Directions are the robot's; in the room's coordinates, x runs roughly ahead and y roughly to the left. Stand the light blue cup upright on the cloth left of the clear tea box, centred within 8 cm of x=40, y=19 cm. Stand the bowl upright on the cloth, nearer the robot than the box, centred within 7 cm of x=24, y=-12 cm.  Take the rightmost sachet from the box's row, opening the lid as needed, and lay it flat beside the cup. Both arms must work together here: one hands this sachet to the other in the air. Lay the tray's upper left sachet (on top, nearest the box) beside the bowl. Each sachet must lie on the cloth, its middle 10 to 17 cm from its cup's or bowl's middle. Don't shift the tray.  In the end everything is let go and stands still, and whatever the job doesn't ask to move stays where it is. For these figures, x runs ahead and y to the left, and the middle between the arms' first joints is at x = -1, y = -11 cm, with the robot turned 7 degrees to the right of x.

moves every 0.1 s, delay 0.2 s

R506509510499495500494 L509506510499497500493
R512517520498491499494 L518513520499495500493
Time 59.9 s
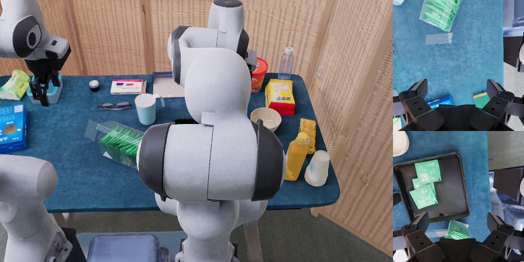C546 R514694463499600501489501401085e502611345 L387695478500600501489501401085e377611360

R518524529498487499495 L526518528499492500500
R522530535496485499493 L533523535498491499494
R524533538495484499493 L536525538497490499494
R523532539495484498494 L536524538497490499500
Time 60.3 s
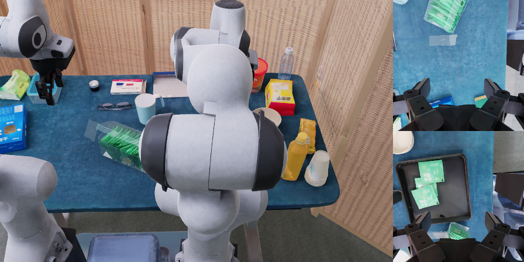C546 R517698468499600501498501400078e503609352 L392698482499600501494501400076e378609366

R523532540496484498494 L536524539497490499493
R522531540496483498494 L536524540497490498493
R521530539496483498494 L535523539497490498500
R522531539496483498493 L535524539497490498494
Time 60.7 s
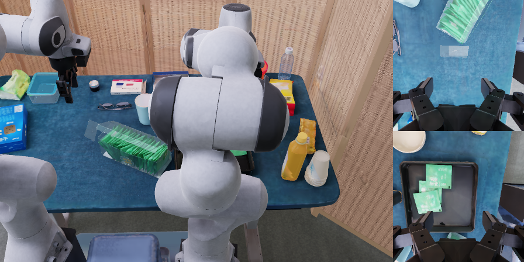C546 R523706477500600498511498401069e505605365 L400703490499600499502499400067e381605378

R522531540496483498493 L536524540498490498494
R522531539496484498495 L536524539498490498500
R523532540496483498494 L537524539498490498493
R523533540496483498494 L537525539498489498493
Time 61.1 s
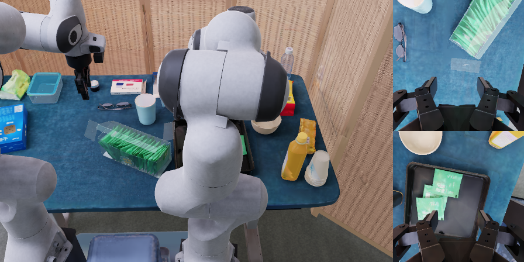C546 R529714486502600495526495404059e507603381 L408709500499600497511497401059e383603393

R523532539496483498500 L536524538498489498500
R523533540496483498493 L536525539498490498487
R524533540497483497493 L536525539498490498487
R524532540497484497500 L535525539498490499490
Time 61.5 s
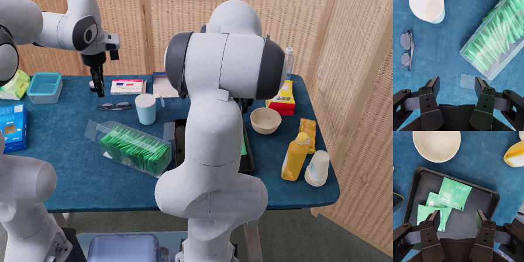C546 R535722496503600493540492409052e509605396 L417715509501600495520495402050e386605407

R525533539497485497493 L536526539498491499500
R526533540497485498493 L535527540498491500500
R526533539497486498495 L534527539499492500500
R527533539497488498500 L533528540499493500500
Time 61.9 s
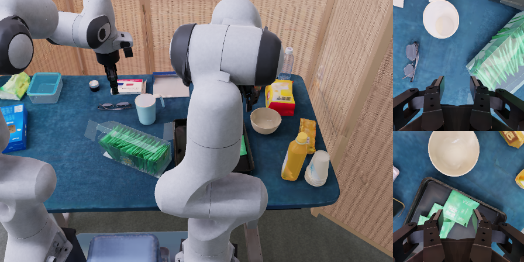C546 R540730506506599491553489416041e511609410 L427721518503600493528492404038e389608420

R527534539498490498500 L532529539500495501500
R526532537498491498500 L529528538500496501500
R521525529499493499500 L522522530500497501500
R518522526499495499500 L519520526
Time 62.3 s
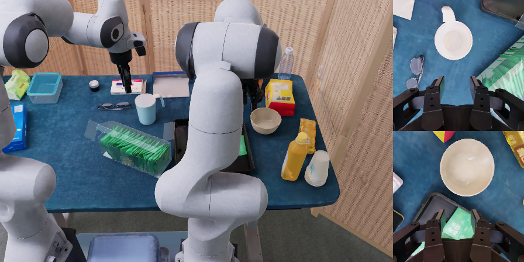C546 R547739516508599489562486423039e513616423 L437728528504600491534491407038e392614433

R515519523500497499500 L516517523
R513517521 L515515521
R512516519 L514514518
R511515516 L512513515
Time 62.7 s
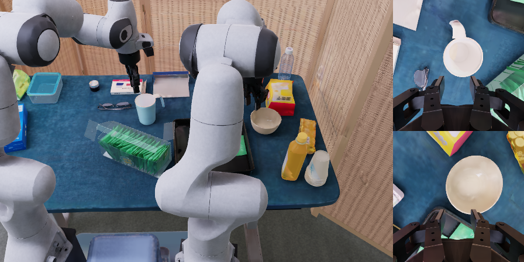C546 R551744522510599489564485425039e515621430 L442733534504600491535490407038e395619440

R510514514 L510512513
R509513513 L508510512
R508512512 L507510511
R507512512 L507509511
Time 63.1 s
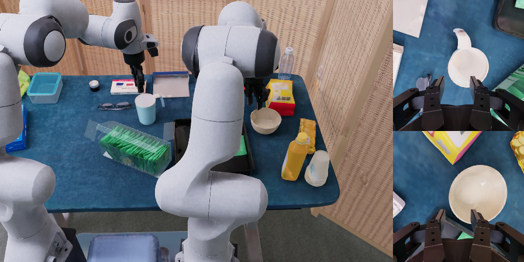C546 R553747525510599488564484425039e515624434 L445735537504600491535490407038e396622444

R506511511 L506509510
R504509509 L505508508
R503508507 L503506505
R502507505 L502505504
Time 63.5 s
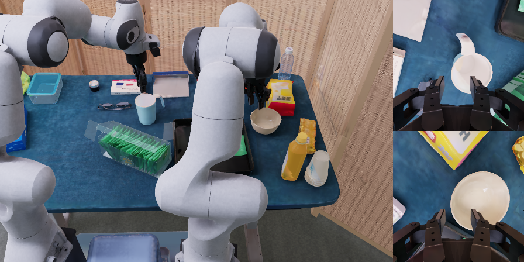C546 R555748527511599489564484425039e516626436 L446737539505600491535490407038e397624445

R502506504 L501504503
R502505504 L500503503
R502505503 L500504502
R501505503 L501503502
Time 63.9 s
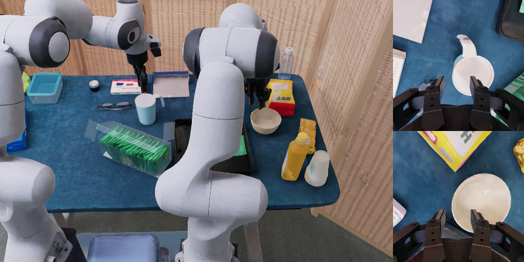C546 R555748528511599489564484425039e516627436 L447737539504600492535491407038e397625446

R500504502 L501503501
R499503502
R498501502
L498499499
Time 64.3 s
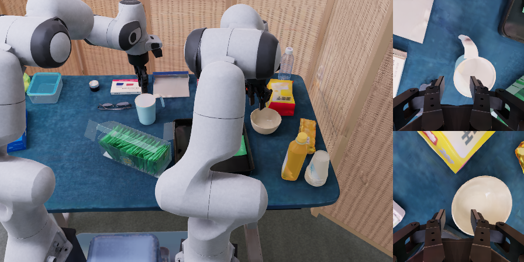C546 R556750528510599488565485426039e517627437 L447738540503600492536491407038e398625447

L498498499
L499499499
hold
hold
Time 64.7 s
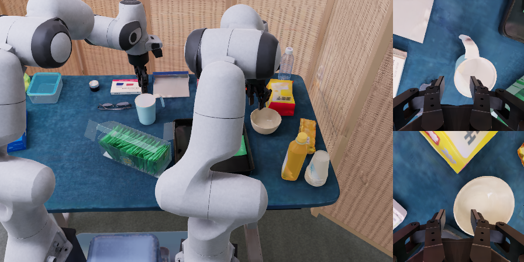C546 R555750529510599489565485426039e517628438 L447738540503600492536491407038e398626447

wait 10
R500513499 L497510499
R500526500 L496522499
R500535500 L496530499
R500541499 L498535500
R500531499 L501536502
R500519500 L502535503
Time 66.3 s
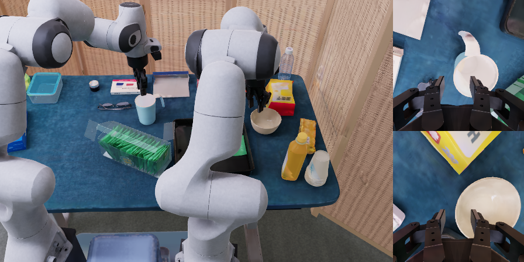C546 R555755529510599489565485426039e517630439 L445742539502599490537490408038e398627448

R500507501500501500461 L502525504503501499462
R499500502500501501461 L502516505503501499462
R499499502500501501465 L502508505503500499466
R500499502500501500474 L502504505503500499476
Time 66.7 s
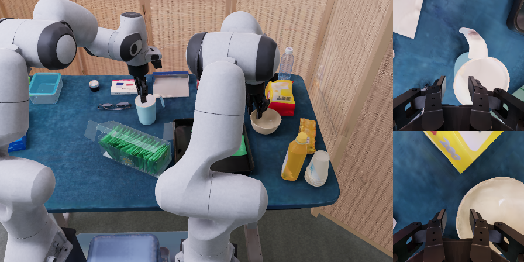C546 R555762528510599489565485426031e518633442 L445750538502599489537489408029e399629451

R500499502500500500483 L502504505503500498485
R499499502500500500491 L502504505503500498494
R498502500499500500493 L502504503502500499495
R497504500499500500493 L501504502502500499495
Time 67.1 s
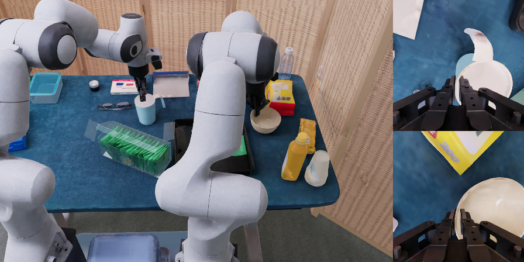C546 R556761529510599489565485425007e518632442 L445751539502599490537490407005e399630451

R497504500499500500493 L501504501
R497504500 L500504500
R497504500 L500504499
R497504500 L500504499
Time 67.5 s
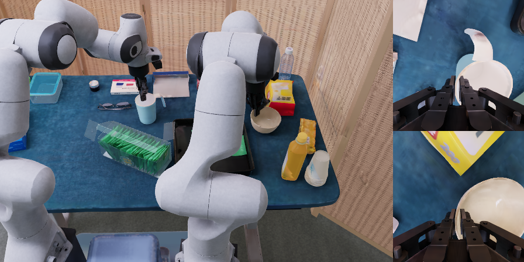C546 R556760529510599489565486425007e518632441 L446751540503600492537491407005e399630451

R497504500 L500504499
R497504500 L500504499
R497504500 L500504499
R497495500 L500495499
R497485500 L500486499
R497467499 L500467499
R497452498 L499449498
R498456495 L499453497
R500466493 L498463494
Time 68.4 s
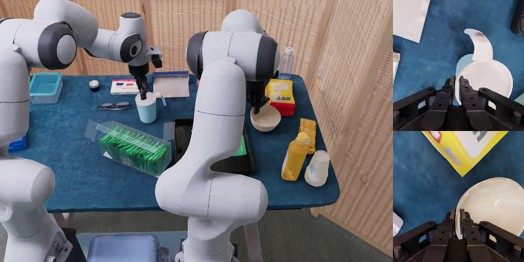C546 R555757530510599490565486425006e518631441 L446749541503600493537493407005e399629450

R500480492 L499477492497500500495
R500491491 L499489491496500500495
R500497490497500500494 L499494490495500500495
R500497490497500500494 L500494492496500500495
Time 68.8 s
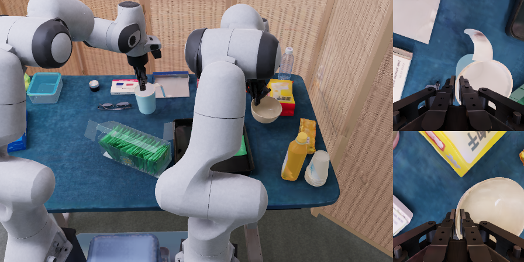C546 R555748531509599491565487425006e517628437 L446740542503600495536495407005e398626447

R500497492 L501493496
R500496494 L503493499
R500496496 L502494501
R501496497 L502497502
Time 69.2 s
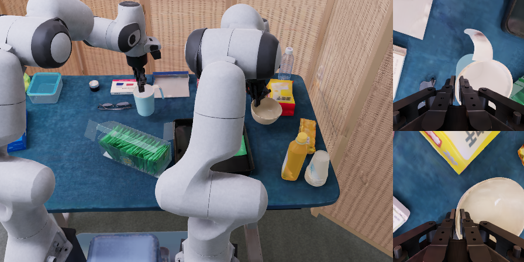C546 R555749529509599489565486425006e517628437 L445739539502600492536492407005e398625447

R501497498 L501500502
R500498498 L500501502
L500502501
L500502501
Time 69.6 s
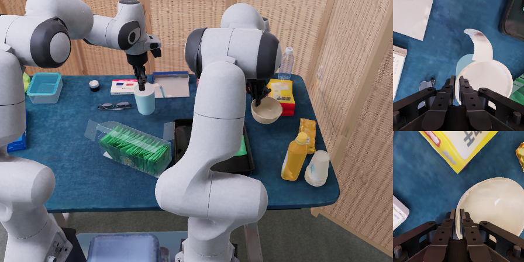C546 R555748529509599489565486425006e517627437 L446737539503600492537491407005e398625446

L501502501
L501502501
L501502501
L501502501
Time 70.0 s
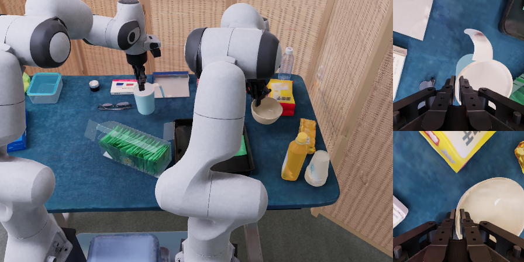C546 R555747528509599488565485425006e517627436 L446738539503600492536491407005e398625446

L500502501
L500502501
L500502502
L500501502
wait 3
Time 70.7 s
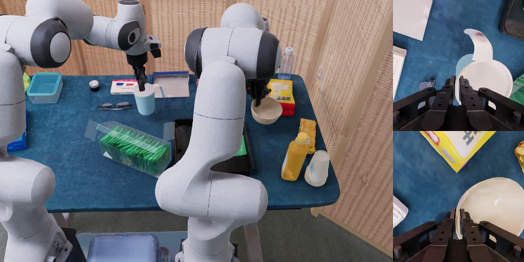C546 R555747528509599488565485425006e517627436 L446738539503600491536491407005e398625446

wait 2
R501478501500497500494 L483488490
R501455501500495500494 L466476481
R498434499500492500494 L450464471
R495421496500490501494 L440456462
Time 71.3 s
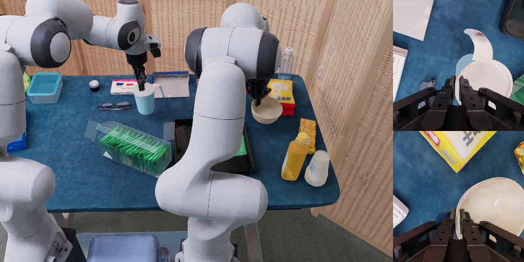C546 R555746529510599489565485426006e517626435 L445738540503600492536491407005e397624446

R485431489499489501494 L441458458
R476448483499490501494 L446465456
R470464478498490501494 L451473456
R475484479498492501494 L467484464
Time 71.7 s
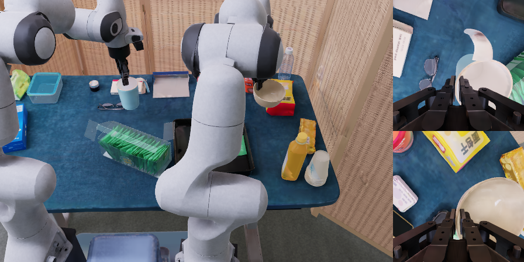C546 R553725529511599491571486431006e515619427 L430727536504600491536491407005e391617438

R472495475498492501494 L467490465
R468500472498493500494 L465493465
R462501469498492500494 L459493464
R469500476499494500494 L466494470
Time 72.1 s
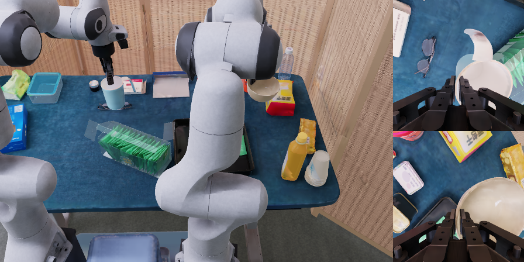C546 R545718524511599491575486435006e513614420 L419722529503600491536491407005e388611428

R468499476500494500494 L465495470
R467499475501495500494 L464498469
R463500473502495500494 L460501467
R471500479502496500494 L468502472
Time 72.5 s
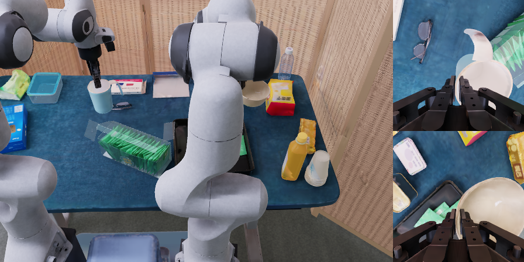C546 R535718517512599489579484441006e510611414 L408721523503599490536490407005e385609422

R469500478502496500494 L468506473503499499495
R468500477502496500494 L467509473504500499495
R463501475503495500494 L463513471504500500495
R471501480503496500494 L471510475504499500495
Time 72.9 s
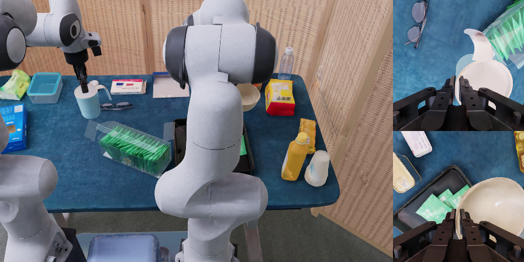C546 R526718511512599489582484445006e508608407 L398722517503599489536488407005e383607417

R469500479503496500494 L471513475504499500495
R468500478502496500494 L470516475504500500495
R463500476502495500494 L466520474503500500495
R471500481502496500494 L473516478503500500495
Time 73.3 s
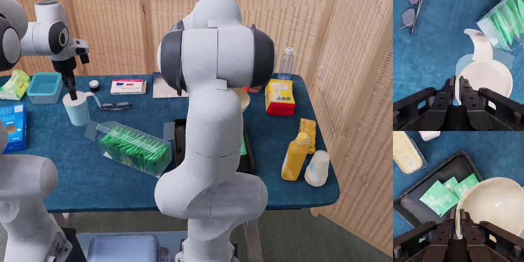C546 R516718504513599490584484448006e506606401 L388726512503599489536489407005e382606414

R469500480503496501494 L472517478503500500495
R467499479503496501494 L471518477504500501495
R463500476503495501494 L467521475504500501495
R470499482502496501494 L474517478504500501495
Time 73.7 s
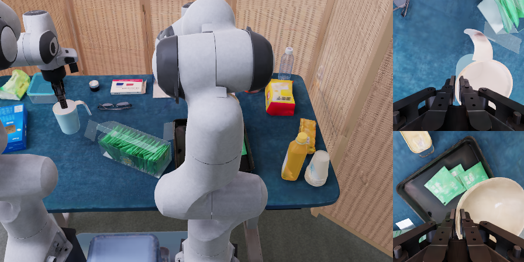C546 R506718498514599490586483452006e504605396 L380732507504599489536488408005e380606414

R467499480502496502494 L473518478503500501495
R465499479502496502494 L472519478503500501495
R460500476502496503494 L468522477503501502495
R467500481502497503494 L474518481503501502495
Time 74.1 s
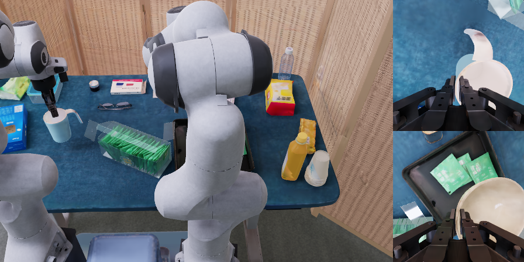C546 R497718492515598491589482457006e503604390 L371737503505599489537488408005e379606414

R465500480502497503494 L480522484503501502495
R463499479502497504494 L486525488503501502495
R457500476502497504494 L489530490502501502495
R465499481502498504494 L492525492
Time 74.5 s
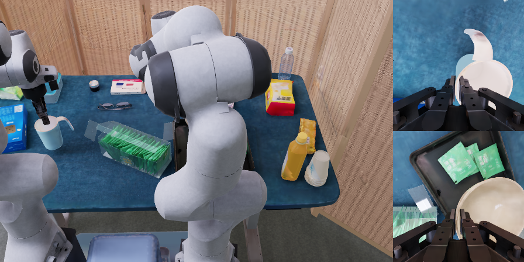C546 R487718485517598493591481462006e502603385 L364743498505599490537489408005e377606415

R464499480501497504494 L494520494
R462499479501497504494 L496515496
R457499476501496504494 L497512497503501502495
R465499480501497504494 L497509497503500501495
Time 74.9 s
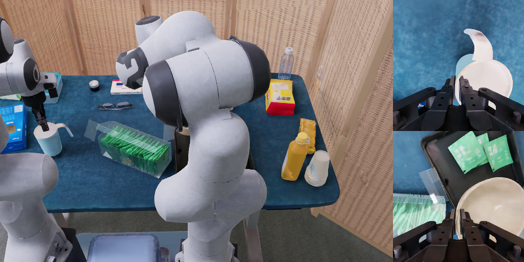C546 R478718480517598494592482465006e501603381 L362749497504599489536489408005e377607418

R464499478501497504494 L497507496
R462499477500497504494 L498505496
R458499474500496504494 L498504496
R465499480500498504494 L498503496
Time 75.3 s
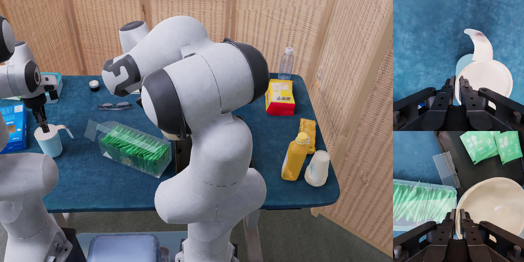C546 R469718474517598495594482470006e500603378 L362751497504599490536489407005e376608420

R464499478500497504494 L499503495
R463498477499497504494 L499503495
R458498473499496504494 L499503495
R465498478499498504494 L499503495
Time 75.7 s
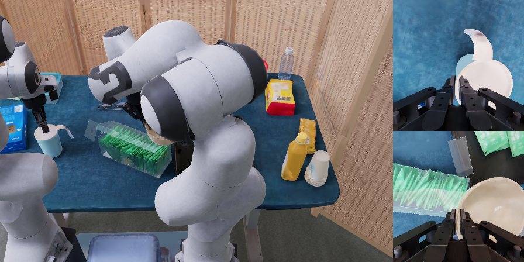C546 R459718468517598496595482474006e500604376 L362751497504599491536490407005e376608420

R464498477499497503494 L499503496501500501529
R462498475499497503494 L499503496501500501529
R457498472499496503494 L499503495501500501526
R465497478498498503494 L500502496500501501517
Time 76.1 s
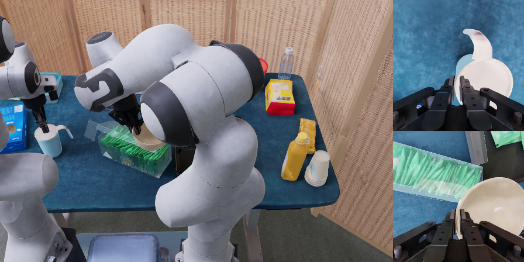C546 R449718463517598498596483478006e499604375 L362751497504600491537490407013e376608420

R463499478498497503494 L501500498500501501508
R460501478498497504494 L501498501
R454503476498496504494 L501497502
R460503482497497504494 L500497501
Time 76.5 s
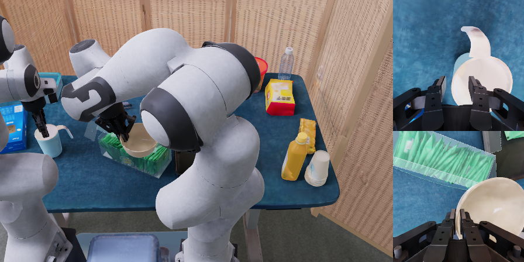C546 R441719456518598499597482482006e499604374 L361752496504600492537491407034e376608420

R461514484497496504494 L500485502500501500500
R463525487497495504494 L500472502500501498500
R462535487496494504494 L501461502
R468545490496494503494 L508463500499504493485
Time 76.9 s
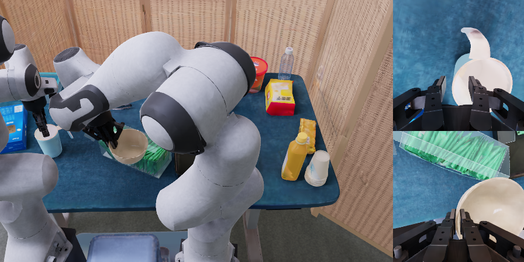C546 R433720450518598501598482487006e497604374 L362751496503600492535492407034e377607418

R476551494497494503494 L515469498499506489485
R482554497498495502494 L521478497499508485489
R487541499498497502494 L518487497498506488500
R489541499498497502494 L520491497498507487490
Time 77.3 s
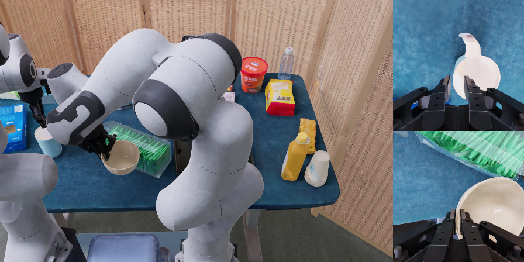C546 R426731447516599501598484494006e493604382 L363742497507600494531492405020e377605412

R489542500498496502494 L522492498498508486490
R490548501499495502494 L526491499498509483493
R491538501498497502494 L520492500499507487500
R492542501498499503494 L524491501499508484491
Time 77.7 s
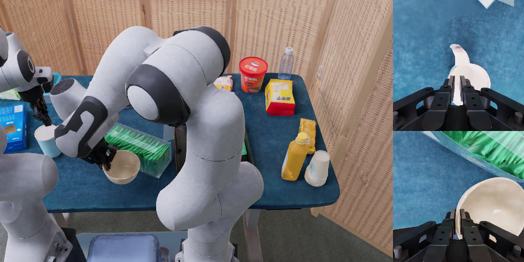C546 R425743446517599501599483499006e489606392 L368740495517598492523488403009e377605410

R493544503498499503494 L529491500499510481491
R493536504 L526492501499509483492
R494531503498501502494 L528493502499510481500
R493525502 L532494502499512479500
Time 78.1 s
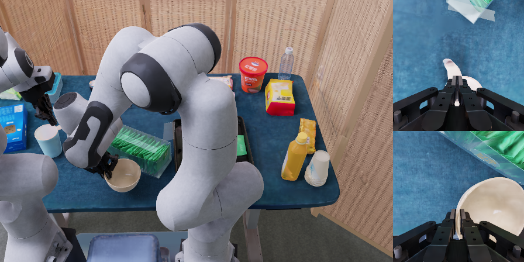C546 R425754446516599502599483503006e485608401 L373739494529595490512486402001e377605410

R491516504 L536496502499514476500
R490510504 L538498503499515475499
R490506504 L538501504499515474499
R490505505 L539502505499515474499
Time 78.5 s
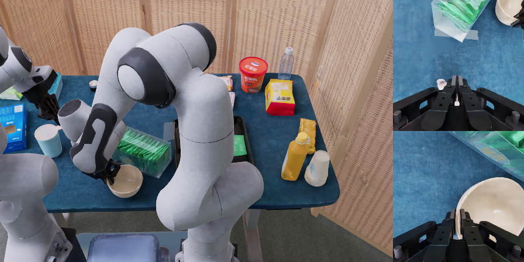C546 R426760445516599501599484503006e483611407 L381737492544589485498485401001e377605412

R490505505500501502528 L538503505500515473499
R490505505500501502528 L538503506500516473499
R492505503499501501526 L538503506500516473499
R494505502499500501518 L538503507500515473499
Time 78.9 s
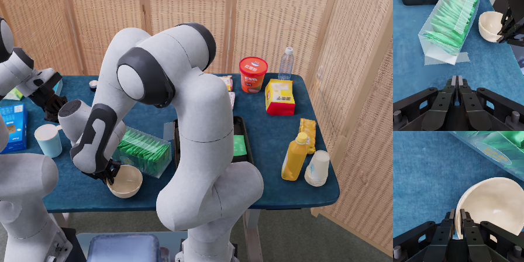C546 R425760446516599501599484502012e483611407 L392738490560577477479487403001e376608419

R497490501499500500511 L537502508500514474499
R499473502 L535502508500513475499
R500463502 L530500509500510478499
R513455506499498498515 L521499510500506483499
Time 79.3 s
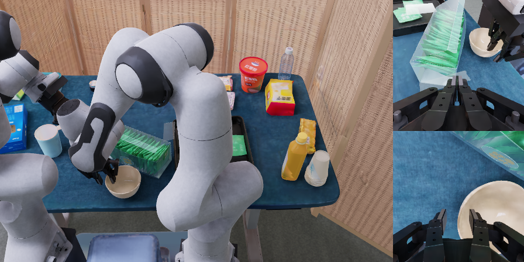C546 R423760447514599501599486502035e482612408 L401739488570563466462493408001e376612429

R525452510500497497515 L513497511500503488499
R535453514500497497512 L509494511500501491499
R533463510500497497500 L507492510500500492499
R537466509499497497515 L508491510500499492499
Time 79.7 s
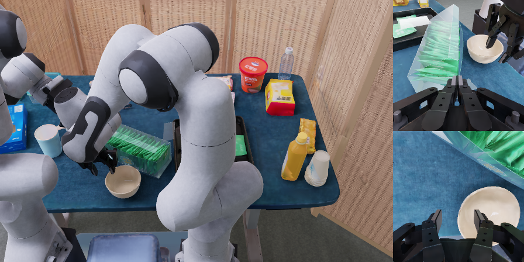C546 R423751451514599501599486502049e485609402 L405741488573555460454497411001e375615436

R540467507498497497515 L508492509500499493499
R544464509498497497512 L506495507499499494499
R538470506499497497500 L504498505499500496499
R539470507499497497519 L502500503
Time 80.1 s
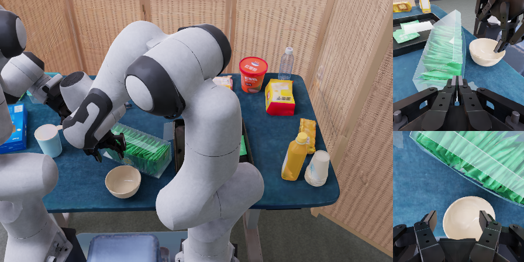C546 R429742457515599502599485504064e490606395 L407739489576552461454499411001e375616437

R541470506499497497519
R545469509498497497516
R538474505498497498507
R540478506498497498500
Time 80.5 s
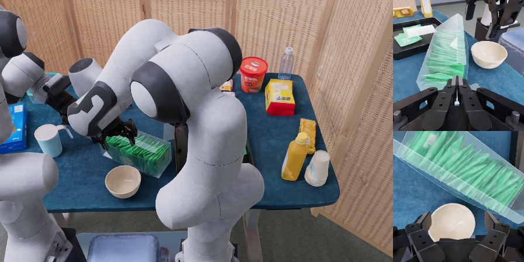C546 R437734463517598503598483506081e493605389 L407739490577549460454500411001e374617439

R542481507498497498500
R547483510498497498500
R541486506498497498500
R543490508498497497500
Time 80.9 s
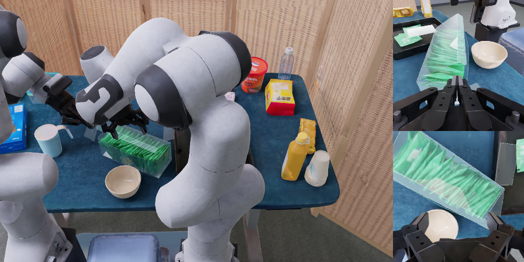C546 R446728469518598504598482508085e496604386 L407739491577549460454500411001e374617439

R544494509498496497500
R549496513498496496500
R541497509498497497500
R541502510499496497500
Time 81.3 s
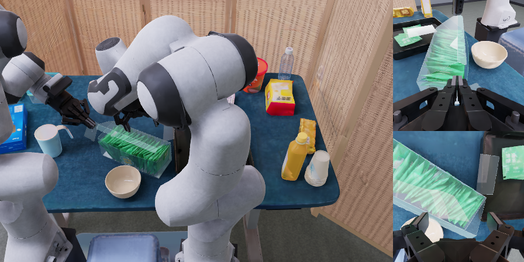C546 R456726475519598504598481509085e498604385 L407739491577549460454500411001e374617439

R540507512499496497500
R542512515499495497500
R533512512499496498500
R532518513499496499500 L500500498
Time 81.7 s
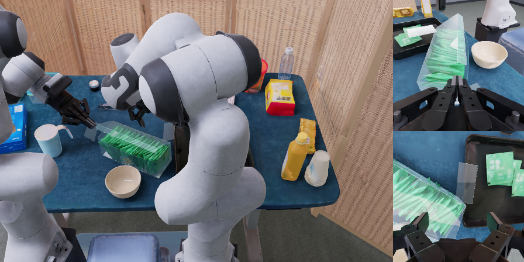C546 R467726481521598504597478510085e499604387 L407739491577549460454500411001e374617439

R532522514499495499500 L500501498
R535526517499495499500 L500501497
R528521512499496499500 L500501497
R528524513499496499500 L500501498
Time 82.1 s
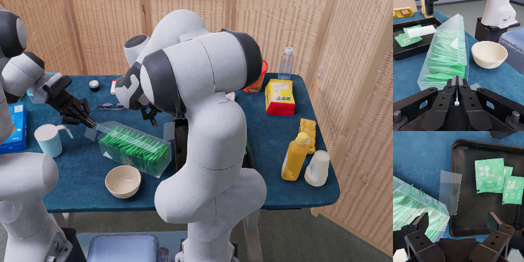C546 R476731486523597504596476512085e499604392 L407739491577549460454500411001e374617439

R528525515499496499500
R530528518499495499500
R525522515499496500500
R525524517499496500500
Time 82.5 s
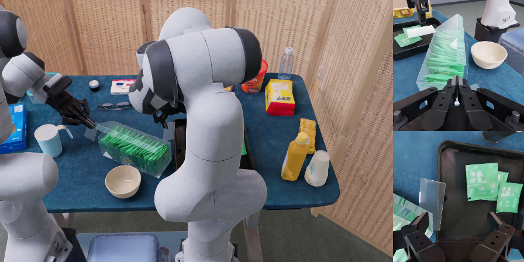C546 R484738490525597505596475514085e500606399 L407739490577549460454500411001e374617439

R526525519499496499500
R528526521499496499500
R524522517499497500500
R521520516499497500500
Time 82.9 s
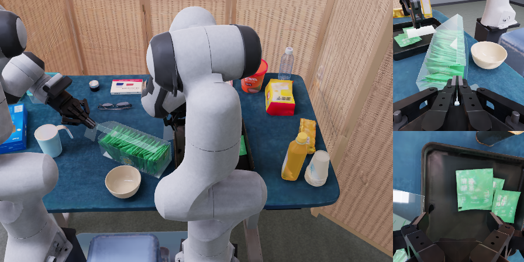C546 R492746495526596505595474517085e501608407 L407739490577549460454500411001e374617439

R518517514499497500500
R516514513499496500500
R515512512500497500500
R513510510500497500500
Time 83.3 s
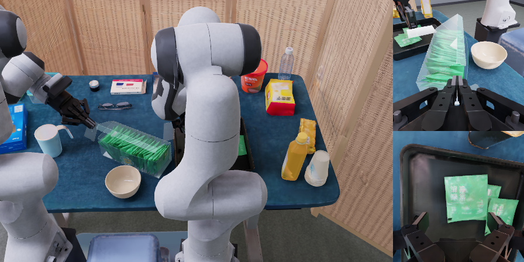C546 R498753499527596505595473518085e502611415 L407739490577549460454500411001e374617438

R511508508
R509506507
R509505506
R509504506
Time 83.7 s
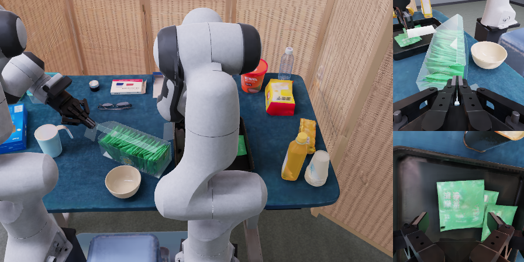C546 R502756502527596506594472519085e503613419 L407739490577549460454500411001e374617438

R509504506
R507503504500498501500
R505501503
R504499502
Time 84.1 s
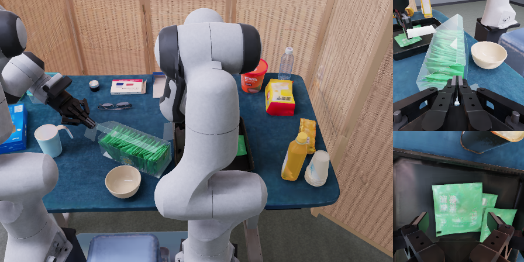C546 R503758503527596506594472519085e503614421 L407739490577549460454500411001e374617438

R503498501
R503498501
R503498501
R503498500
R502498500
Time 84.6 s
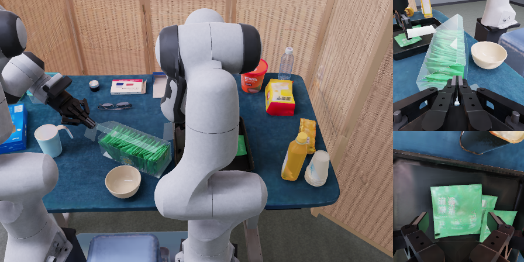C546 R504759504527596506594472520085e503615422 L407739490577549460454500411001e374617438

R499498499
R498498499
R498498499
R499498499
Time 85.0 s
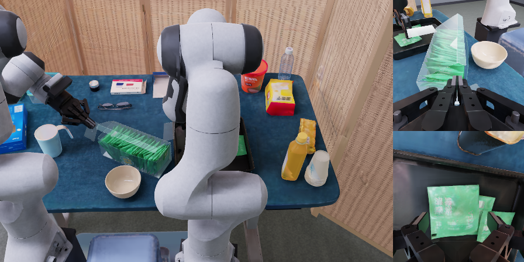C546 R505759504527596506594473521085e504615422 L407739490577550460454500411001e374617438

R500498499
R501498499
R501498499
R501498499
R500498499
R500499498
R500499498
R500500498
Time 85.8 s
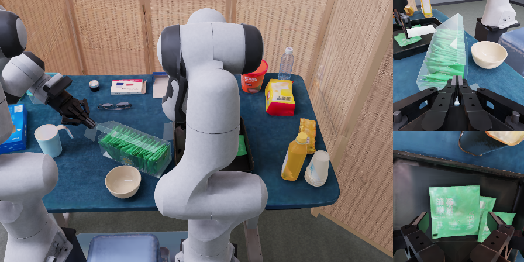C546 R505758505526596506594473521085e504615422 L407739490577550460454500411001e374617438

R500500498
R500500497
R500500497
R500500497
R500500497
R500500498
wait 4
R500508500 L506504496
R499516500 L512507493
R499524500 L517510491
R499531502 L521511491
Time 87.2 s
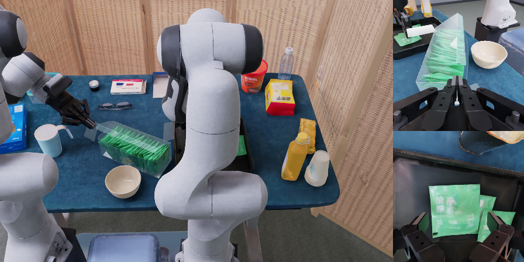C546 R505758504526596506594473521085e504615422 L408740490577550460454499411001e374617439

R501530505500499501500 L524511492
R503526507 L525510493501498498499
R505520510501500503500 L519507496502497498499
R506515513501499504500 L513503500502497498499
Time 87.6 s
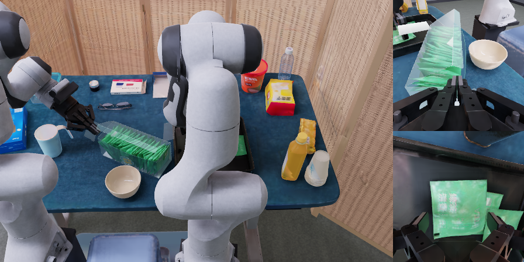C546 R505763501526596504594474522085e504616424 L412743486575551458453498412001e376617439

R505512514501499506500 L509492505502497497499
R504512513500499508500 L508481510502498497499
R501513512499499510500 L510472516502498497499
R499513511499499511500 L513466520501498497499
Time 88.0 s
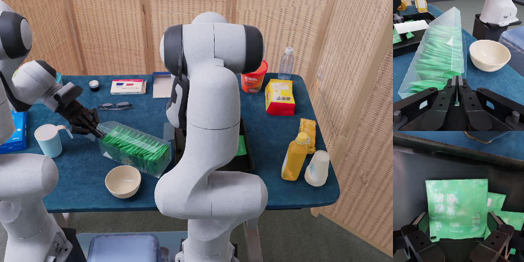C546 R507765501524597504595476522085e506617426 L415745485575551458453497412001e377617438

R497512511500499508500 L518464527500498497499
R497511510500499506500 L521465533500498496499
R496511510501500504500 L523471538499499496499
R495510510501500503500 L525476540498499495499
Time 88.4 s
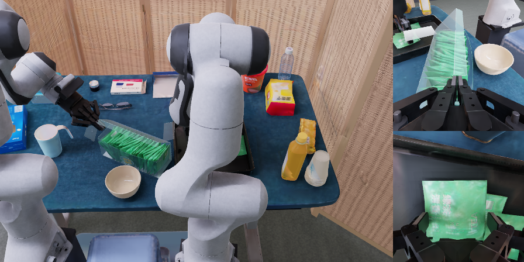C546 R508766502516599502596484522085e509618427 L417738489575553461454499411001e378615435

R495510510 L525484541498499495499
R496510510 L525492542498499495499
R497509509501500502466 L524501542497500494499
R499507507500500501466 L523507541497500494499
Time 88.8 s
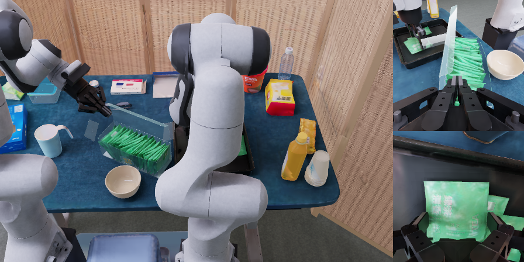C546 R507767502515599502596485522085e509618427 L422732499575555462455500411001e379615436

R500504505500500501469 L505501525496500494499
R501502502500500500478 L488493509496500494499
R501504498499500500488 L473484497497499494499
R501506494 L463477489498499495499
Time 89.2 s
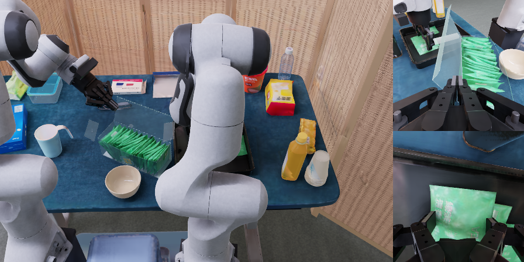C546 R506767505514599504597486522059e509619429 L426733506575554462454500411001e380618441

R500506494 L470479490499500496499
R500505495 L475470490500502497514
R500504495 L479463490501503498500
R500502496 L484464491501503499500
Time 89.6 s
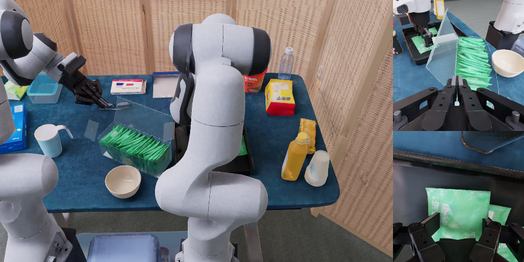C546 R507768505513599504597486522051e510620429 L416729506576553462457498410002e377617439

R500501497 L485458495501502500506
R500501497 L486454497501502501500
R500500497 L488454499501502501500
R500497498 L487451502501502502508
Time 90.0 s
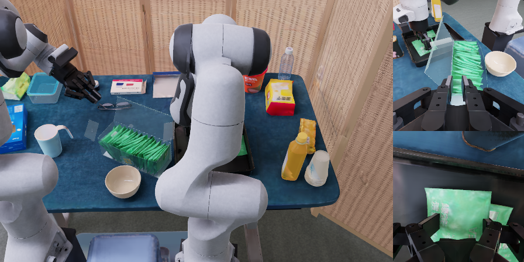C546 R507769505513599503597486522051e510620430 L411720505575555462455500411014e376614434

R500494498 L486449504500502502508
R500492498 L486452504500502502505
R500480498 L484446506500502503507
R500467498 L483441507501502504507
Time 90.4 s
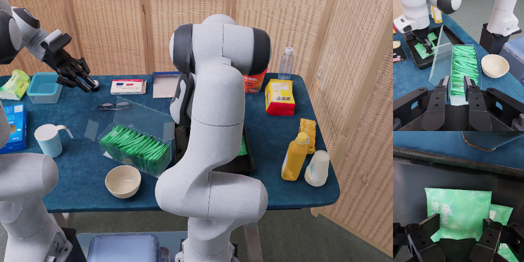C546 R507769505513599503597486522051e510620429 L408707506572558463454501411021e376610427

R501454497 L481435508501502504512
R502444497 L480431508501503505508
R503452496 L484450505500502503505
R504463494 L490470503
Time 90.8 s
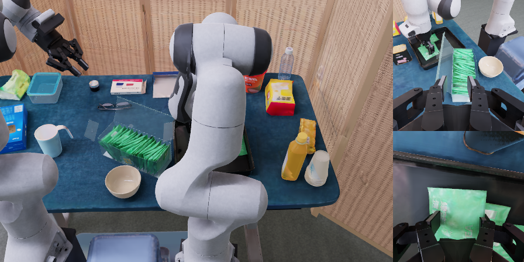C546 R506765506512599502597488522051e510618427 L404691508569563465454501411033e376608421

R505475492 L494489500497502500500
R505483492 L497498498496502499500
R505486493 L497500498496502498500
R504486495 L498499499497502498500
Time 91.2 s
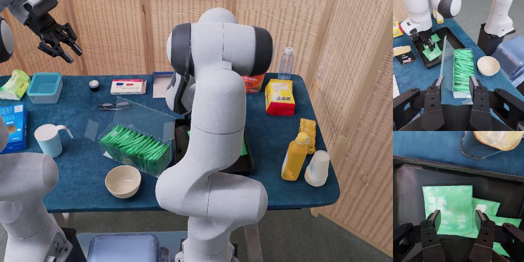C546 R505757506512599503597487523051e509615422 L401681509567566466454502411036e376607418

R503486497 L498499501498502498500
R502488498 L498499502
R501492498 L499498503
R500497499 L500499502
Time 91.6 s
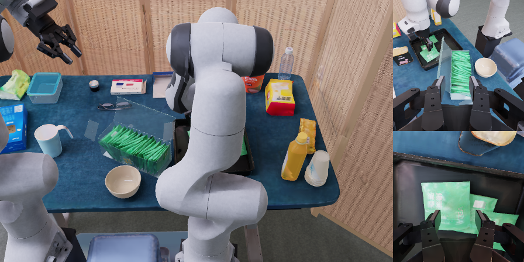C546 R506755505513599503597487522051e509614420 L401681508567565464453500412036e376608419

R500501499
R500503500
R500503501
R500503502
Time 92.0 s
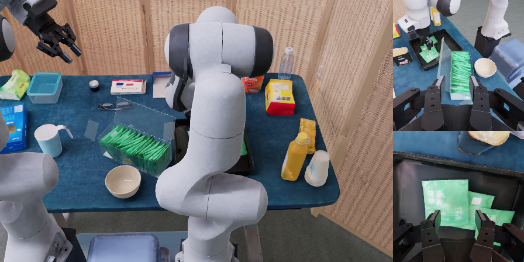C546 R507753504514599503597486522051e508612417 L401681509567564463452499412036e376608421

R500502503
R499502503
R499502503
R499502503
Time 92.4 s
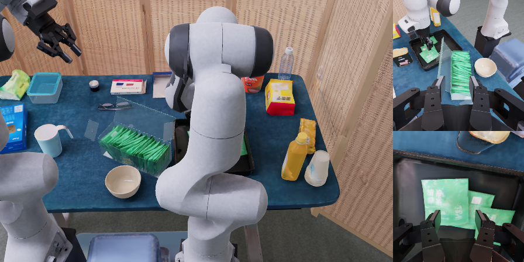C546 R507753504514599503597486522051e508612418 L401681509567564463452500412036e376608421

R499502503
R499502503
R499502503
R499502503
R499501503
R500500503
R500500503
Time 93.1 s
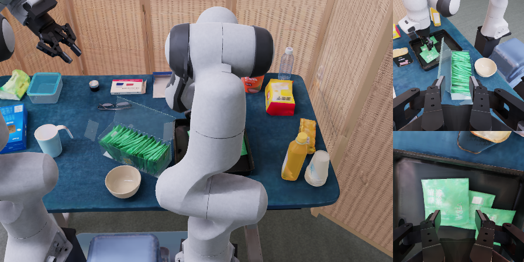C546 R507754504514599502597486522051e508612418 L400681509567564463452500412036e376608421

hold
hold
hold
hold
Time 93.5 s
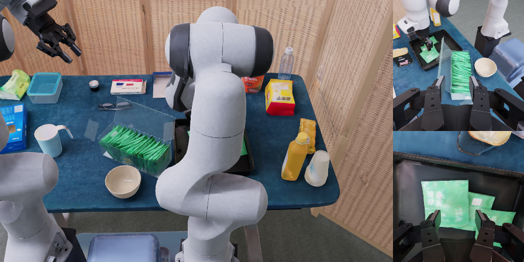C546 R507754504514599502597486522051e509613418 L400681509567564463452500412036e376608421

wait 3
R493507500502499495517
R487514500503498490517
R481520500504498486531
R479523500504499486522
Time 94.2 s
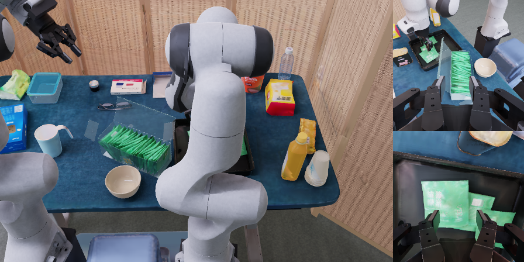C546 R506755504517599503596483523063e508613420 L401681509567564463452500412036e376608421

R484519502504500489514
R494516503503501493505
R502513505502501495500
R507512506502501496500
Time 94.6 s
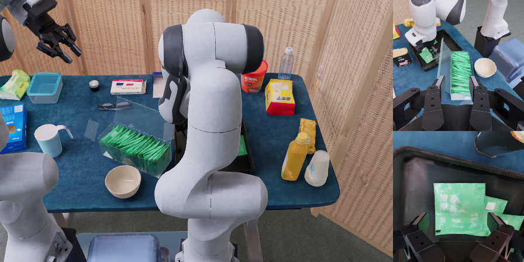C546 R499761503526596506593474525085e505616423 L401681509567564463452500412036e376608420

R506508506502501496500
R504508505502501497500
R501507504503501498500
R501508504503501498500
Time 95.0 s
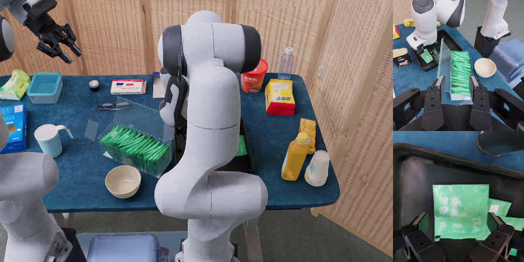C546 R500764504528596506592472525085e504618426 L401681509567564463452500412036e376608420

R501506503503501498500
R501506503502501498500
R501506504502501498500
R501504504502501498500
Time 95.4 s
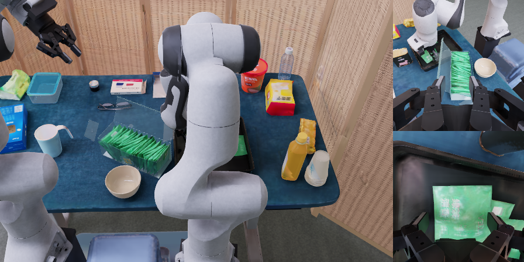C546 R500766504528596506592471525085e504619428 L401681509567564463452500412036e376608420

R502503504503501498500
R502501504503501498500
R502500504503501498500
R501500503502501498500
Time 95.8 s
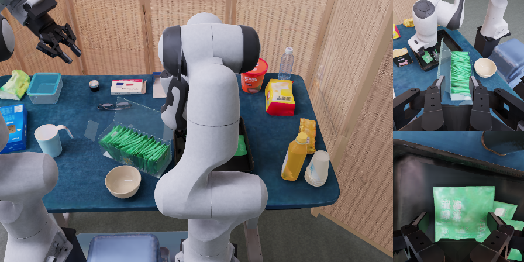C546 R500768504528596506592471525085e504619429 L401681509567564463452500412036e376608420

R501500503502501498500
R501500503
R501501502
hold
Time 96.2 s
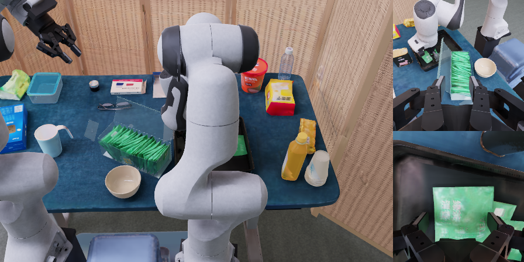C546 R500767504529595507592470524085e503619429 L401681509567564463452500412036e376608420

hold
hold
hold
R504501501
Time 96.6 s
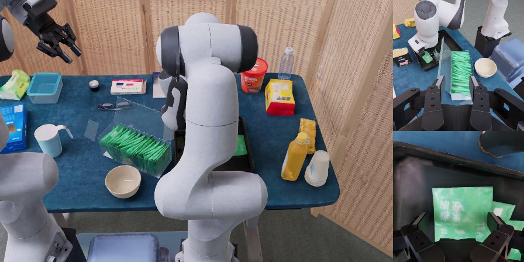C546 R500767505530595507592469524085e503620429 L401681509567564463452500412036e376608420

R506502502500500501500
R509502503500501502500
R510502503499501503500
R509502502
R507503501498500505500
R504504499497499507500
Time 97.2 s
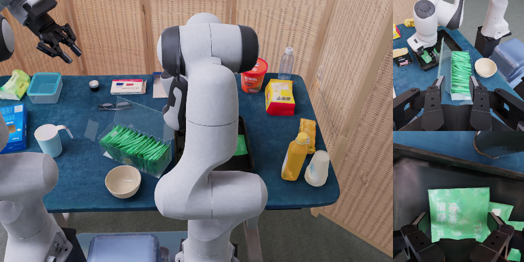C546 R502767506529595508593470522085e503620430 L401681509567564463452500412036e376608420

R502505498496499510500
R501505497495499511500
R501505497495499511500
R500505496496499511500
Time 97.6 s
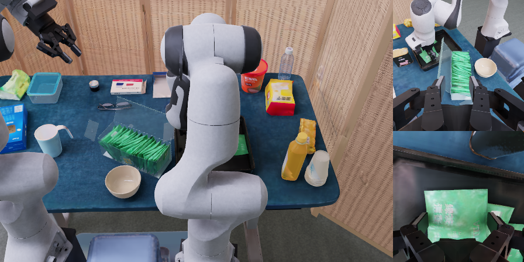C546 R503768506523597507594476522085e506620430 L401681509567564463452500412036e376608420

R500504496497499509500
R499503496497498506500
R498502495498498504500
R498502495498498503500
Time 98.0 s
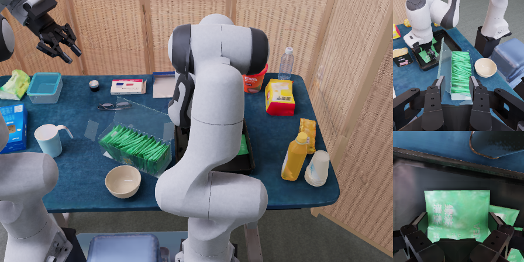C546 R504769507517598505596482522085e509621431 L401681509567564463452500412036e376608420

R498501495498499503500
R498501495498499503500
R498501495498499503500
R498501495
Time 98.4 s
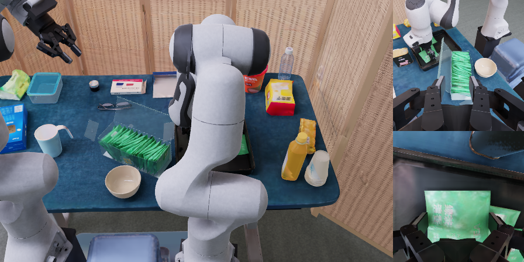C546 R504769507515599504596484523085e510621431 L401681509567564463452500412036e376608420

R498501495
R498501495
R498500496
R498500496
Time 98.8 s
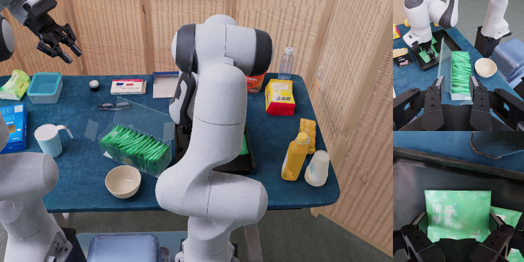C546 R504769507513599504596486524085e511621431 L401681509567564463452500412036e376608420

R499500496
R499499497
R500499497
R500498498
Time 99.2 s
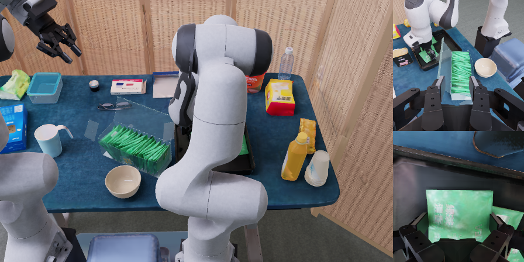C546 R503770506513599503596487524085e511621431 L401681509567564463452500412036e376608420

R501498499
R501498499
R501498499
R501498499500500499466
R501498499500500499466
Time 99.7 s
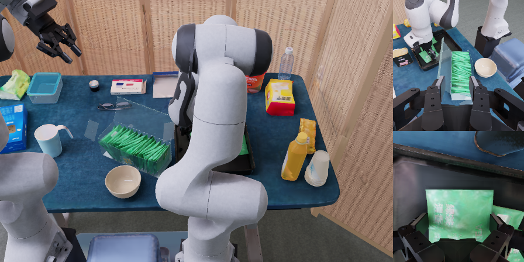C546 R503770506513599503596487524085e511621431 L401681509567564463452500412036e376608420

R502498500500500499469
R502500500500500499474
R501504500499500500476
R501503502500500500476
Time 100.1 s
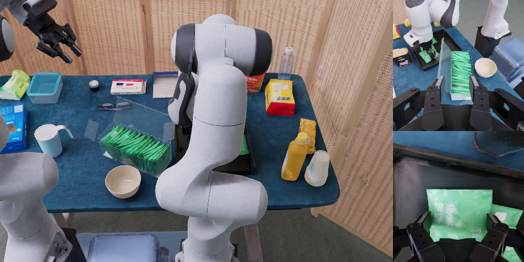C546 R503769505513599504596486524075e511620430 L401681509567564463452500412036e376608420

R501503502500500500476
R501503502
R501503502
R501503502
R501503502
R501503502
R501503502
R501499502
R501495502
R501482502
R501470501
R502456502
R502445502
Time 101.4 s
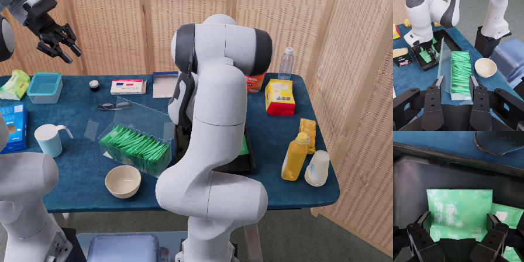C546 R503769505512599503596487524075e511620429 L401681509567564463452500412036e376608420

R502451501
R502463498
R501477495
R501486493
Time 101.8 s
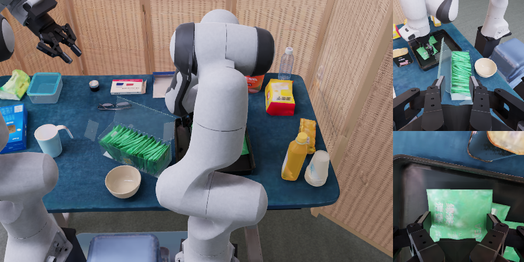C546 R503759507512599503596488524075e510616424 L401681509567564463452500412036e376608420

R501489494
R501488496
R501488498
R501489498
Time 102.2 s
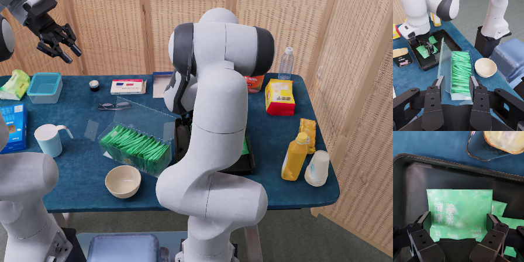C546 R503757506512599503596487524075e510615422 L401681509567564463452500412036e376608420

R501493499
R500497499
hold
R500503500
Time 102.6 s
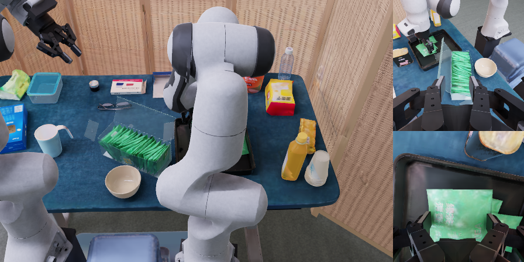C546 R503754506513599504596486524075e509613419 L401681509567564463452500412036e376608420

R500503501
R500503502
R500502502
R499502502
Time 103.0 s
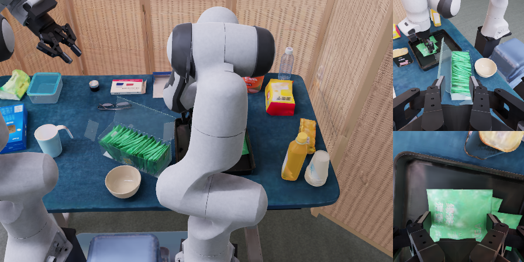C546 R504754505513599503596486524075e509613419 L401681509567564463452500412036e376608420

R499502502
R499502502
R499502502
R499502502
R499502502
R499502502
R499501503
R499500503
R500500503
R500500503
R500500503
hold
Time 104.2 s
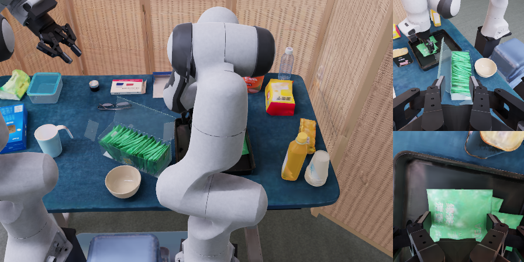C546 R504755505513599503596486524075e509613419 L401681509567564463452500412036e376608420

hold
hold
hold
hold
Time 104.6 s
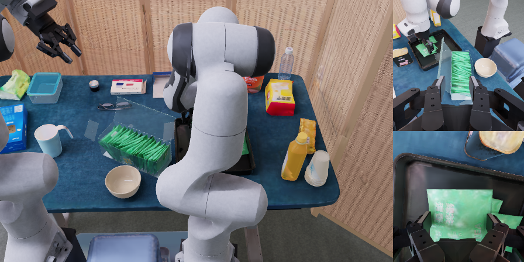C546 R503755506513599503596487524075e509613419 L401681509567564463452500412036e376608420

R500476500
R500452500
R500430498499500500490
R503414495
R501408490499500499490
R499409486
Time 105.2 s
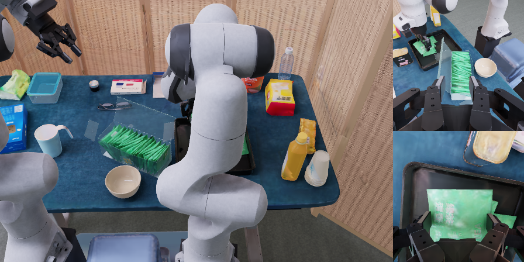C546 R503745508511599504596489524075e508611414 L401681509567564463452500412036e376608420

R484422477498500500490
R469434470
R459457466498500500490
R454476464
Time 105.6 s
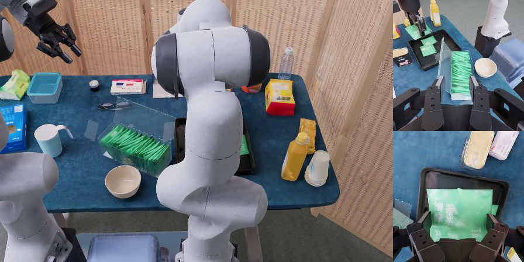C546 R500720508510599504597489524075e503605399 L401681509567564463452500412036e376608420

R455489464498501500490
R470497468497503500490
R472500468498503499490
R471499468498504499490
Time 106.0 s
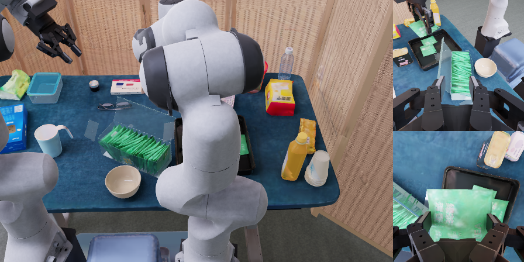C546 R484711502508600504596492526075e499604390 L401681509567564463452500412036e376608420

R465498466498503499490
R472497469499503499490
R471496468499503498490
R470497467499504498490
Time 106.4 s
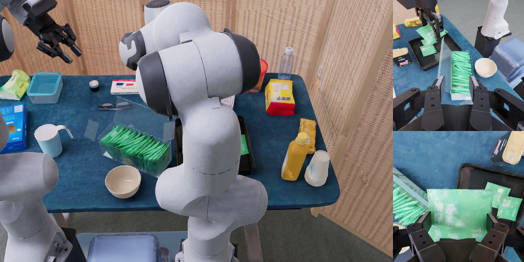C546 R473712497506600503596493526075e497604388 L401681509567564463452500412036e376608420

R466497465499504498490
R474497469499503498490
R474497469499503498490
R473497469499503498490
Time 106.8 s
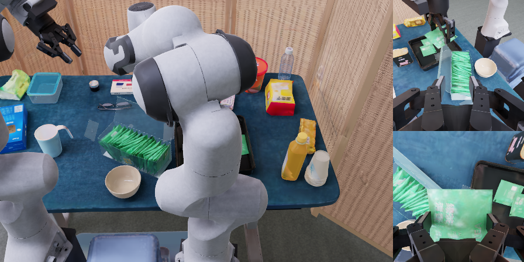C546 R464712492506600502596494526075e496604386 L401681509567564463452500412036e376608420

R468498467499504499490
R475498471499504498490
R474498470499503498490
R472497470499503498490
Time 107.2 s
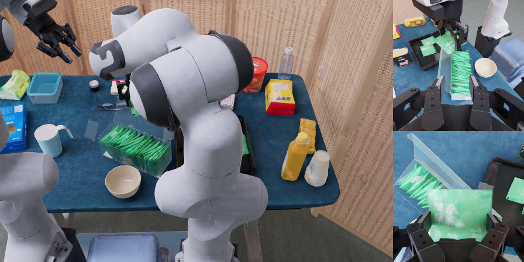C546 R451712486505600502596495526075e494604384 L401681509567564463452500412036e376608420

R467497469499503499490
R475496474499503498490
R473495474500504498490
R470495475499504499490
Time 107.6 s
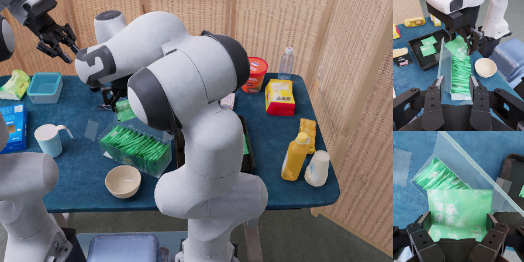C546 R442712481504600502596496526075e494604383 L401681509567564463452500412036e376608420

R465495473499504499490
R472496477499503499490
R470497477498503499490
R467499477498503499490
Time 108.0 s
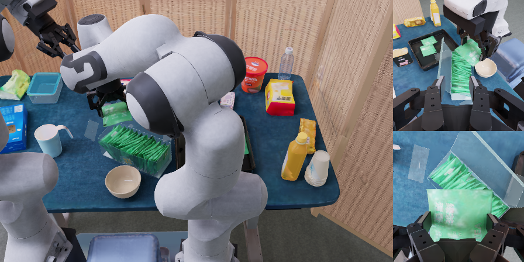C546 R432712476504600503597496525075e492604382 L401681509567564463452500412036e376608420

R462500475497503499490
R470500479497503498490
R470505479497503498490
R469509480498503498490
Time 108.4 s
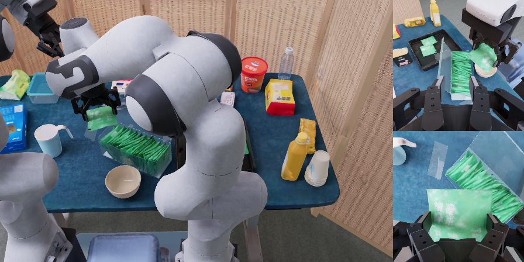C546 R421711470502600503597497525075e491604383 L401681509567564463452500412036e376608420

R465513479498503498490
R473511484499502497490
R478521488
R482531492501502499490
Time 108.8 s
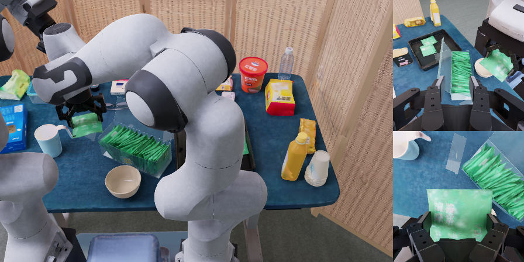C546 R411713464501600500597499524075e490605387 L401681509567564463452500412036e376608420

R482541493
R487535494
R493540494
R498544496
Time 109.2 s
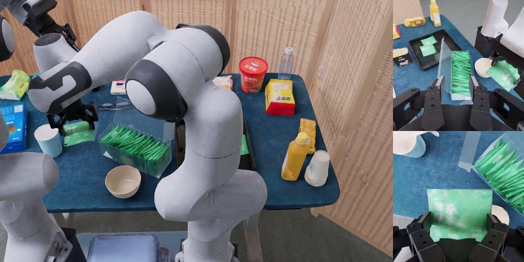C546 R405720462501600500597499524075e489606395 L401681509567564463452500412036e376608420

R500549497501502499490
R501541497
R502543497
R502545498502501500490
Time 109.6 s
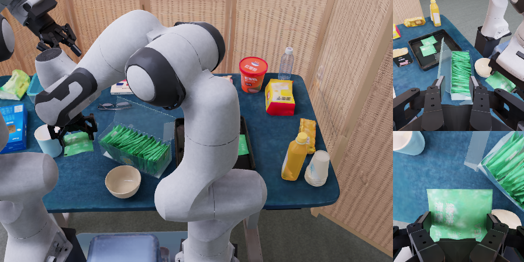C546 R403732461501600499597499524075e487609405 L401681509567564463452500412036e376608420

R503549498
R503540497
R503542496
R502543497501502500490
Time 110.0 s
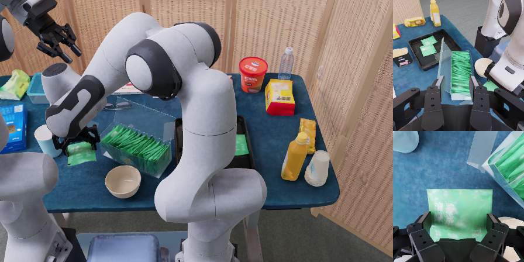C546 R403744462500600499597500524075e486613414 L401681509567564463452500412036e376608420

R502548498
R502538497
R501539497
R500540498
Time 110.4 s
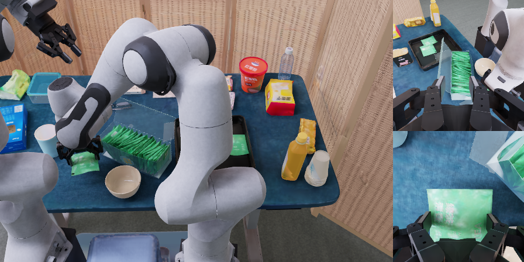C546 R403756461500600498597501523075e483618422 L401681509567564463452500412036e376608420

R499533500
R498527500
R497516501
R497507503
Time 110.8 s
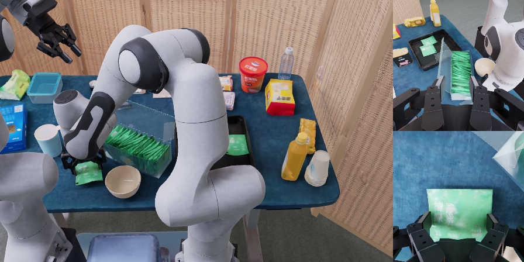C546 R404767460500600498597501523075e480623427 L401681509567564463452500412036e376608420

R497502503503501500514
R498500503503501500510
R499500502503500500510
hold
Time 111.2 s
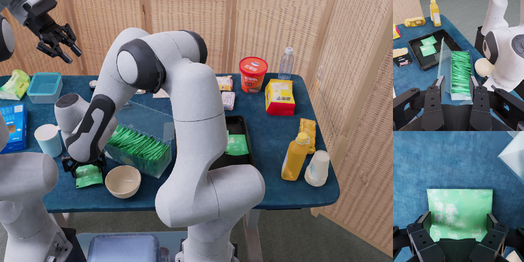C546 R404770460500600497597501522078e479625430 L401681509567564463452500412036e376608420

hold
hold
hold
hold
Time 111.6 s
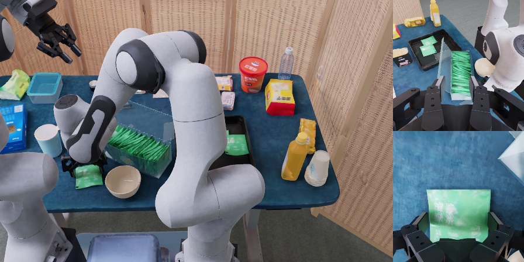C546 R403770461500600499597501523085e478625429 L401681509567564463452500412036e376608420

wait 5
R501491500
R501484500
R508466500500503499495
R516451499499506498495
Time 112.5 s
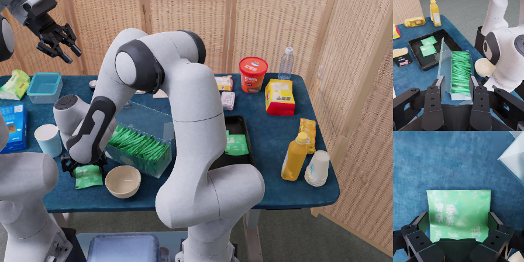C546 R403770461500600500597500522085e478625429 L401681509567564463452500412036e376608420

R535440499498511496487
R552435499498514494491
R566439498499517492482
R574443496499518492489
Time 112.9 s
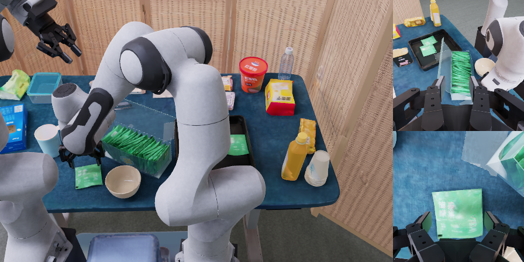C546 R404758463499600500599501514074e483619422 L401681509567564463452500412036e376608420

R573459493499517492492
R570472492498515493500
R565482491498513494500
R548491490497508496500
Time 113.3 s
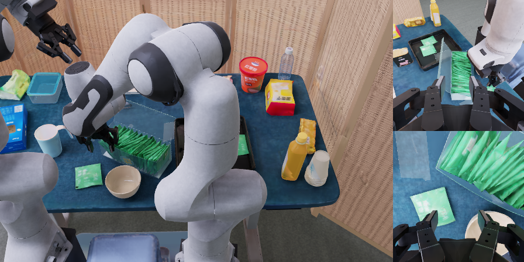C546 R423741466504600500600496492059e490608403 L401681509567564463452500412036e376608420

R546495491497508496500
R548498492497509496500
R553499494497511496500
R543499493497508497500
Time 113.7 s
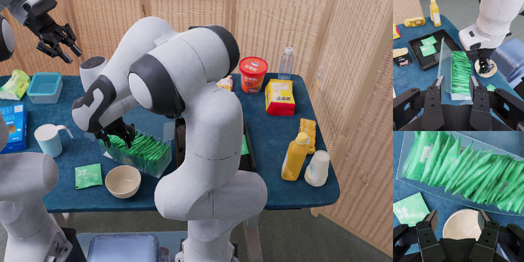C546 R435739466507600500598493482059e492606394 L401681509567564463452500412036e376608420

R544499493497508497500
R546498493496509497500
R549498493496510497500
R542498493496508497500
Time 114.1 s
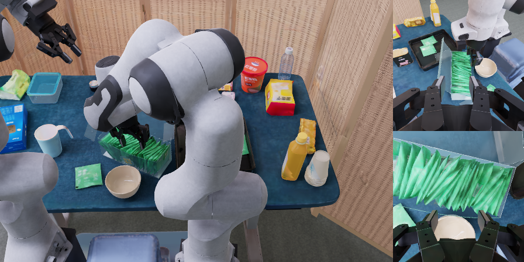C546 R448739467510599498595490471059e493605390 L401681509567564463452500412036e376608420

R537498492497507498500
R532499491497506498500
R529499491497505498500
R526499491496505498500
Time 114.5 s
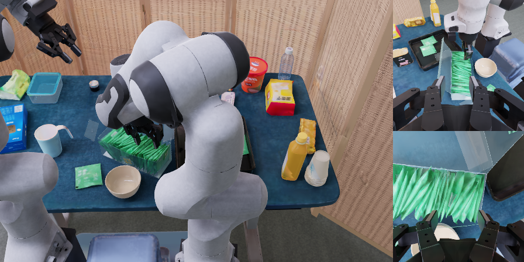C546 R459739468512599497592488462059e494604387 L401681509567564463452500412036e376608420

R523499491496504499500
R520499491496504499500
R518499491496503499500
R516499490496503499500
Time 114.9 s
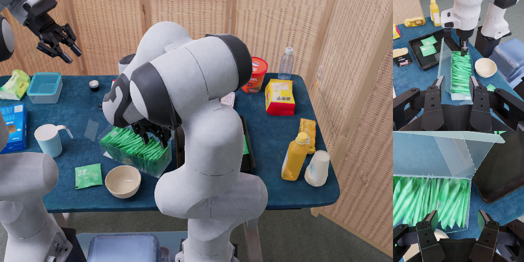C546 R465739468513599496590487458059e495604385 L401681509567564463452500412036e376608420

R516499490497502499500
R516499490497502499500
R513499490497502499500
R510499490497501499500
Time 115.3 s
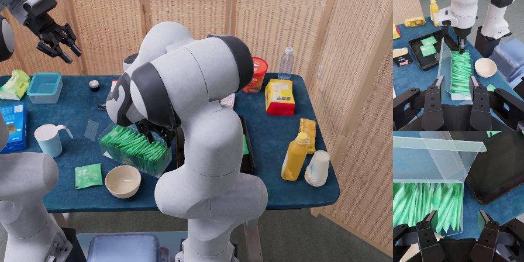C546 R467739468513599496589486456059e495604385 L401681509567564463452500412036e376608420

R508500491497501499500
R507500490496500499500
R507500490496500500500
R507500491496500500500
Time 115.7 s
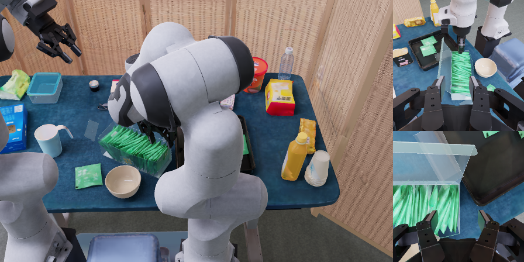C546 R469739468513599496588486455059e495604384 L401681509567564463452500412036e376608420

R505500492
R503499495
R501499497
R499499498
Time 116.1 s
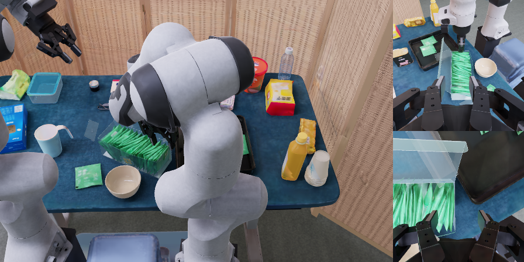C546 R470739467514599493588485455059e495604384 L401681509567564463452500412036e376608420

hold
hold
hold
hold
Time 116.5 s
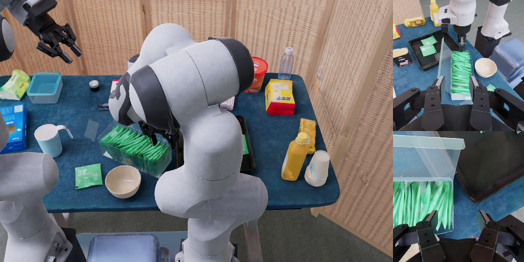C546 R470738466513599492588485455059e495604383 L401681509567564463452500412036e376608420

hold
R501505495
R502509491
R503511489501501500500
R503511490
R501509493
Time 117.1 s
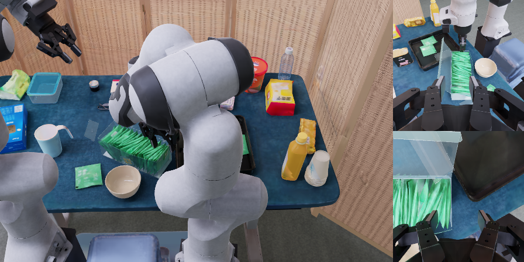C546 R471740464514599491588484455059e495604382 L401681509567564463452500412036e376608420

R500508496503501501500
R499508498503501501500
R499509500503501501500
R499510500503501501500
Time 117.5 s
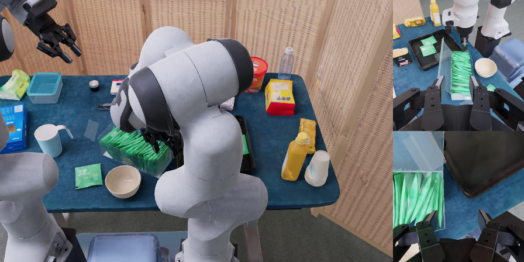C546 R472742461514598490588483455059e495604382 L401681509567564463452500412036e376608420

R498508501503501501500
R497507503503501501500
R496505504503501501500
R496504505503501501500
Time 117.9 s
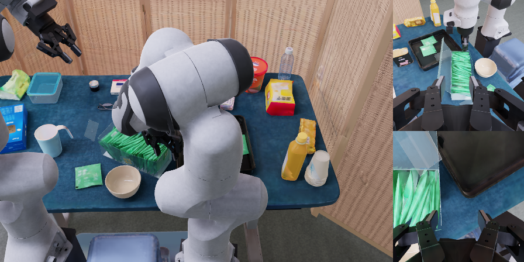C546 R473744459514598490588483455059e495604382 L401681509567564463452500412036e376608420

R496504505503501501500
R496504505
R497504503
R497504502
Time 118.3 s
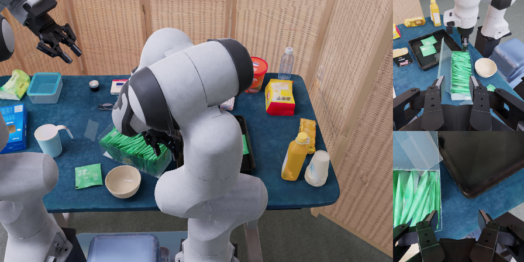C546 R473744460514599492588484455059e494604382 L401681509567564463452500412036e376608420

R498503501
R498502501
hold
hold
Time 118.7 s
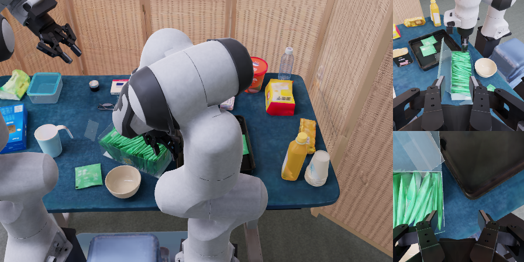C546 R473745460513599493587485454059e494604382 L401681509567564463452500412036e376608420

hold
hold
hold
hold
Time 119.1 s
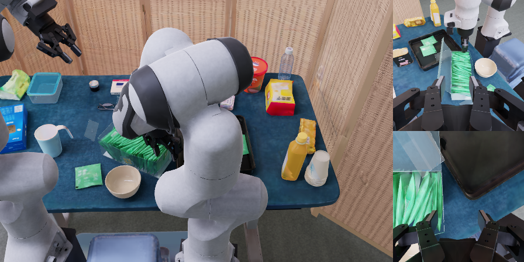C546 R473745460513599493587485454059e495604383 L401681509567564463452500412036e376608420

R499502501
R498505501
R498508501
R498510500
R499509500
R500506500
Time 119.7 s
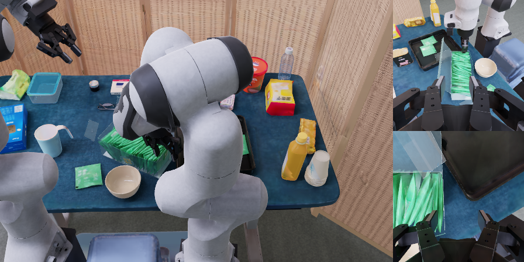C546 R472746461514599493588485454059e495604384 L401681509567564463452500412036e376608420

R496504502
R492503504
R487504506
R485505507
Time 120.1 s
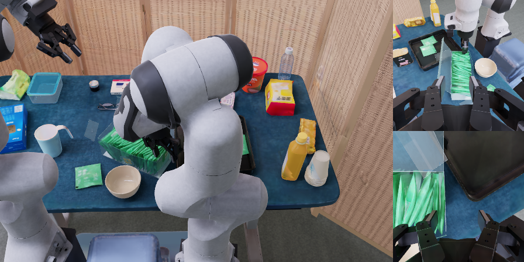C546 R472747461514599494588485454059e495604386 L401681509567564463452500412036e376608420

R483505507
R483506507
R488505505
R492505503
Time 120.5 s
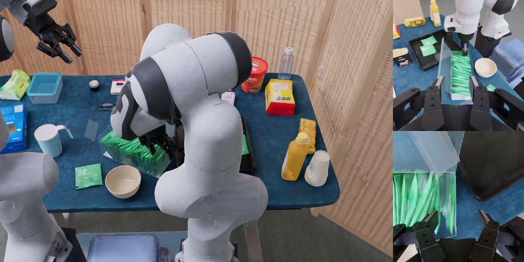C546 R468747463514599494588485454059e495604389 L401681509567564463452500412036e376608420

R495498501
R496492501
R496486500
R496481499
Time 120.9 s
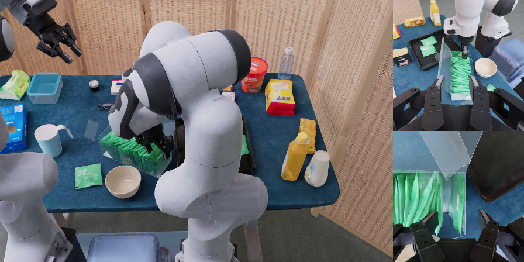C546 R466748465513599494588485454059e495605392 L401681509567564463452500412036e376608420

R505483492
R512485486
R517488482
R520491480
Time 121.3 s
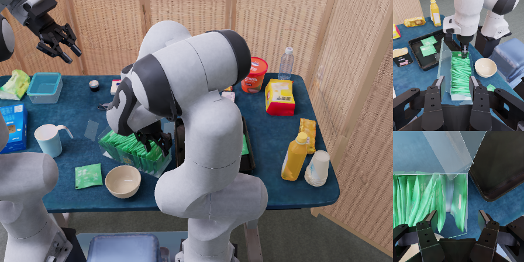C546 R465746465513599494587486453059e495605390 L401681509567564463452500412036e376608420

R520492481
R518494483
R516496484
R514498485
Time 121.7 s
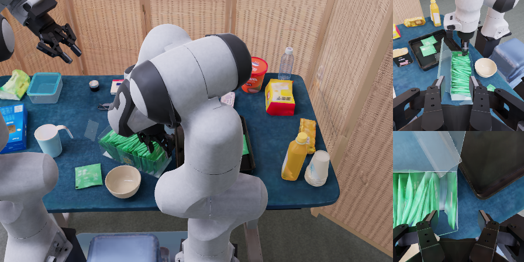C546 R468745463513599494587485453059e494604386 L401681509567564463452500412036e376608420

R514499486
R513499487
R511499489
R508497491
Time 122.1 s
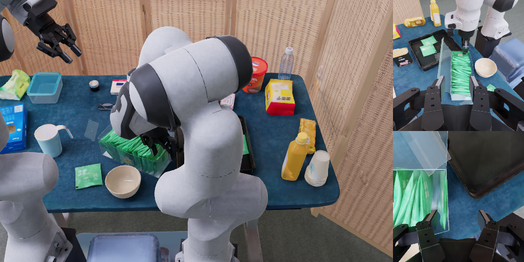C546 R471745460514599493587484453059e494604384 L401681509567564463452500412036e376608420

R506496493
R505496494
R505496494
R505496494
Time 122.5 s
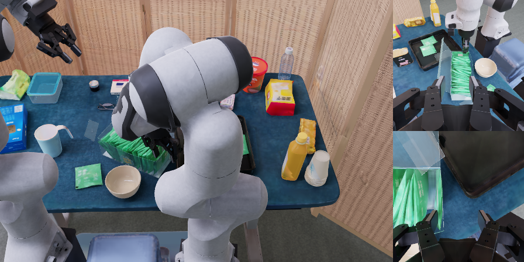C546 R472746459515599492587483453059e495604384 L401681509567564463452500412036e376608420

R505496495
R503497497
R502498498
hold
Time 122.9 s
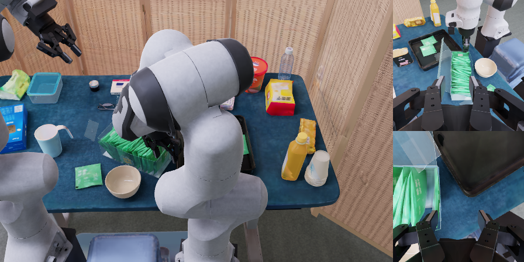C546 R473745458514599492587484454059e495604381 L401681509567564463452500412036e376608420

hold
hold
R499501501
R499501501
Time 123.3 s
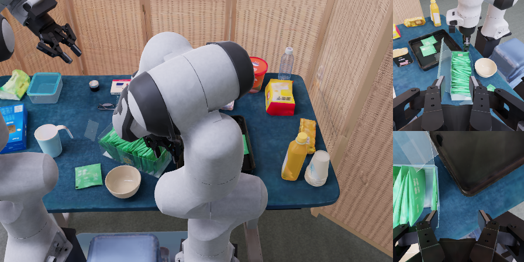C546 R473745458514599493588485454059e495604379 L401681509567564463452500412036e376608420

R498501501
R498502501
R498502501
R498501501
R498501501
R498501501
R498501501
R498501501
R499501501
R499500502
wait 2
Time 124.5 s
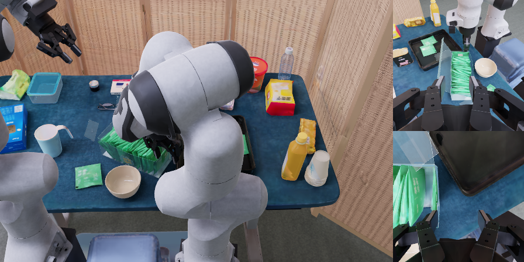C546 R473745458513599493588485454059e495604380 L401681509567564463452500412036e376608420

hold
hold
hold
hold
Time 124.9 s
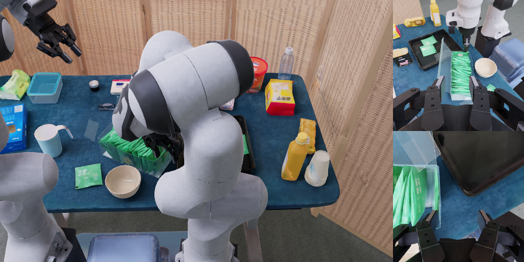C546 R473745458513599493588485454059e495604381 L401681509567564463452500412036e376608420

R501505500
R500509500
R500509500
R501507501
R499505503
R496503505
R494503506
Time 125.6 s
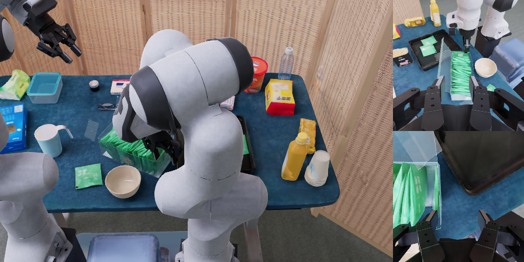C546 R472747458512599492588485455059e495604383 L401681509567564463452500412036e376608420

R492503507
R493503505
R495503503
R497497502
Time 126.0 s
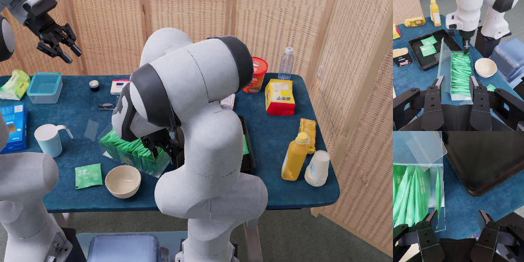C546 R471747459512599492588485455059e495604384 L401681509567564463452500412036e376608420

R497491502
R497486502
R498481501
R493482502500501498490
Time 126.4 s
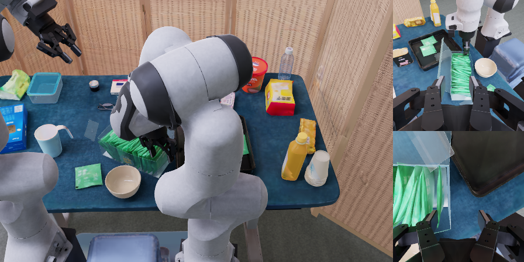C546 R469746460512599493588486455059e495604385 L401681509567564463452500412036e376608420

R490484503499502498490
R487488503499503498493
R490491501499503498500
R491495500499503498485
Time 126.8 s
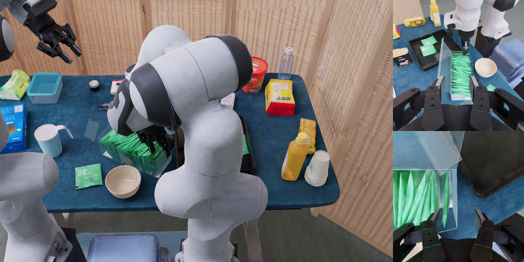C546 R466743463512599494588486454049e494604385 L401681509567564463452500412036e376608420

R493498500498503498485
R493499500498503498484
R493499501498502498493
R496499500498501498500
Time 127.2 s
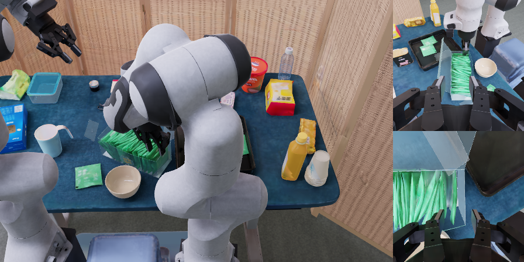C546 R464742464512599494586487451037e494604386 L401681509567564463452500412036e376608420

R498501499498501498477
R501503498498501497477
R502503498498501497481
R502501498499500497490
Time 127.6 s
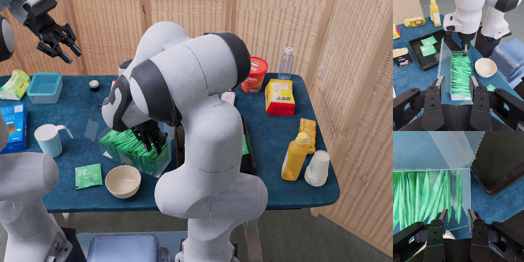C546 R462743465511599493586487450021e494604388 L401681509567564463452500412036e376608420

R502500499
R502498499
R502498499
R502497499
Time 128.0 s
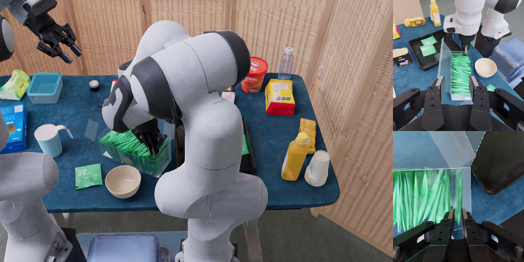C546 R462744465512599493586486451011e494604390 L401681509567564463452500412036e376608420

R502498499
R502498499
R503498499
R502498500
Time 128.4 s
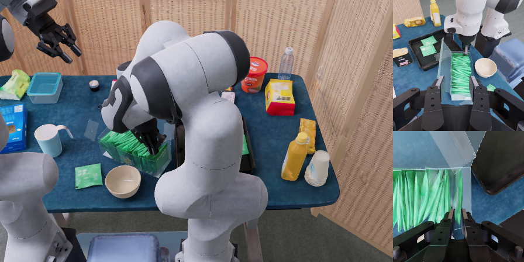C546 R462744465513599493586485451011e494605390 L401681509567564463452500412036e376608420

R502499500
hold
hold
hold
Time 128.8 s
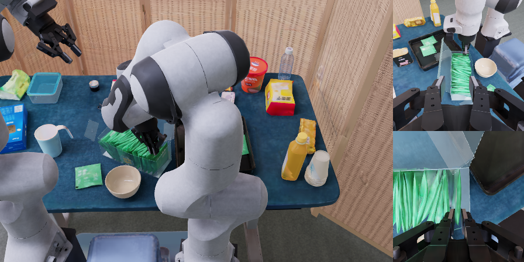C546 R462744465514599492585484451011e494605390 L401681509567564463452500412036e376608420

hold
R500503499
R501506499
R501509499
R500512499
R500514499
R499515499
R498516500
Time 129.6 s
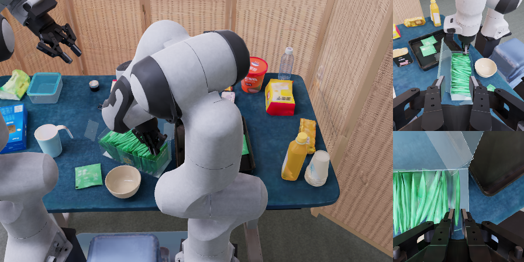C546 R463744465515599492585483451011e494605390 L401681509567564463452500412036e376608420

R497515501
R496513501501501503500
R496510502501501503500
R496510501501501503500
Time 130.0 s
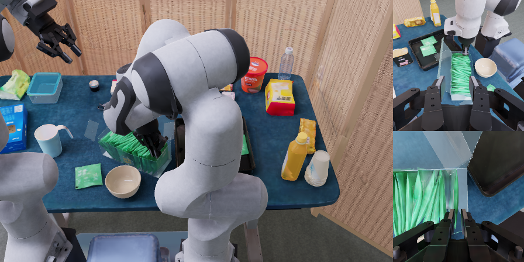C546 R463746464516598491585482451011e494605393 L401681509567564463452500412036e376608420

R496510501501501503500
R496510501501500503500
R497509500
R499508499
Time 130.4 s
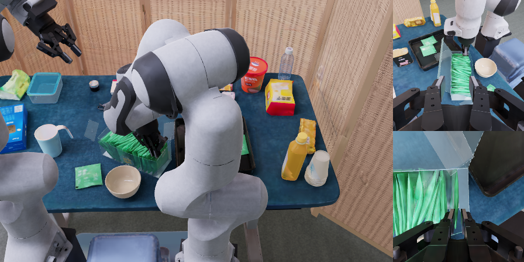C546 R463747465515598492585483450011e495605393 L401681509567564463452500412036e376608420

R500507498
R500507498
R500507498
R501507497499500501489
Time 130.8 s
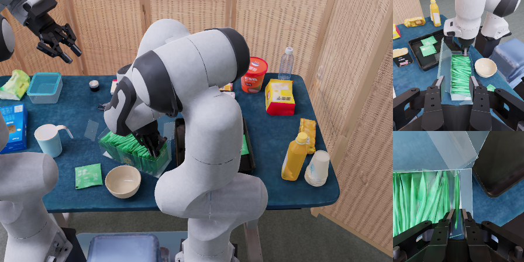C546 R462747465514599492585484450011e495605394 L401681509567564463452500412036e376608420

R501507497499500501489
R501506497499500501492
R501506497
R501506497
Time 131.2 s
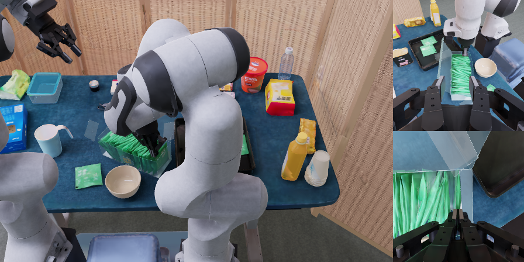C546 R462747465514599493585484450001e495605394 L401681509567564463452500412036e376608420

R501506497
R501506497
R501506497
R500506497
R500506497
R500502497
R500499498
R499494498
R498490498
R498486499
R497481499
R497482499
R498483498
R498485497
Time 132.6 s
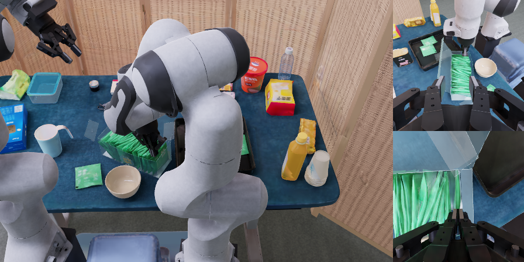C546 R462747466513599492585485449002e495605394 L401681509567564463452500412036e376608420

R499486497
R498487496
R498487496
R498489497
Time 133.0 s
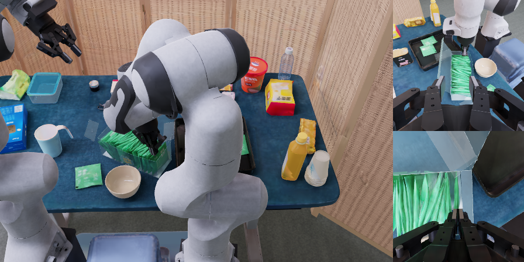C546 R462746466513599492585485449002e495605392 L401681509567564463452500412036e376608420

R498492498
R499496499
hold
hold
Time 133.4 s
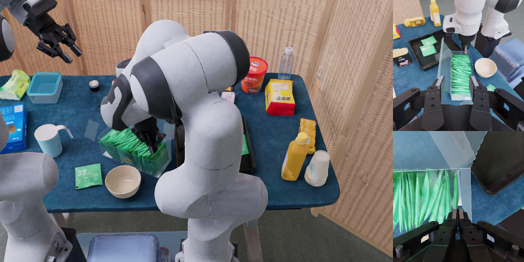C546 R461743465513599492585485450002e494605389 L401681509567564463452500412036e376608420

R501503500
R501503500
R501503500
R501503500
R500503499
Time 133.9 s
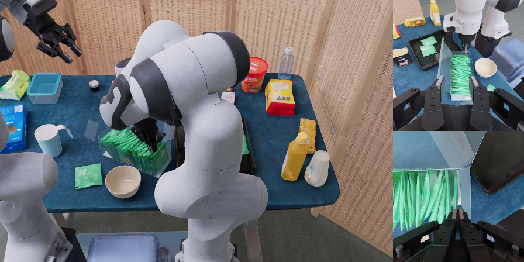C546 R461742465513599492585484450002e494604389 L401681509567564463452500412036e376608420

R499503499
R499502499
hold
hold
hold
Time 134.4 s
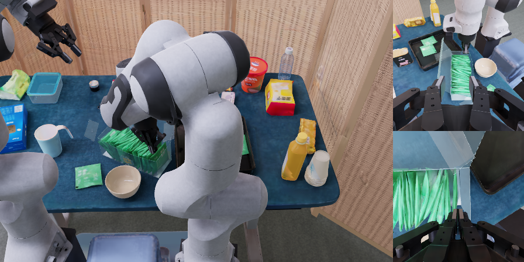C546 R462742465513599492585484450002e494604389 L401681509567564463452500412036e376608420

hold
R501504502501502500499
R503509504501503500499
R503512505501504500499
R503514505501504500499
R502515506502503500499
R502514507502502499499
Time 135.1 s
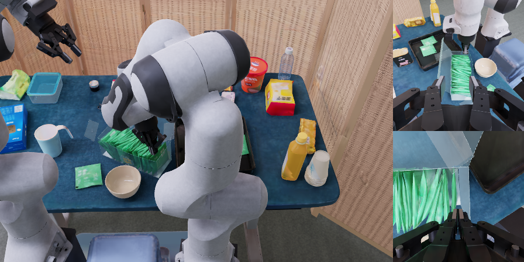C546 R462745464513599490584484449002e495605391 L401681509567564463452500412036e376608420

R502511507503501499499
R502507507503501499499
R504504506503501500499
R506503505503501500499
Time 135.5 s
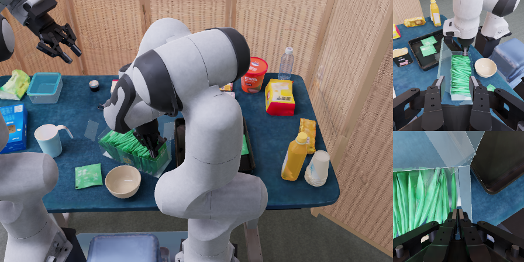C546 R462747464513599489584483448002e495605394 L401681509567564463452500412036e376608420

R508503504503501500499
R510502503503501500499
R510502503503501500499
R510502503503501500499
R510498502503501500499
R510494502
R510489501
R509486501
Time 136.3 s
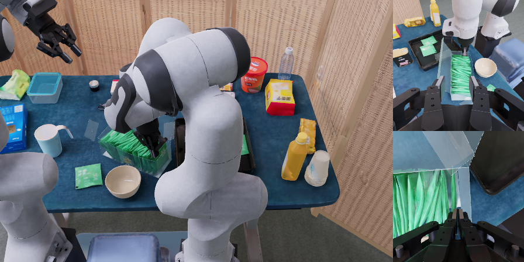C546 R463747465513599489584484448002e495605394 L401681509567564463452500412036e376608420

R506486502503500499514
R502488502502500499511
R501491501501500498509
R501496500
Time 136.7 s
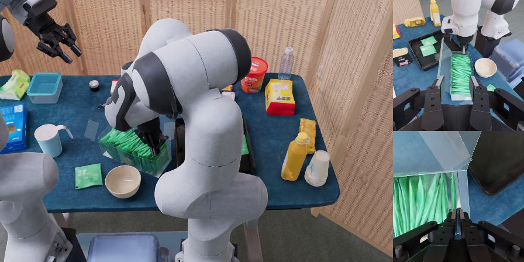C546 R463745466512599491584485447008e495605392 L401681509567564463452500412036e376608420

R501499500
R500500500
hold
hold
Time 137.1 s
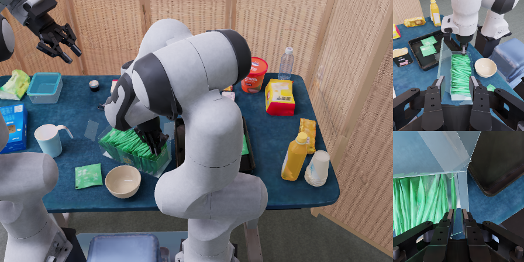C546 R463745466512599491584485447013e495605392 L401681509567564463452500412036e376608420

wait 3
R502500501
R503500502
R503500502
R502500502
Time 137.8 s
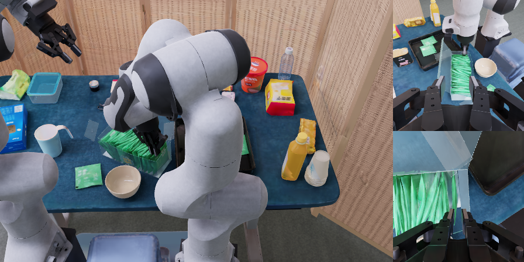C546 R463745465513599491584484448013e495605392 L401681509567564463452500412036e376608420

hold
hold
hold
hold
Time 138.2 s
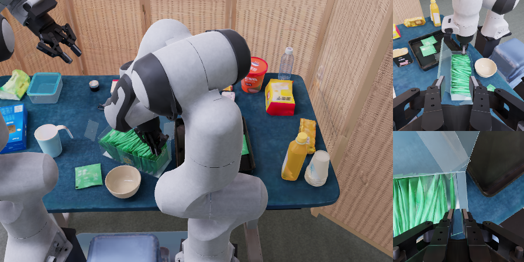C546 R464745466513599491583484447013e495605392 L401681509567564463452500412036e376608420

R500499506500500501487
R501499511500500501487
R502498515500500501490
R502499518
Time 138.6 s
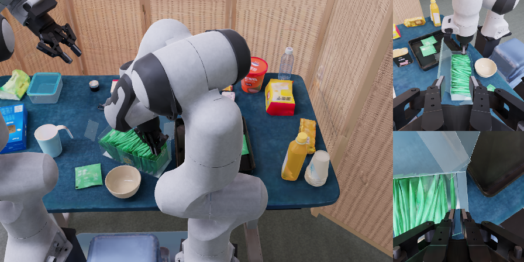C546 R464745466513599491583484447006e495605392 L401681509567564463452500412036e376608420

R502500513
R501501508
R501504504
R501507502
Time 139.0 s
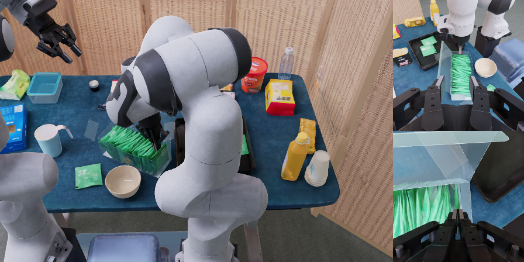C546 R464744470513599492583485447002e495605395 L401681509567564463452500412036e376608420

R501510501
R501512502
R500510503
R499507504
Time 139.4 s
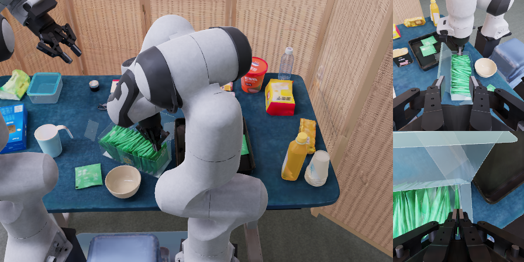C546 R464746470514599491583483447002e496605397 L401681509567564463452500412036e376608420

R502504504
R505502502
R508502501
R511501499
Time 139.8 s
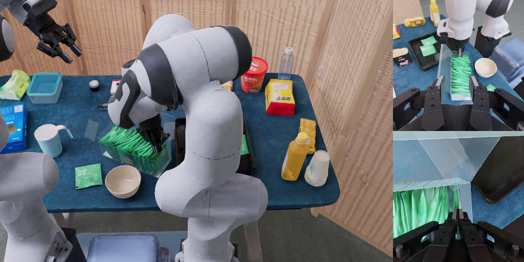C546 R465747469514598489583482447002e496606398 L401681509567564463452500412036e376608420

R510501498
R508501498502499501499
R507497497502498501499
R507492497502498502499
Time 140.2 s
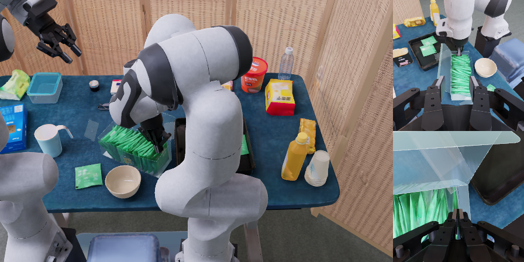C546 R466747470514598489582482446002e496606398 L401681509567564463452500412036e376608420

R507488497502498501499
R508484496502498501499
R503485492502499501514
R499488489501499502511
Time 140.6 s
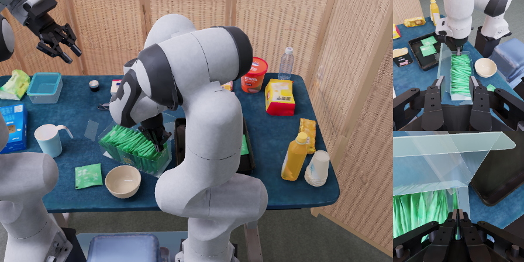C546 R466746470514598490583483447002e496606397 L401681509567564463452500412036e376608420

R498492488501499502509
R495495486
R494496485
R492496485
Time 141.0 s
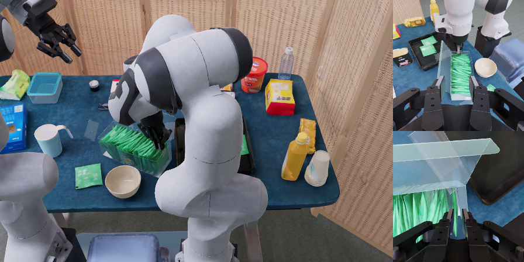C546 R466744470514599491583483446013e496605395 L401681509567564463452500412036e376608420

R494498486
R495501487
R497502488
R498502490
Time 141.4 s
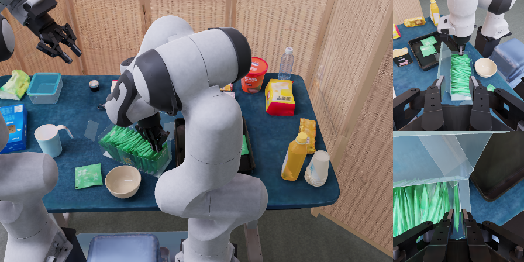C546 R464745468514599490583483448013e495605394 L401681509567564463452500412036e376608420

R498501492
R498500493
R497500493
R497500494
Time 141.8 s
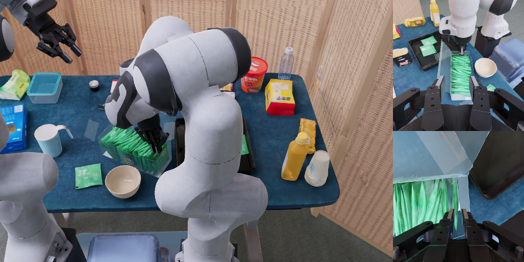C546 R464745467514598490583482448013e495605394 L401681509567564463452500412036e376608420

R498499495
R500498497
R501498499
R502498501
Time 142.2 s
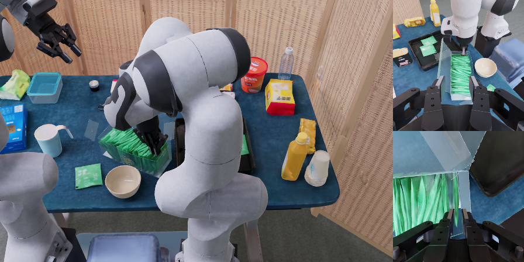C546 R463746466513599490583484447013e495605393 L401681509567564463452500412036e376608420

R502499501
hold
hold
hold
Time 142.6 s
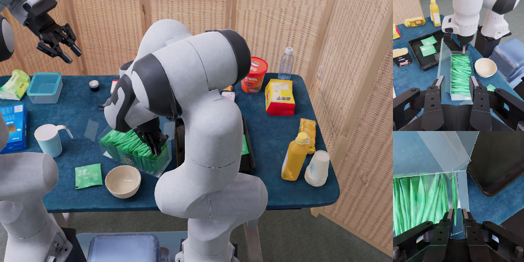C546 R464745466513599492583485447013e495605391 L401681509567564463452500412036e376608420

hold
hold
hold
hold
hold
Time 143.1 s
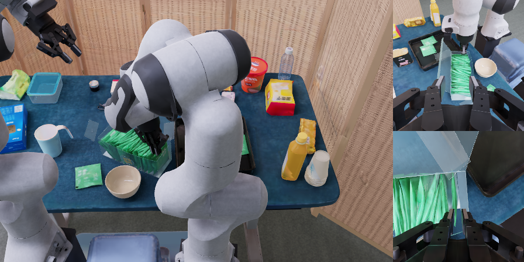C546 R464745466513599492583485447013e495605391 L401681509567564463452500412036e376608420

hold
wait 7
R499500502
R499499502
R499499502
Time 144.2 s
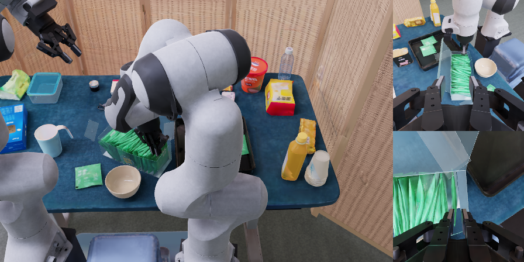C546 R464745465513599491583485447013e495605392 L401681509567564463452500412036e376608420

R500499504
R501500507
R501500507
R502501509
R503501510
R504501509
R504501508
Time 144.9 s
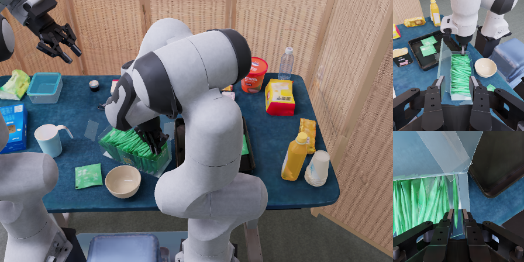C546 R464745467512599491583485447013e495605393 L401681509567564463452500412036e376608420

R504501506
R504501505
R504500505
R504500505
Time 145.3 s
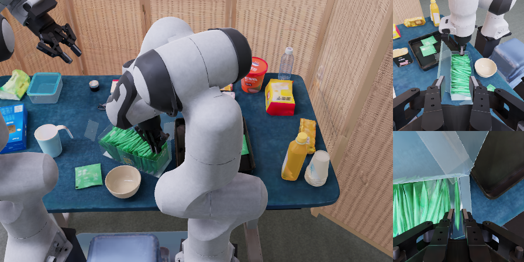C546 R464745468511599491583486446013e495605394 L401681509567564463452500412036e376608420

R503500504
R502500503
hold
hold
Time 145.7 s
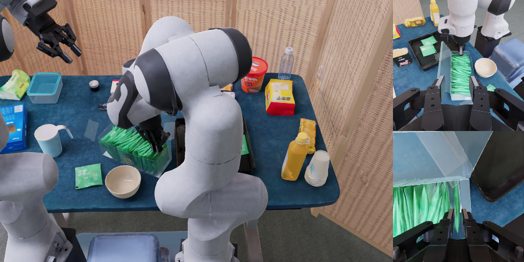C546 R464745469512599491584485447013e495605395 L401681509567564463452500412036e376608420

hold
hold
hold
hold
hold
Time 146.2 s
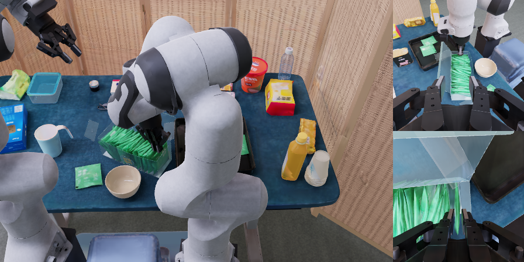C546 R465745469512599491584485448013e496605395 L401681509567564463452500412036e376608420

hold
hold
hold
R501502499
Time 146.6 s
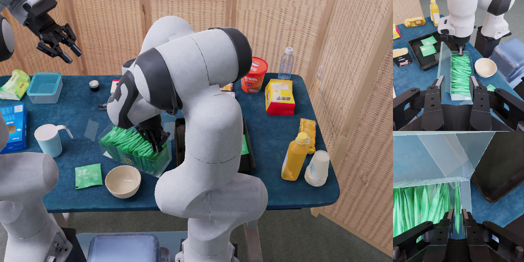C546 R464745469513599492583485447013e495605395 L401681509567564463452500412036e376608420

R501505499
R501507499
R501509498
R500511499
R500511500
R499509500
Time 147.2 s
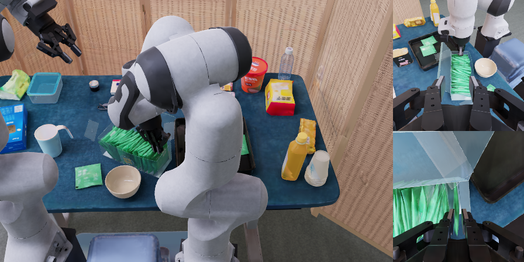C546 R465747469514599491583484447013e496605396 L401681509567564463452500412036e376608420

R499507500
R499505500
R499503500
R499503500
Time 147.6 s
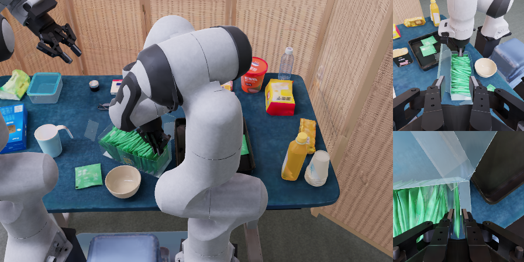C546 R465748469514599491583483447013e496606398 L401681509567564463452500412036e376608420

R499503500
R499502500
R500502499
R501502499
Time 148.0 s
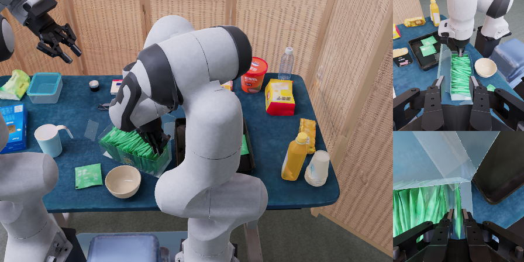C546 R465749469513599491583484447013e496606398 L401681509567564463452500412036e376608420

R501501498
R502501498
hold
hold
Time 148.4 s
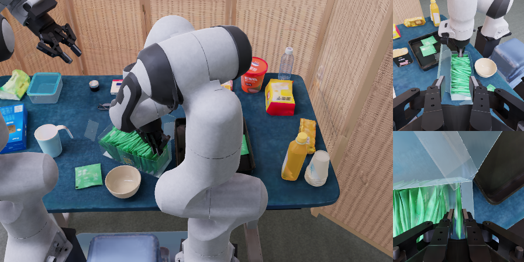C546 R464749469513599491584485447013e496606399 L401681509567564463452500412036e376608420

hold
hold
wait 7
R500499500500499500487
R500499500500499500487
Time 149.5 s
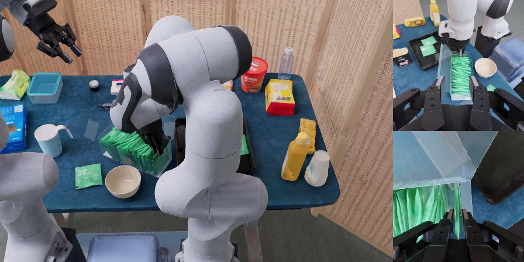C546 R465749469513599491583485447013e496606399 L401681509567564463452500412036e376608420

R500499500500499500490
hold
hold
hold
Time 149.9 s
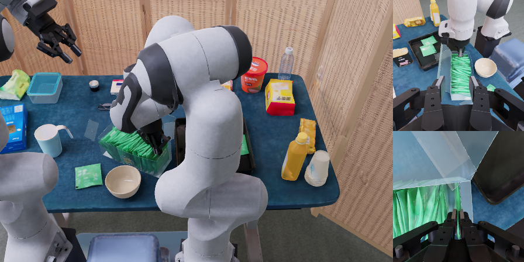C546 R465749469513599491583485447003e496606399 L401681509567564463452500412036e376608420

hold
hold
hold
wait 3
R499494500
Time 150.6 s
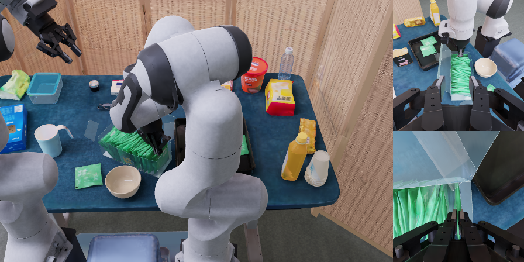C546 R465749469513599491584485448003e496606398 L401681509567564463452500412036e376608420

R498488499
R497474499
R496461497
R496464496
R495458496
R494455495
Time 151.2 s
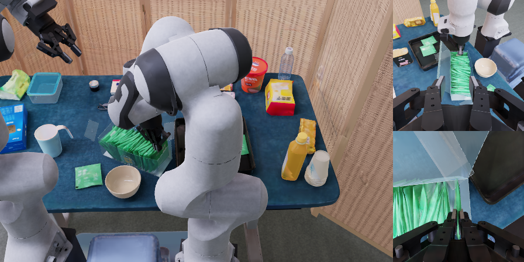C546 R465742470513599493584485448003e495605392 L401681509567564463452500412036e376608420

R494463495
R493459495
R493457495497501501497
R493464495497501501497
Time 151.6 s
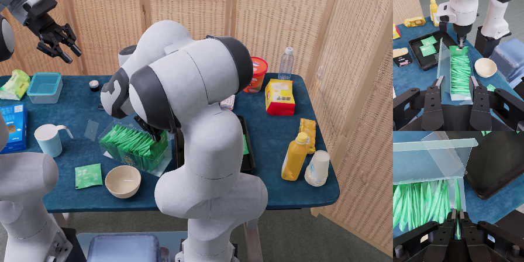C546 R464733469514599494584485448003e495604382 L401681509567564463452500412036e376608420

R489464498500495502497
R485465499502489504497
R482471501504484505497
R481477502505480506497
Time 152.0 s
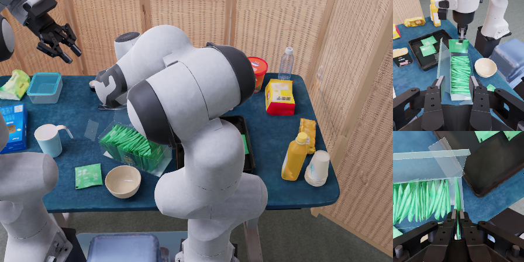C546 R463722470514599497586486450003e495604374 L401681509567564463452500412036e376608420

R481484503506479506497
R481489505508478507497
R482493505508477507497
R483494505509477507497
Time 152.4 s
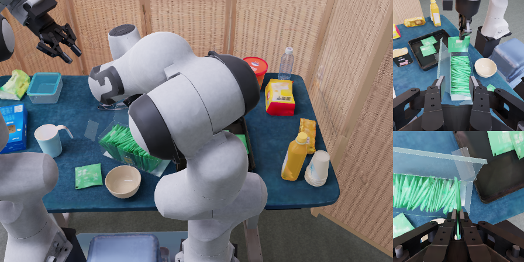C546 R459714472510599506595493469003e496605368 L401681509567564463452500412036e376608420

R483494505509477507497
R483494505509477508497
R483494505509477508497
R484494506509477507497
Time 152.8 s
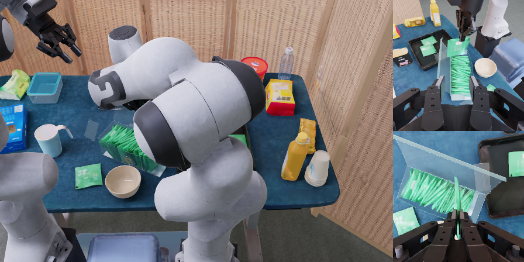C546 R454712476501598518600500493003e498605365 L401681509567564463452500412036e376608420

R484494507509477507497
R483494507509477507497
R483494508509477507497
R483494508509477507497
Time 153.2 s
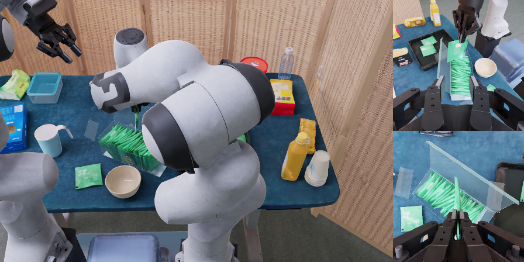C546 R449709479490596527598505518003e502605363 L401681509567564463452500412036e376608420

R482494509509477507497
R482495510509477507497
R481496511508477506497 L507507496
R481498512508477506497 L515515492
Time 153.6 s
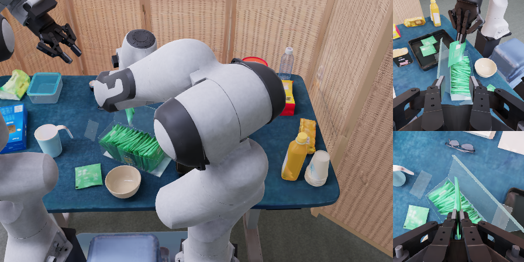C546 R444704482475590535589507546003e507605365 L401681509567564463452500412036e376608420

R480499514508477506497 L522523489
R480499515509477506497 L526529486
R479498517509477505497 L528531486
R478497518509477505497 L528530485
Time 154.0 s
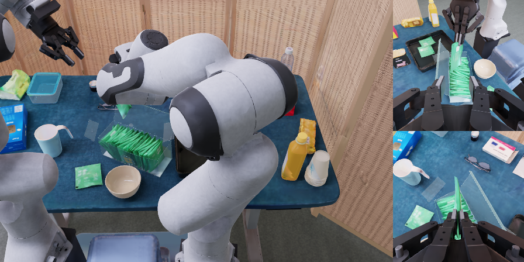C546 R440702485461585536574506567003e513604370 L404685507567563461451499413036e377608421

R477495520509477505497 L527527485503498500500
R477494521509477505497 L526523485503497499500
R481496519507484503497 L520515488504497499500
R485499514504491502497 L519512489504496498500
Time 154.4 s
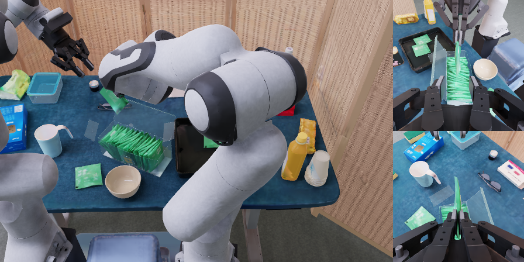C546 R437700488449579533558503582003e518604376 L410692504565564459449496414036e378608421

R488501510501496500497 L517511490505496498500
R490502507 L517510490505496498500
R492502507 L515508492505497498500
R493502507 L514507492505497498500
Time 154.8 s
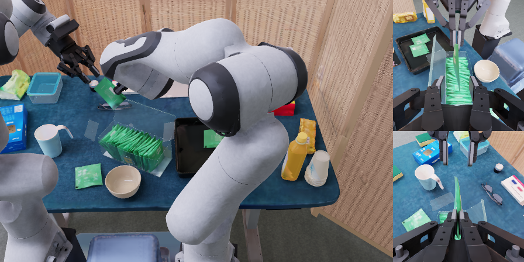C546 R434699490444577532549499587003e519604381 L414696502565564459450496414036e379607419

R494502506 L513507493505497498500
R495502504 L513507493504497498500
R497501502 L513508493504497498500
L513508494504497498500
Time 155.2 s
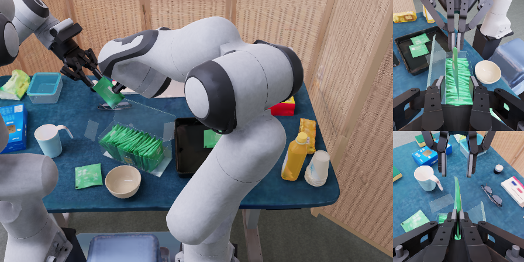C546 R433699492444577532549499587003e517604382 L416698500565564459450496413036e379607418

L512507494505497498500
R501499498 L510505495505497498500
R501499498 L508503496505497498500
R502499498 L507501497505497498500
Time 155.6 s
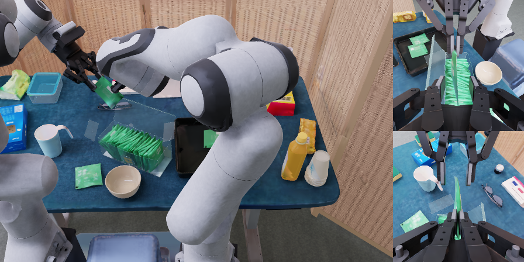C546 R432700492445577531548499587003e515604383 L418700499565564459450496413036e380607418

R501499498 L507501497505497498500
R501499498 L505501496504498499464
R501499498 L503501496502499500464
R501499498 L502501497501500500468
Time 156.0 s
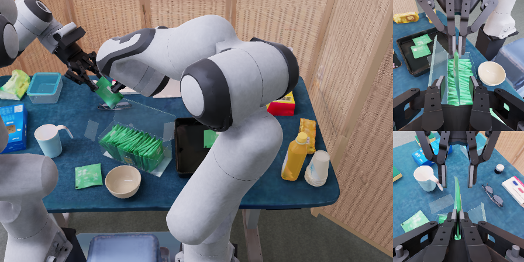C546 R432700492444577531548500587003e516604383 L419701499567564462451499413034e380607417

R501499498 L501501499500500500478
R501499498 L500501501500500500487
R502499499
R502499499
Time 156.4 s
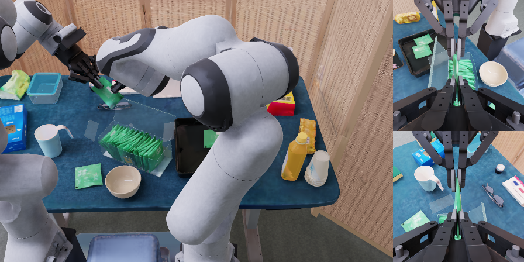C546 R432700492444577531548500588003e516604383 L420701498567565464452500412003e380606414

R502499499
R502499499
R502499499
R501499499
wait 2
L498501501
L498501501
L498501501
L498501501
L498501501
L498501502
L498501502
L498501502
R500499501500500500527 L498501502
R500499501500500500527 L498501502
R500499501500500500525 L498501502
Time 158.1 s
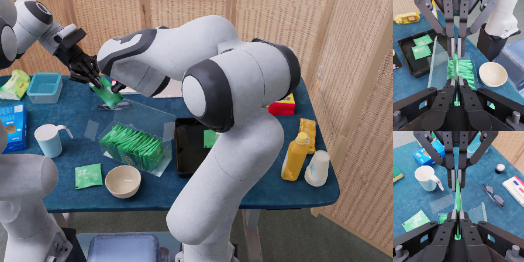C546 R432700492444577531548500588004e516604382 L421701498567564463452500412003e380606414

R500502500500500500516
R500505500500500499507 L502498501
R500507500 L502496501
R500506501 L502497501
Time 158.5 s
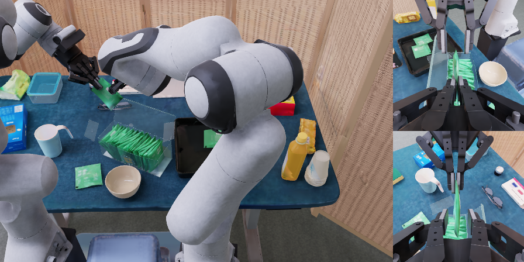C546 R432698492443576531548500588030e517604382 L420702498568564463453500412003e380606415

R500504502 L502498500
R499503502 L502499498
R499502503 L501499498
R499502503 L500500498
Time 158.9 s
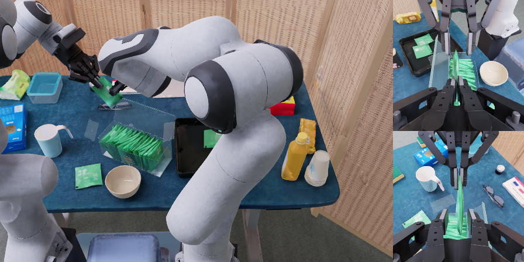C546 R433699491443577531548500588030e517604382 L420701499567564464452500412003e380606415

R499501503
R507490499
R514478494
R526470491498502498500
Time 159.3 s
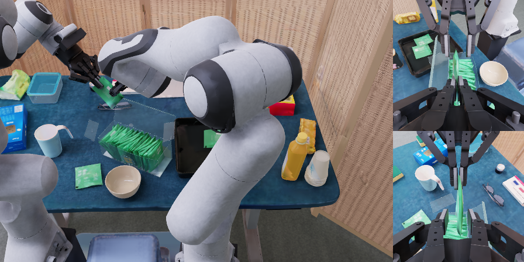C546 R433700491444577531548500588030e517604382 L420701499567564463452500412003e380606415

R535465486496504497500
R530472484495503498500
R533480484493506495500 L487503507496497505497
R535488485491508492500 L475506515493494510497
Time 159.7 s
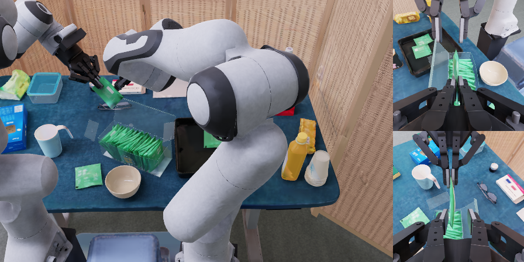C546 R439693492447578532550498586030e519605376 L420701499567565463452500412003e380606415

R533494488491508490500 L470507519492493511497
R534496491491510489500 L465509526491492512497
R535497494490511488500 L463512529490491513497
R532496496491510489500 L466512527490492512497
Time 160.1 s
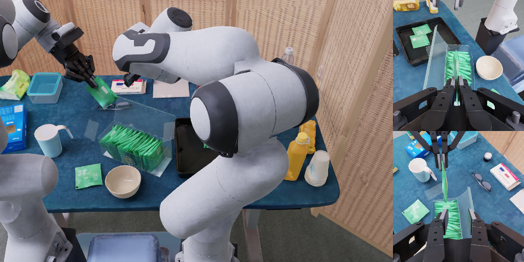C546 R449690490455584531556500583030e520606368 L413702502562570463457490410003e379607418

R534495498490511488500 L466513528489492512497
R536494499490512487500 L465514528488492513497
R534494499491511488500 L468513526488492512497
R524494499493508491500 L468517526488492513497
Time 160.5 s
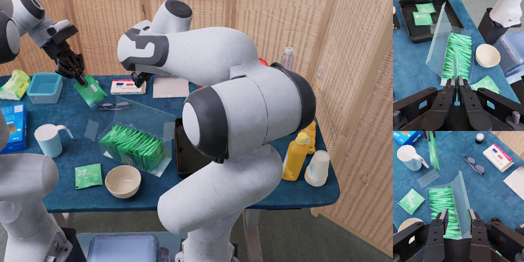C546 R456690490465589527563501578030e517606365 L403706508556574463467479408003e378609423

R516496499495506493500 L468522526487491515497
R510497498497504495500 L475519521489493512497
R508498498497503496500 L479526519488492513497
R508499498497503496500 L480532517487490514497
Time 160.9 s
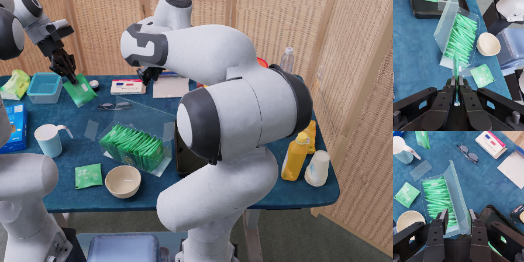C546 R461689490471592525567501574030e516606364 L393710514548578460479466408003e377613431

R508498499497503496500 L486527513489492511497
R506498500498502497500 L490533511489492512497
R504498500 L493539510489492514497
L495536509490493513497
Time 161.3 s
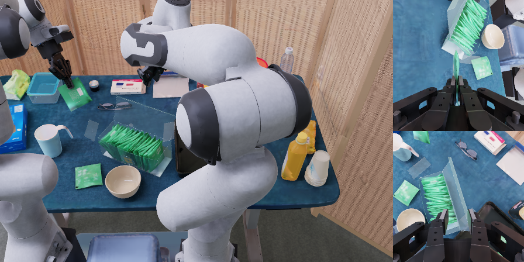C546 R463689490474594524569501573030e515606364 L387719518541580455493454412003e376618440

L497541509491493514497
L498546509491492515497
L498545508492492514497
L499549508492492515497
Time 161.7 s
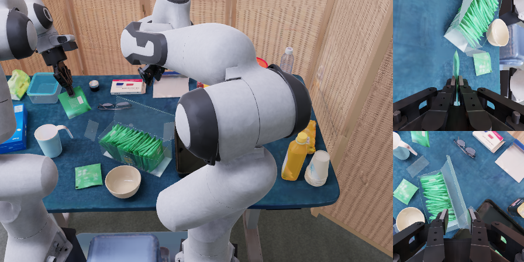C546 R463688490475594523569500572030e515606364 L386730518533580449506444417003e378623446

L498551508492492516497
L498548508492492515497
L498547508494494512497
L498546509496495509497
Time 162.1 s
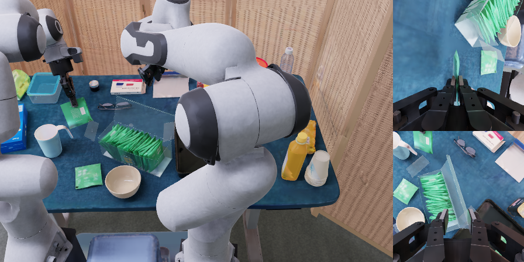C546 R463689490475594523569500572030e515605364 L386741518527579445519439423003e379628452

L497537509498497506497
L497528508500498504497
L497517508501499503497
L498509508
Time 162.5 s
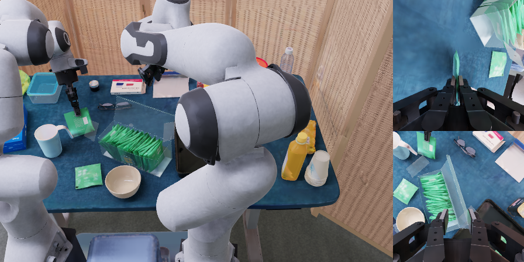C546 R463689490475594523569500572030e515605364 L386753518524578442527437427003e381634457

L498505507501500502519
L499505507501500502519
L499505505501500502516
L499506504501500502507
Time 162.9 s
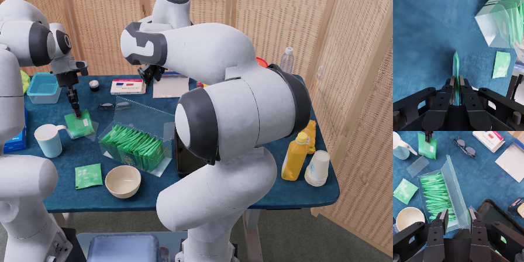C546 R463689490475594523569500572030e515605364 L386755519523578442527437427010e381635459

L499506504
L499505503
L499503502
hold
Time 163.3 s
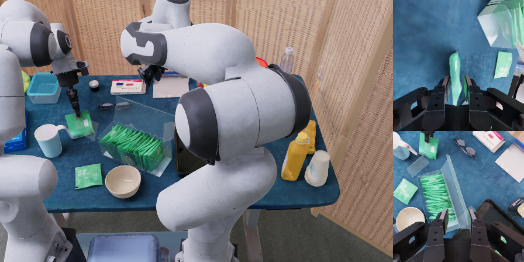C546 R463689490475594523569500572030e515605364 L386755520522579442528438426022e381636459

hold
hold
hold
hold
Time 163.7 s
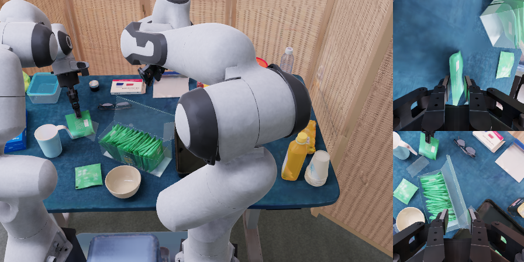C546 R463689490475594523569500572030e515605364 L385756520522579443528439426022e382637460

hold
L498502505
L496505510
L495510514
L494514515
L494518514
L494519514
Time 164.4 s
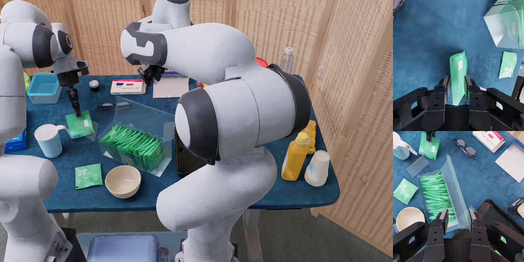C546 R463689490475594523569500572030e515605364 L385758523521580444529440426022e382639461

L492515517
L491511520
L489500525
L488490527497500498500
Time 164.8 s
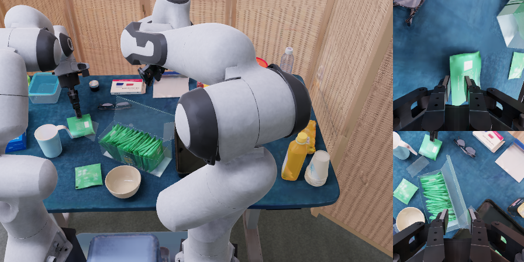C546 R463689490475594523569500572030e515605364 L383762527521580444529440425022e381644464

L490474524497500498500
L492466519497500498500
L494463514
L496472508
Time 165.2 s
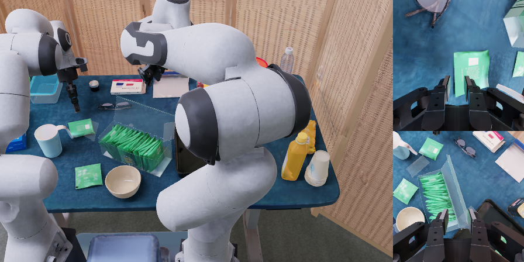C546 R463689490475594523569500572030e515605364 L380760534521580444529440425022e379649467

L497476504
L498480501497500499500
L498481500497500499500
L498481500497500498500
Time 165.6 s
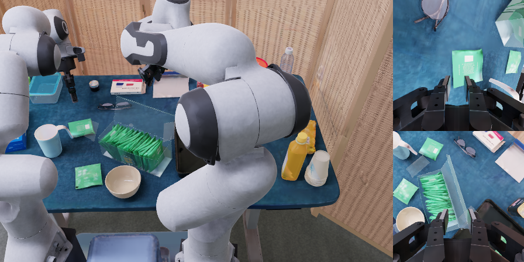C546 R463689490475594523569500572030e515605364 L379752538521580444529441425022e378650467

L498482499497500498500
L498484499498499498500
L498485499
L498485498497500498500
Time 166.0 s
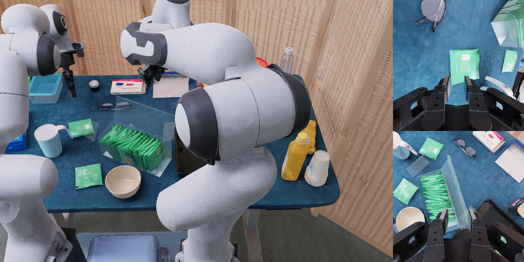C546 R463689490475594523569500572030e515605364 L379747540521580444529440425022e378650467

L499484497497500498500
L499487497497500498500
L499490496
L499493495
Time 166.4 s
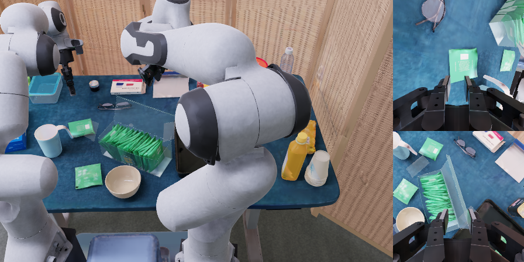C546 R463689490475594523569500572030e515605364 L378745541521580444529440425022e378650467

L499494495
L500495495
L500495495
L500496497
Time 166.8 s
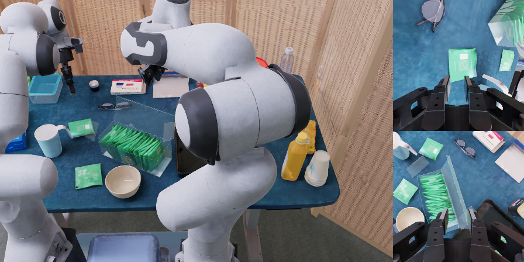C546 R463689490475594523569500572030e515605364 L378744541521580444529440425022e378650467

L500498498
hold
hold
hold
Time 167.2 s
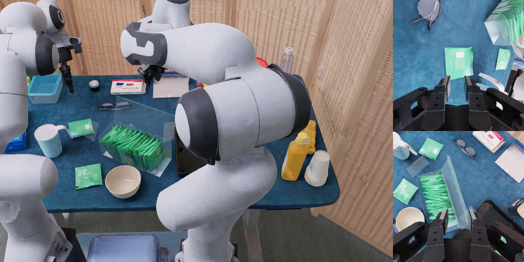C546 R463689490475594523569500572030e515605364 L378743540522579442529438427022e377650467

hold
hold
hold
hold
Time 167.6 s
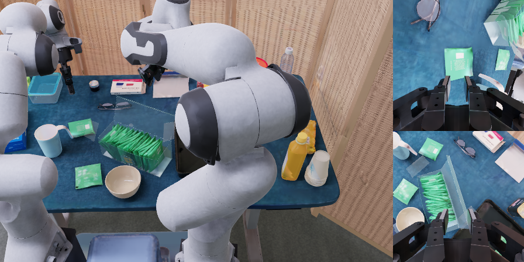C546 R463689490475594523569500572030e515605364 L378743540522578442528438427022e377650467

hold
hold
hold
hold
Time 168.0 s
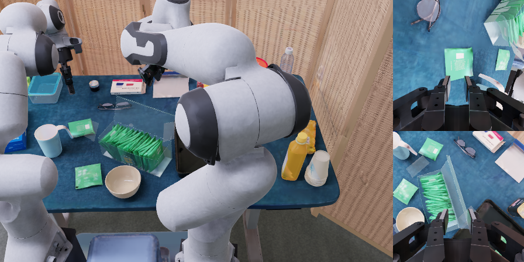C546 R463688490475594523569500572030e515605364 L378743540522578442528438427022e377650467

hold
hold
hold
hold
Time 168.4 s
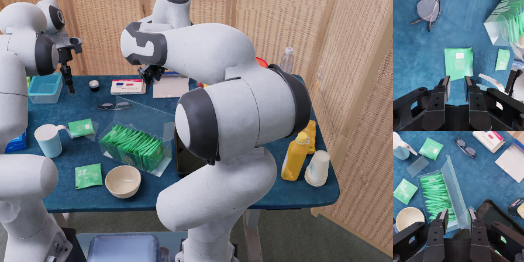C546 R463688490475594523569500572030e515605364 L378743540522578442528438427022e377650467

hold
hold
hold
hold
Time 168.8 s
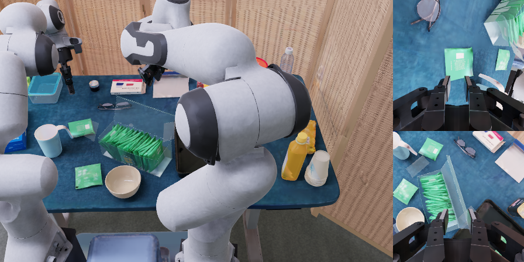C546 R463688490475594523569500572030e515605364 L378743540522578442528438427022e377650467

done
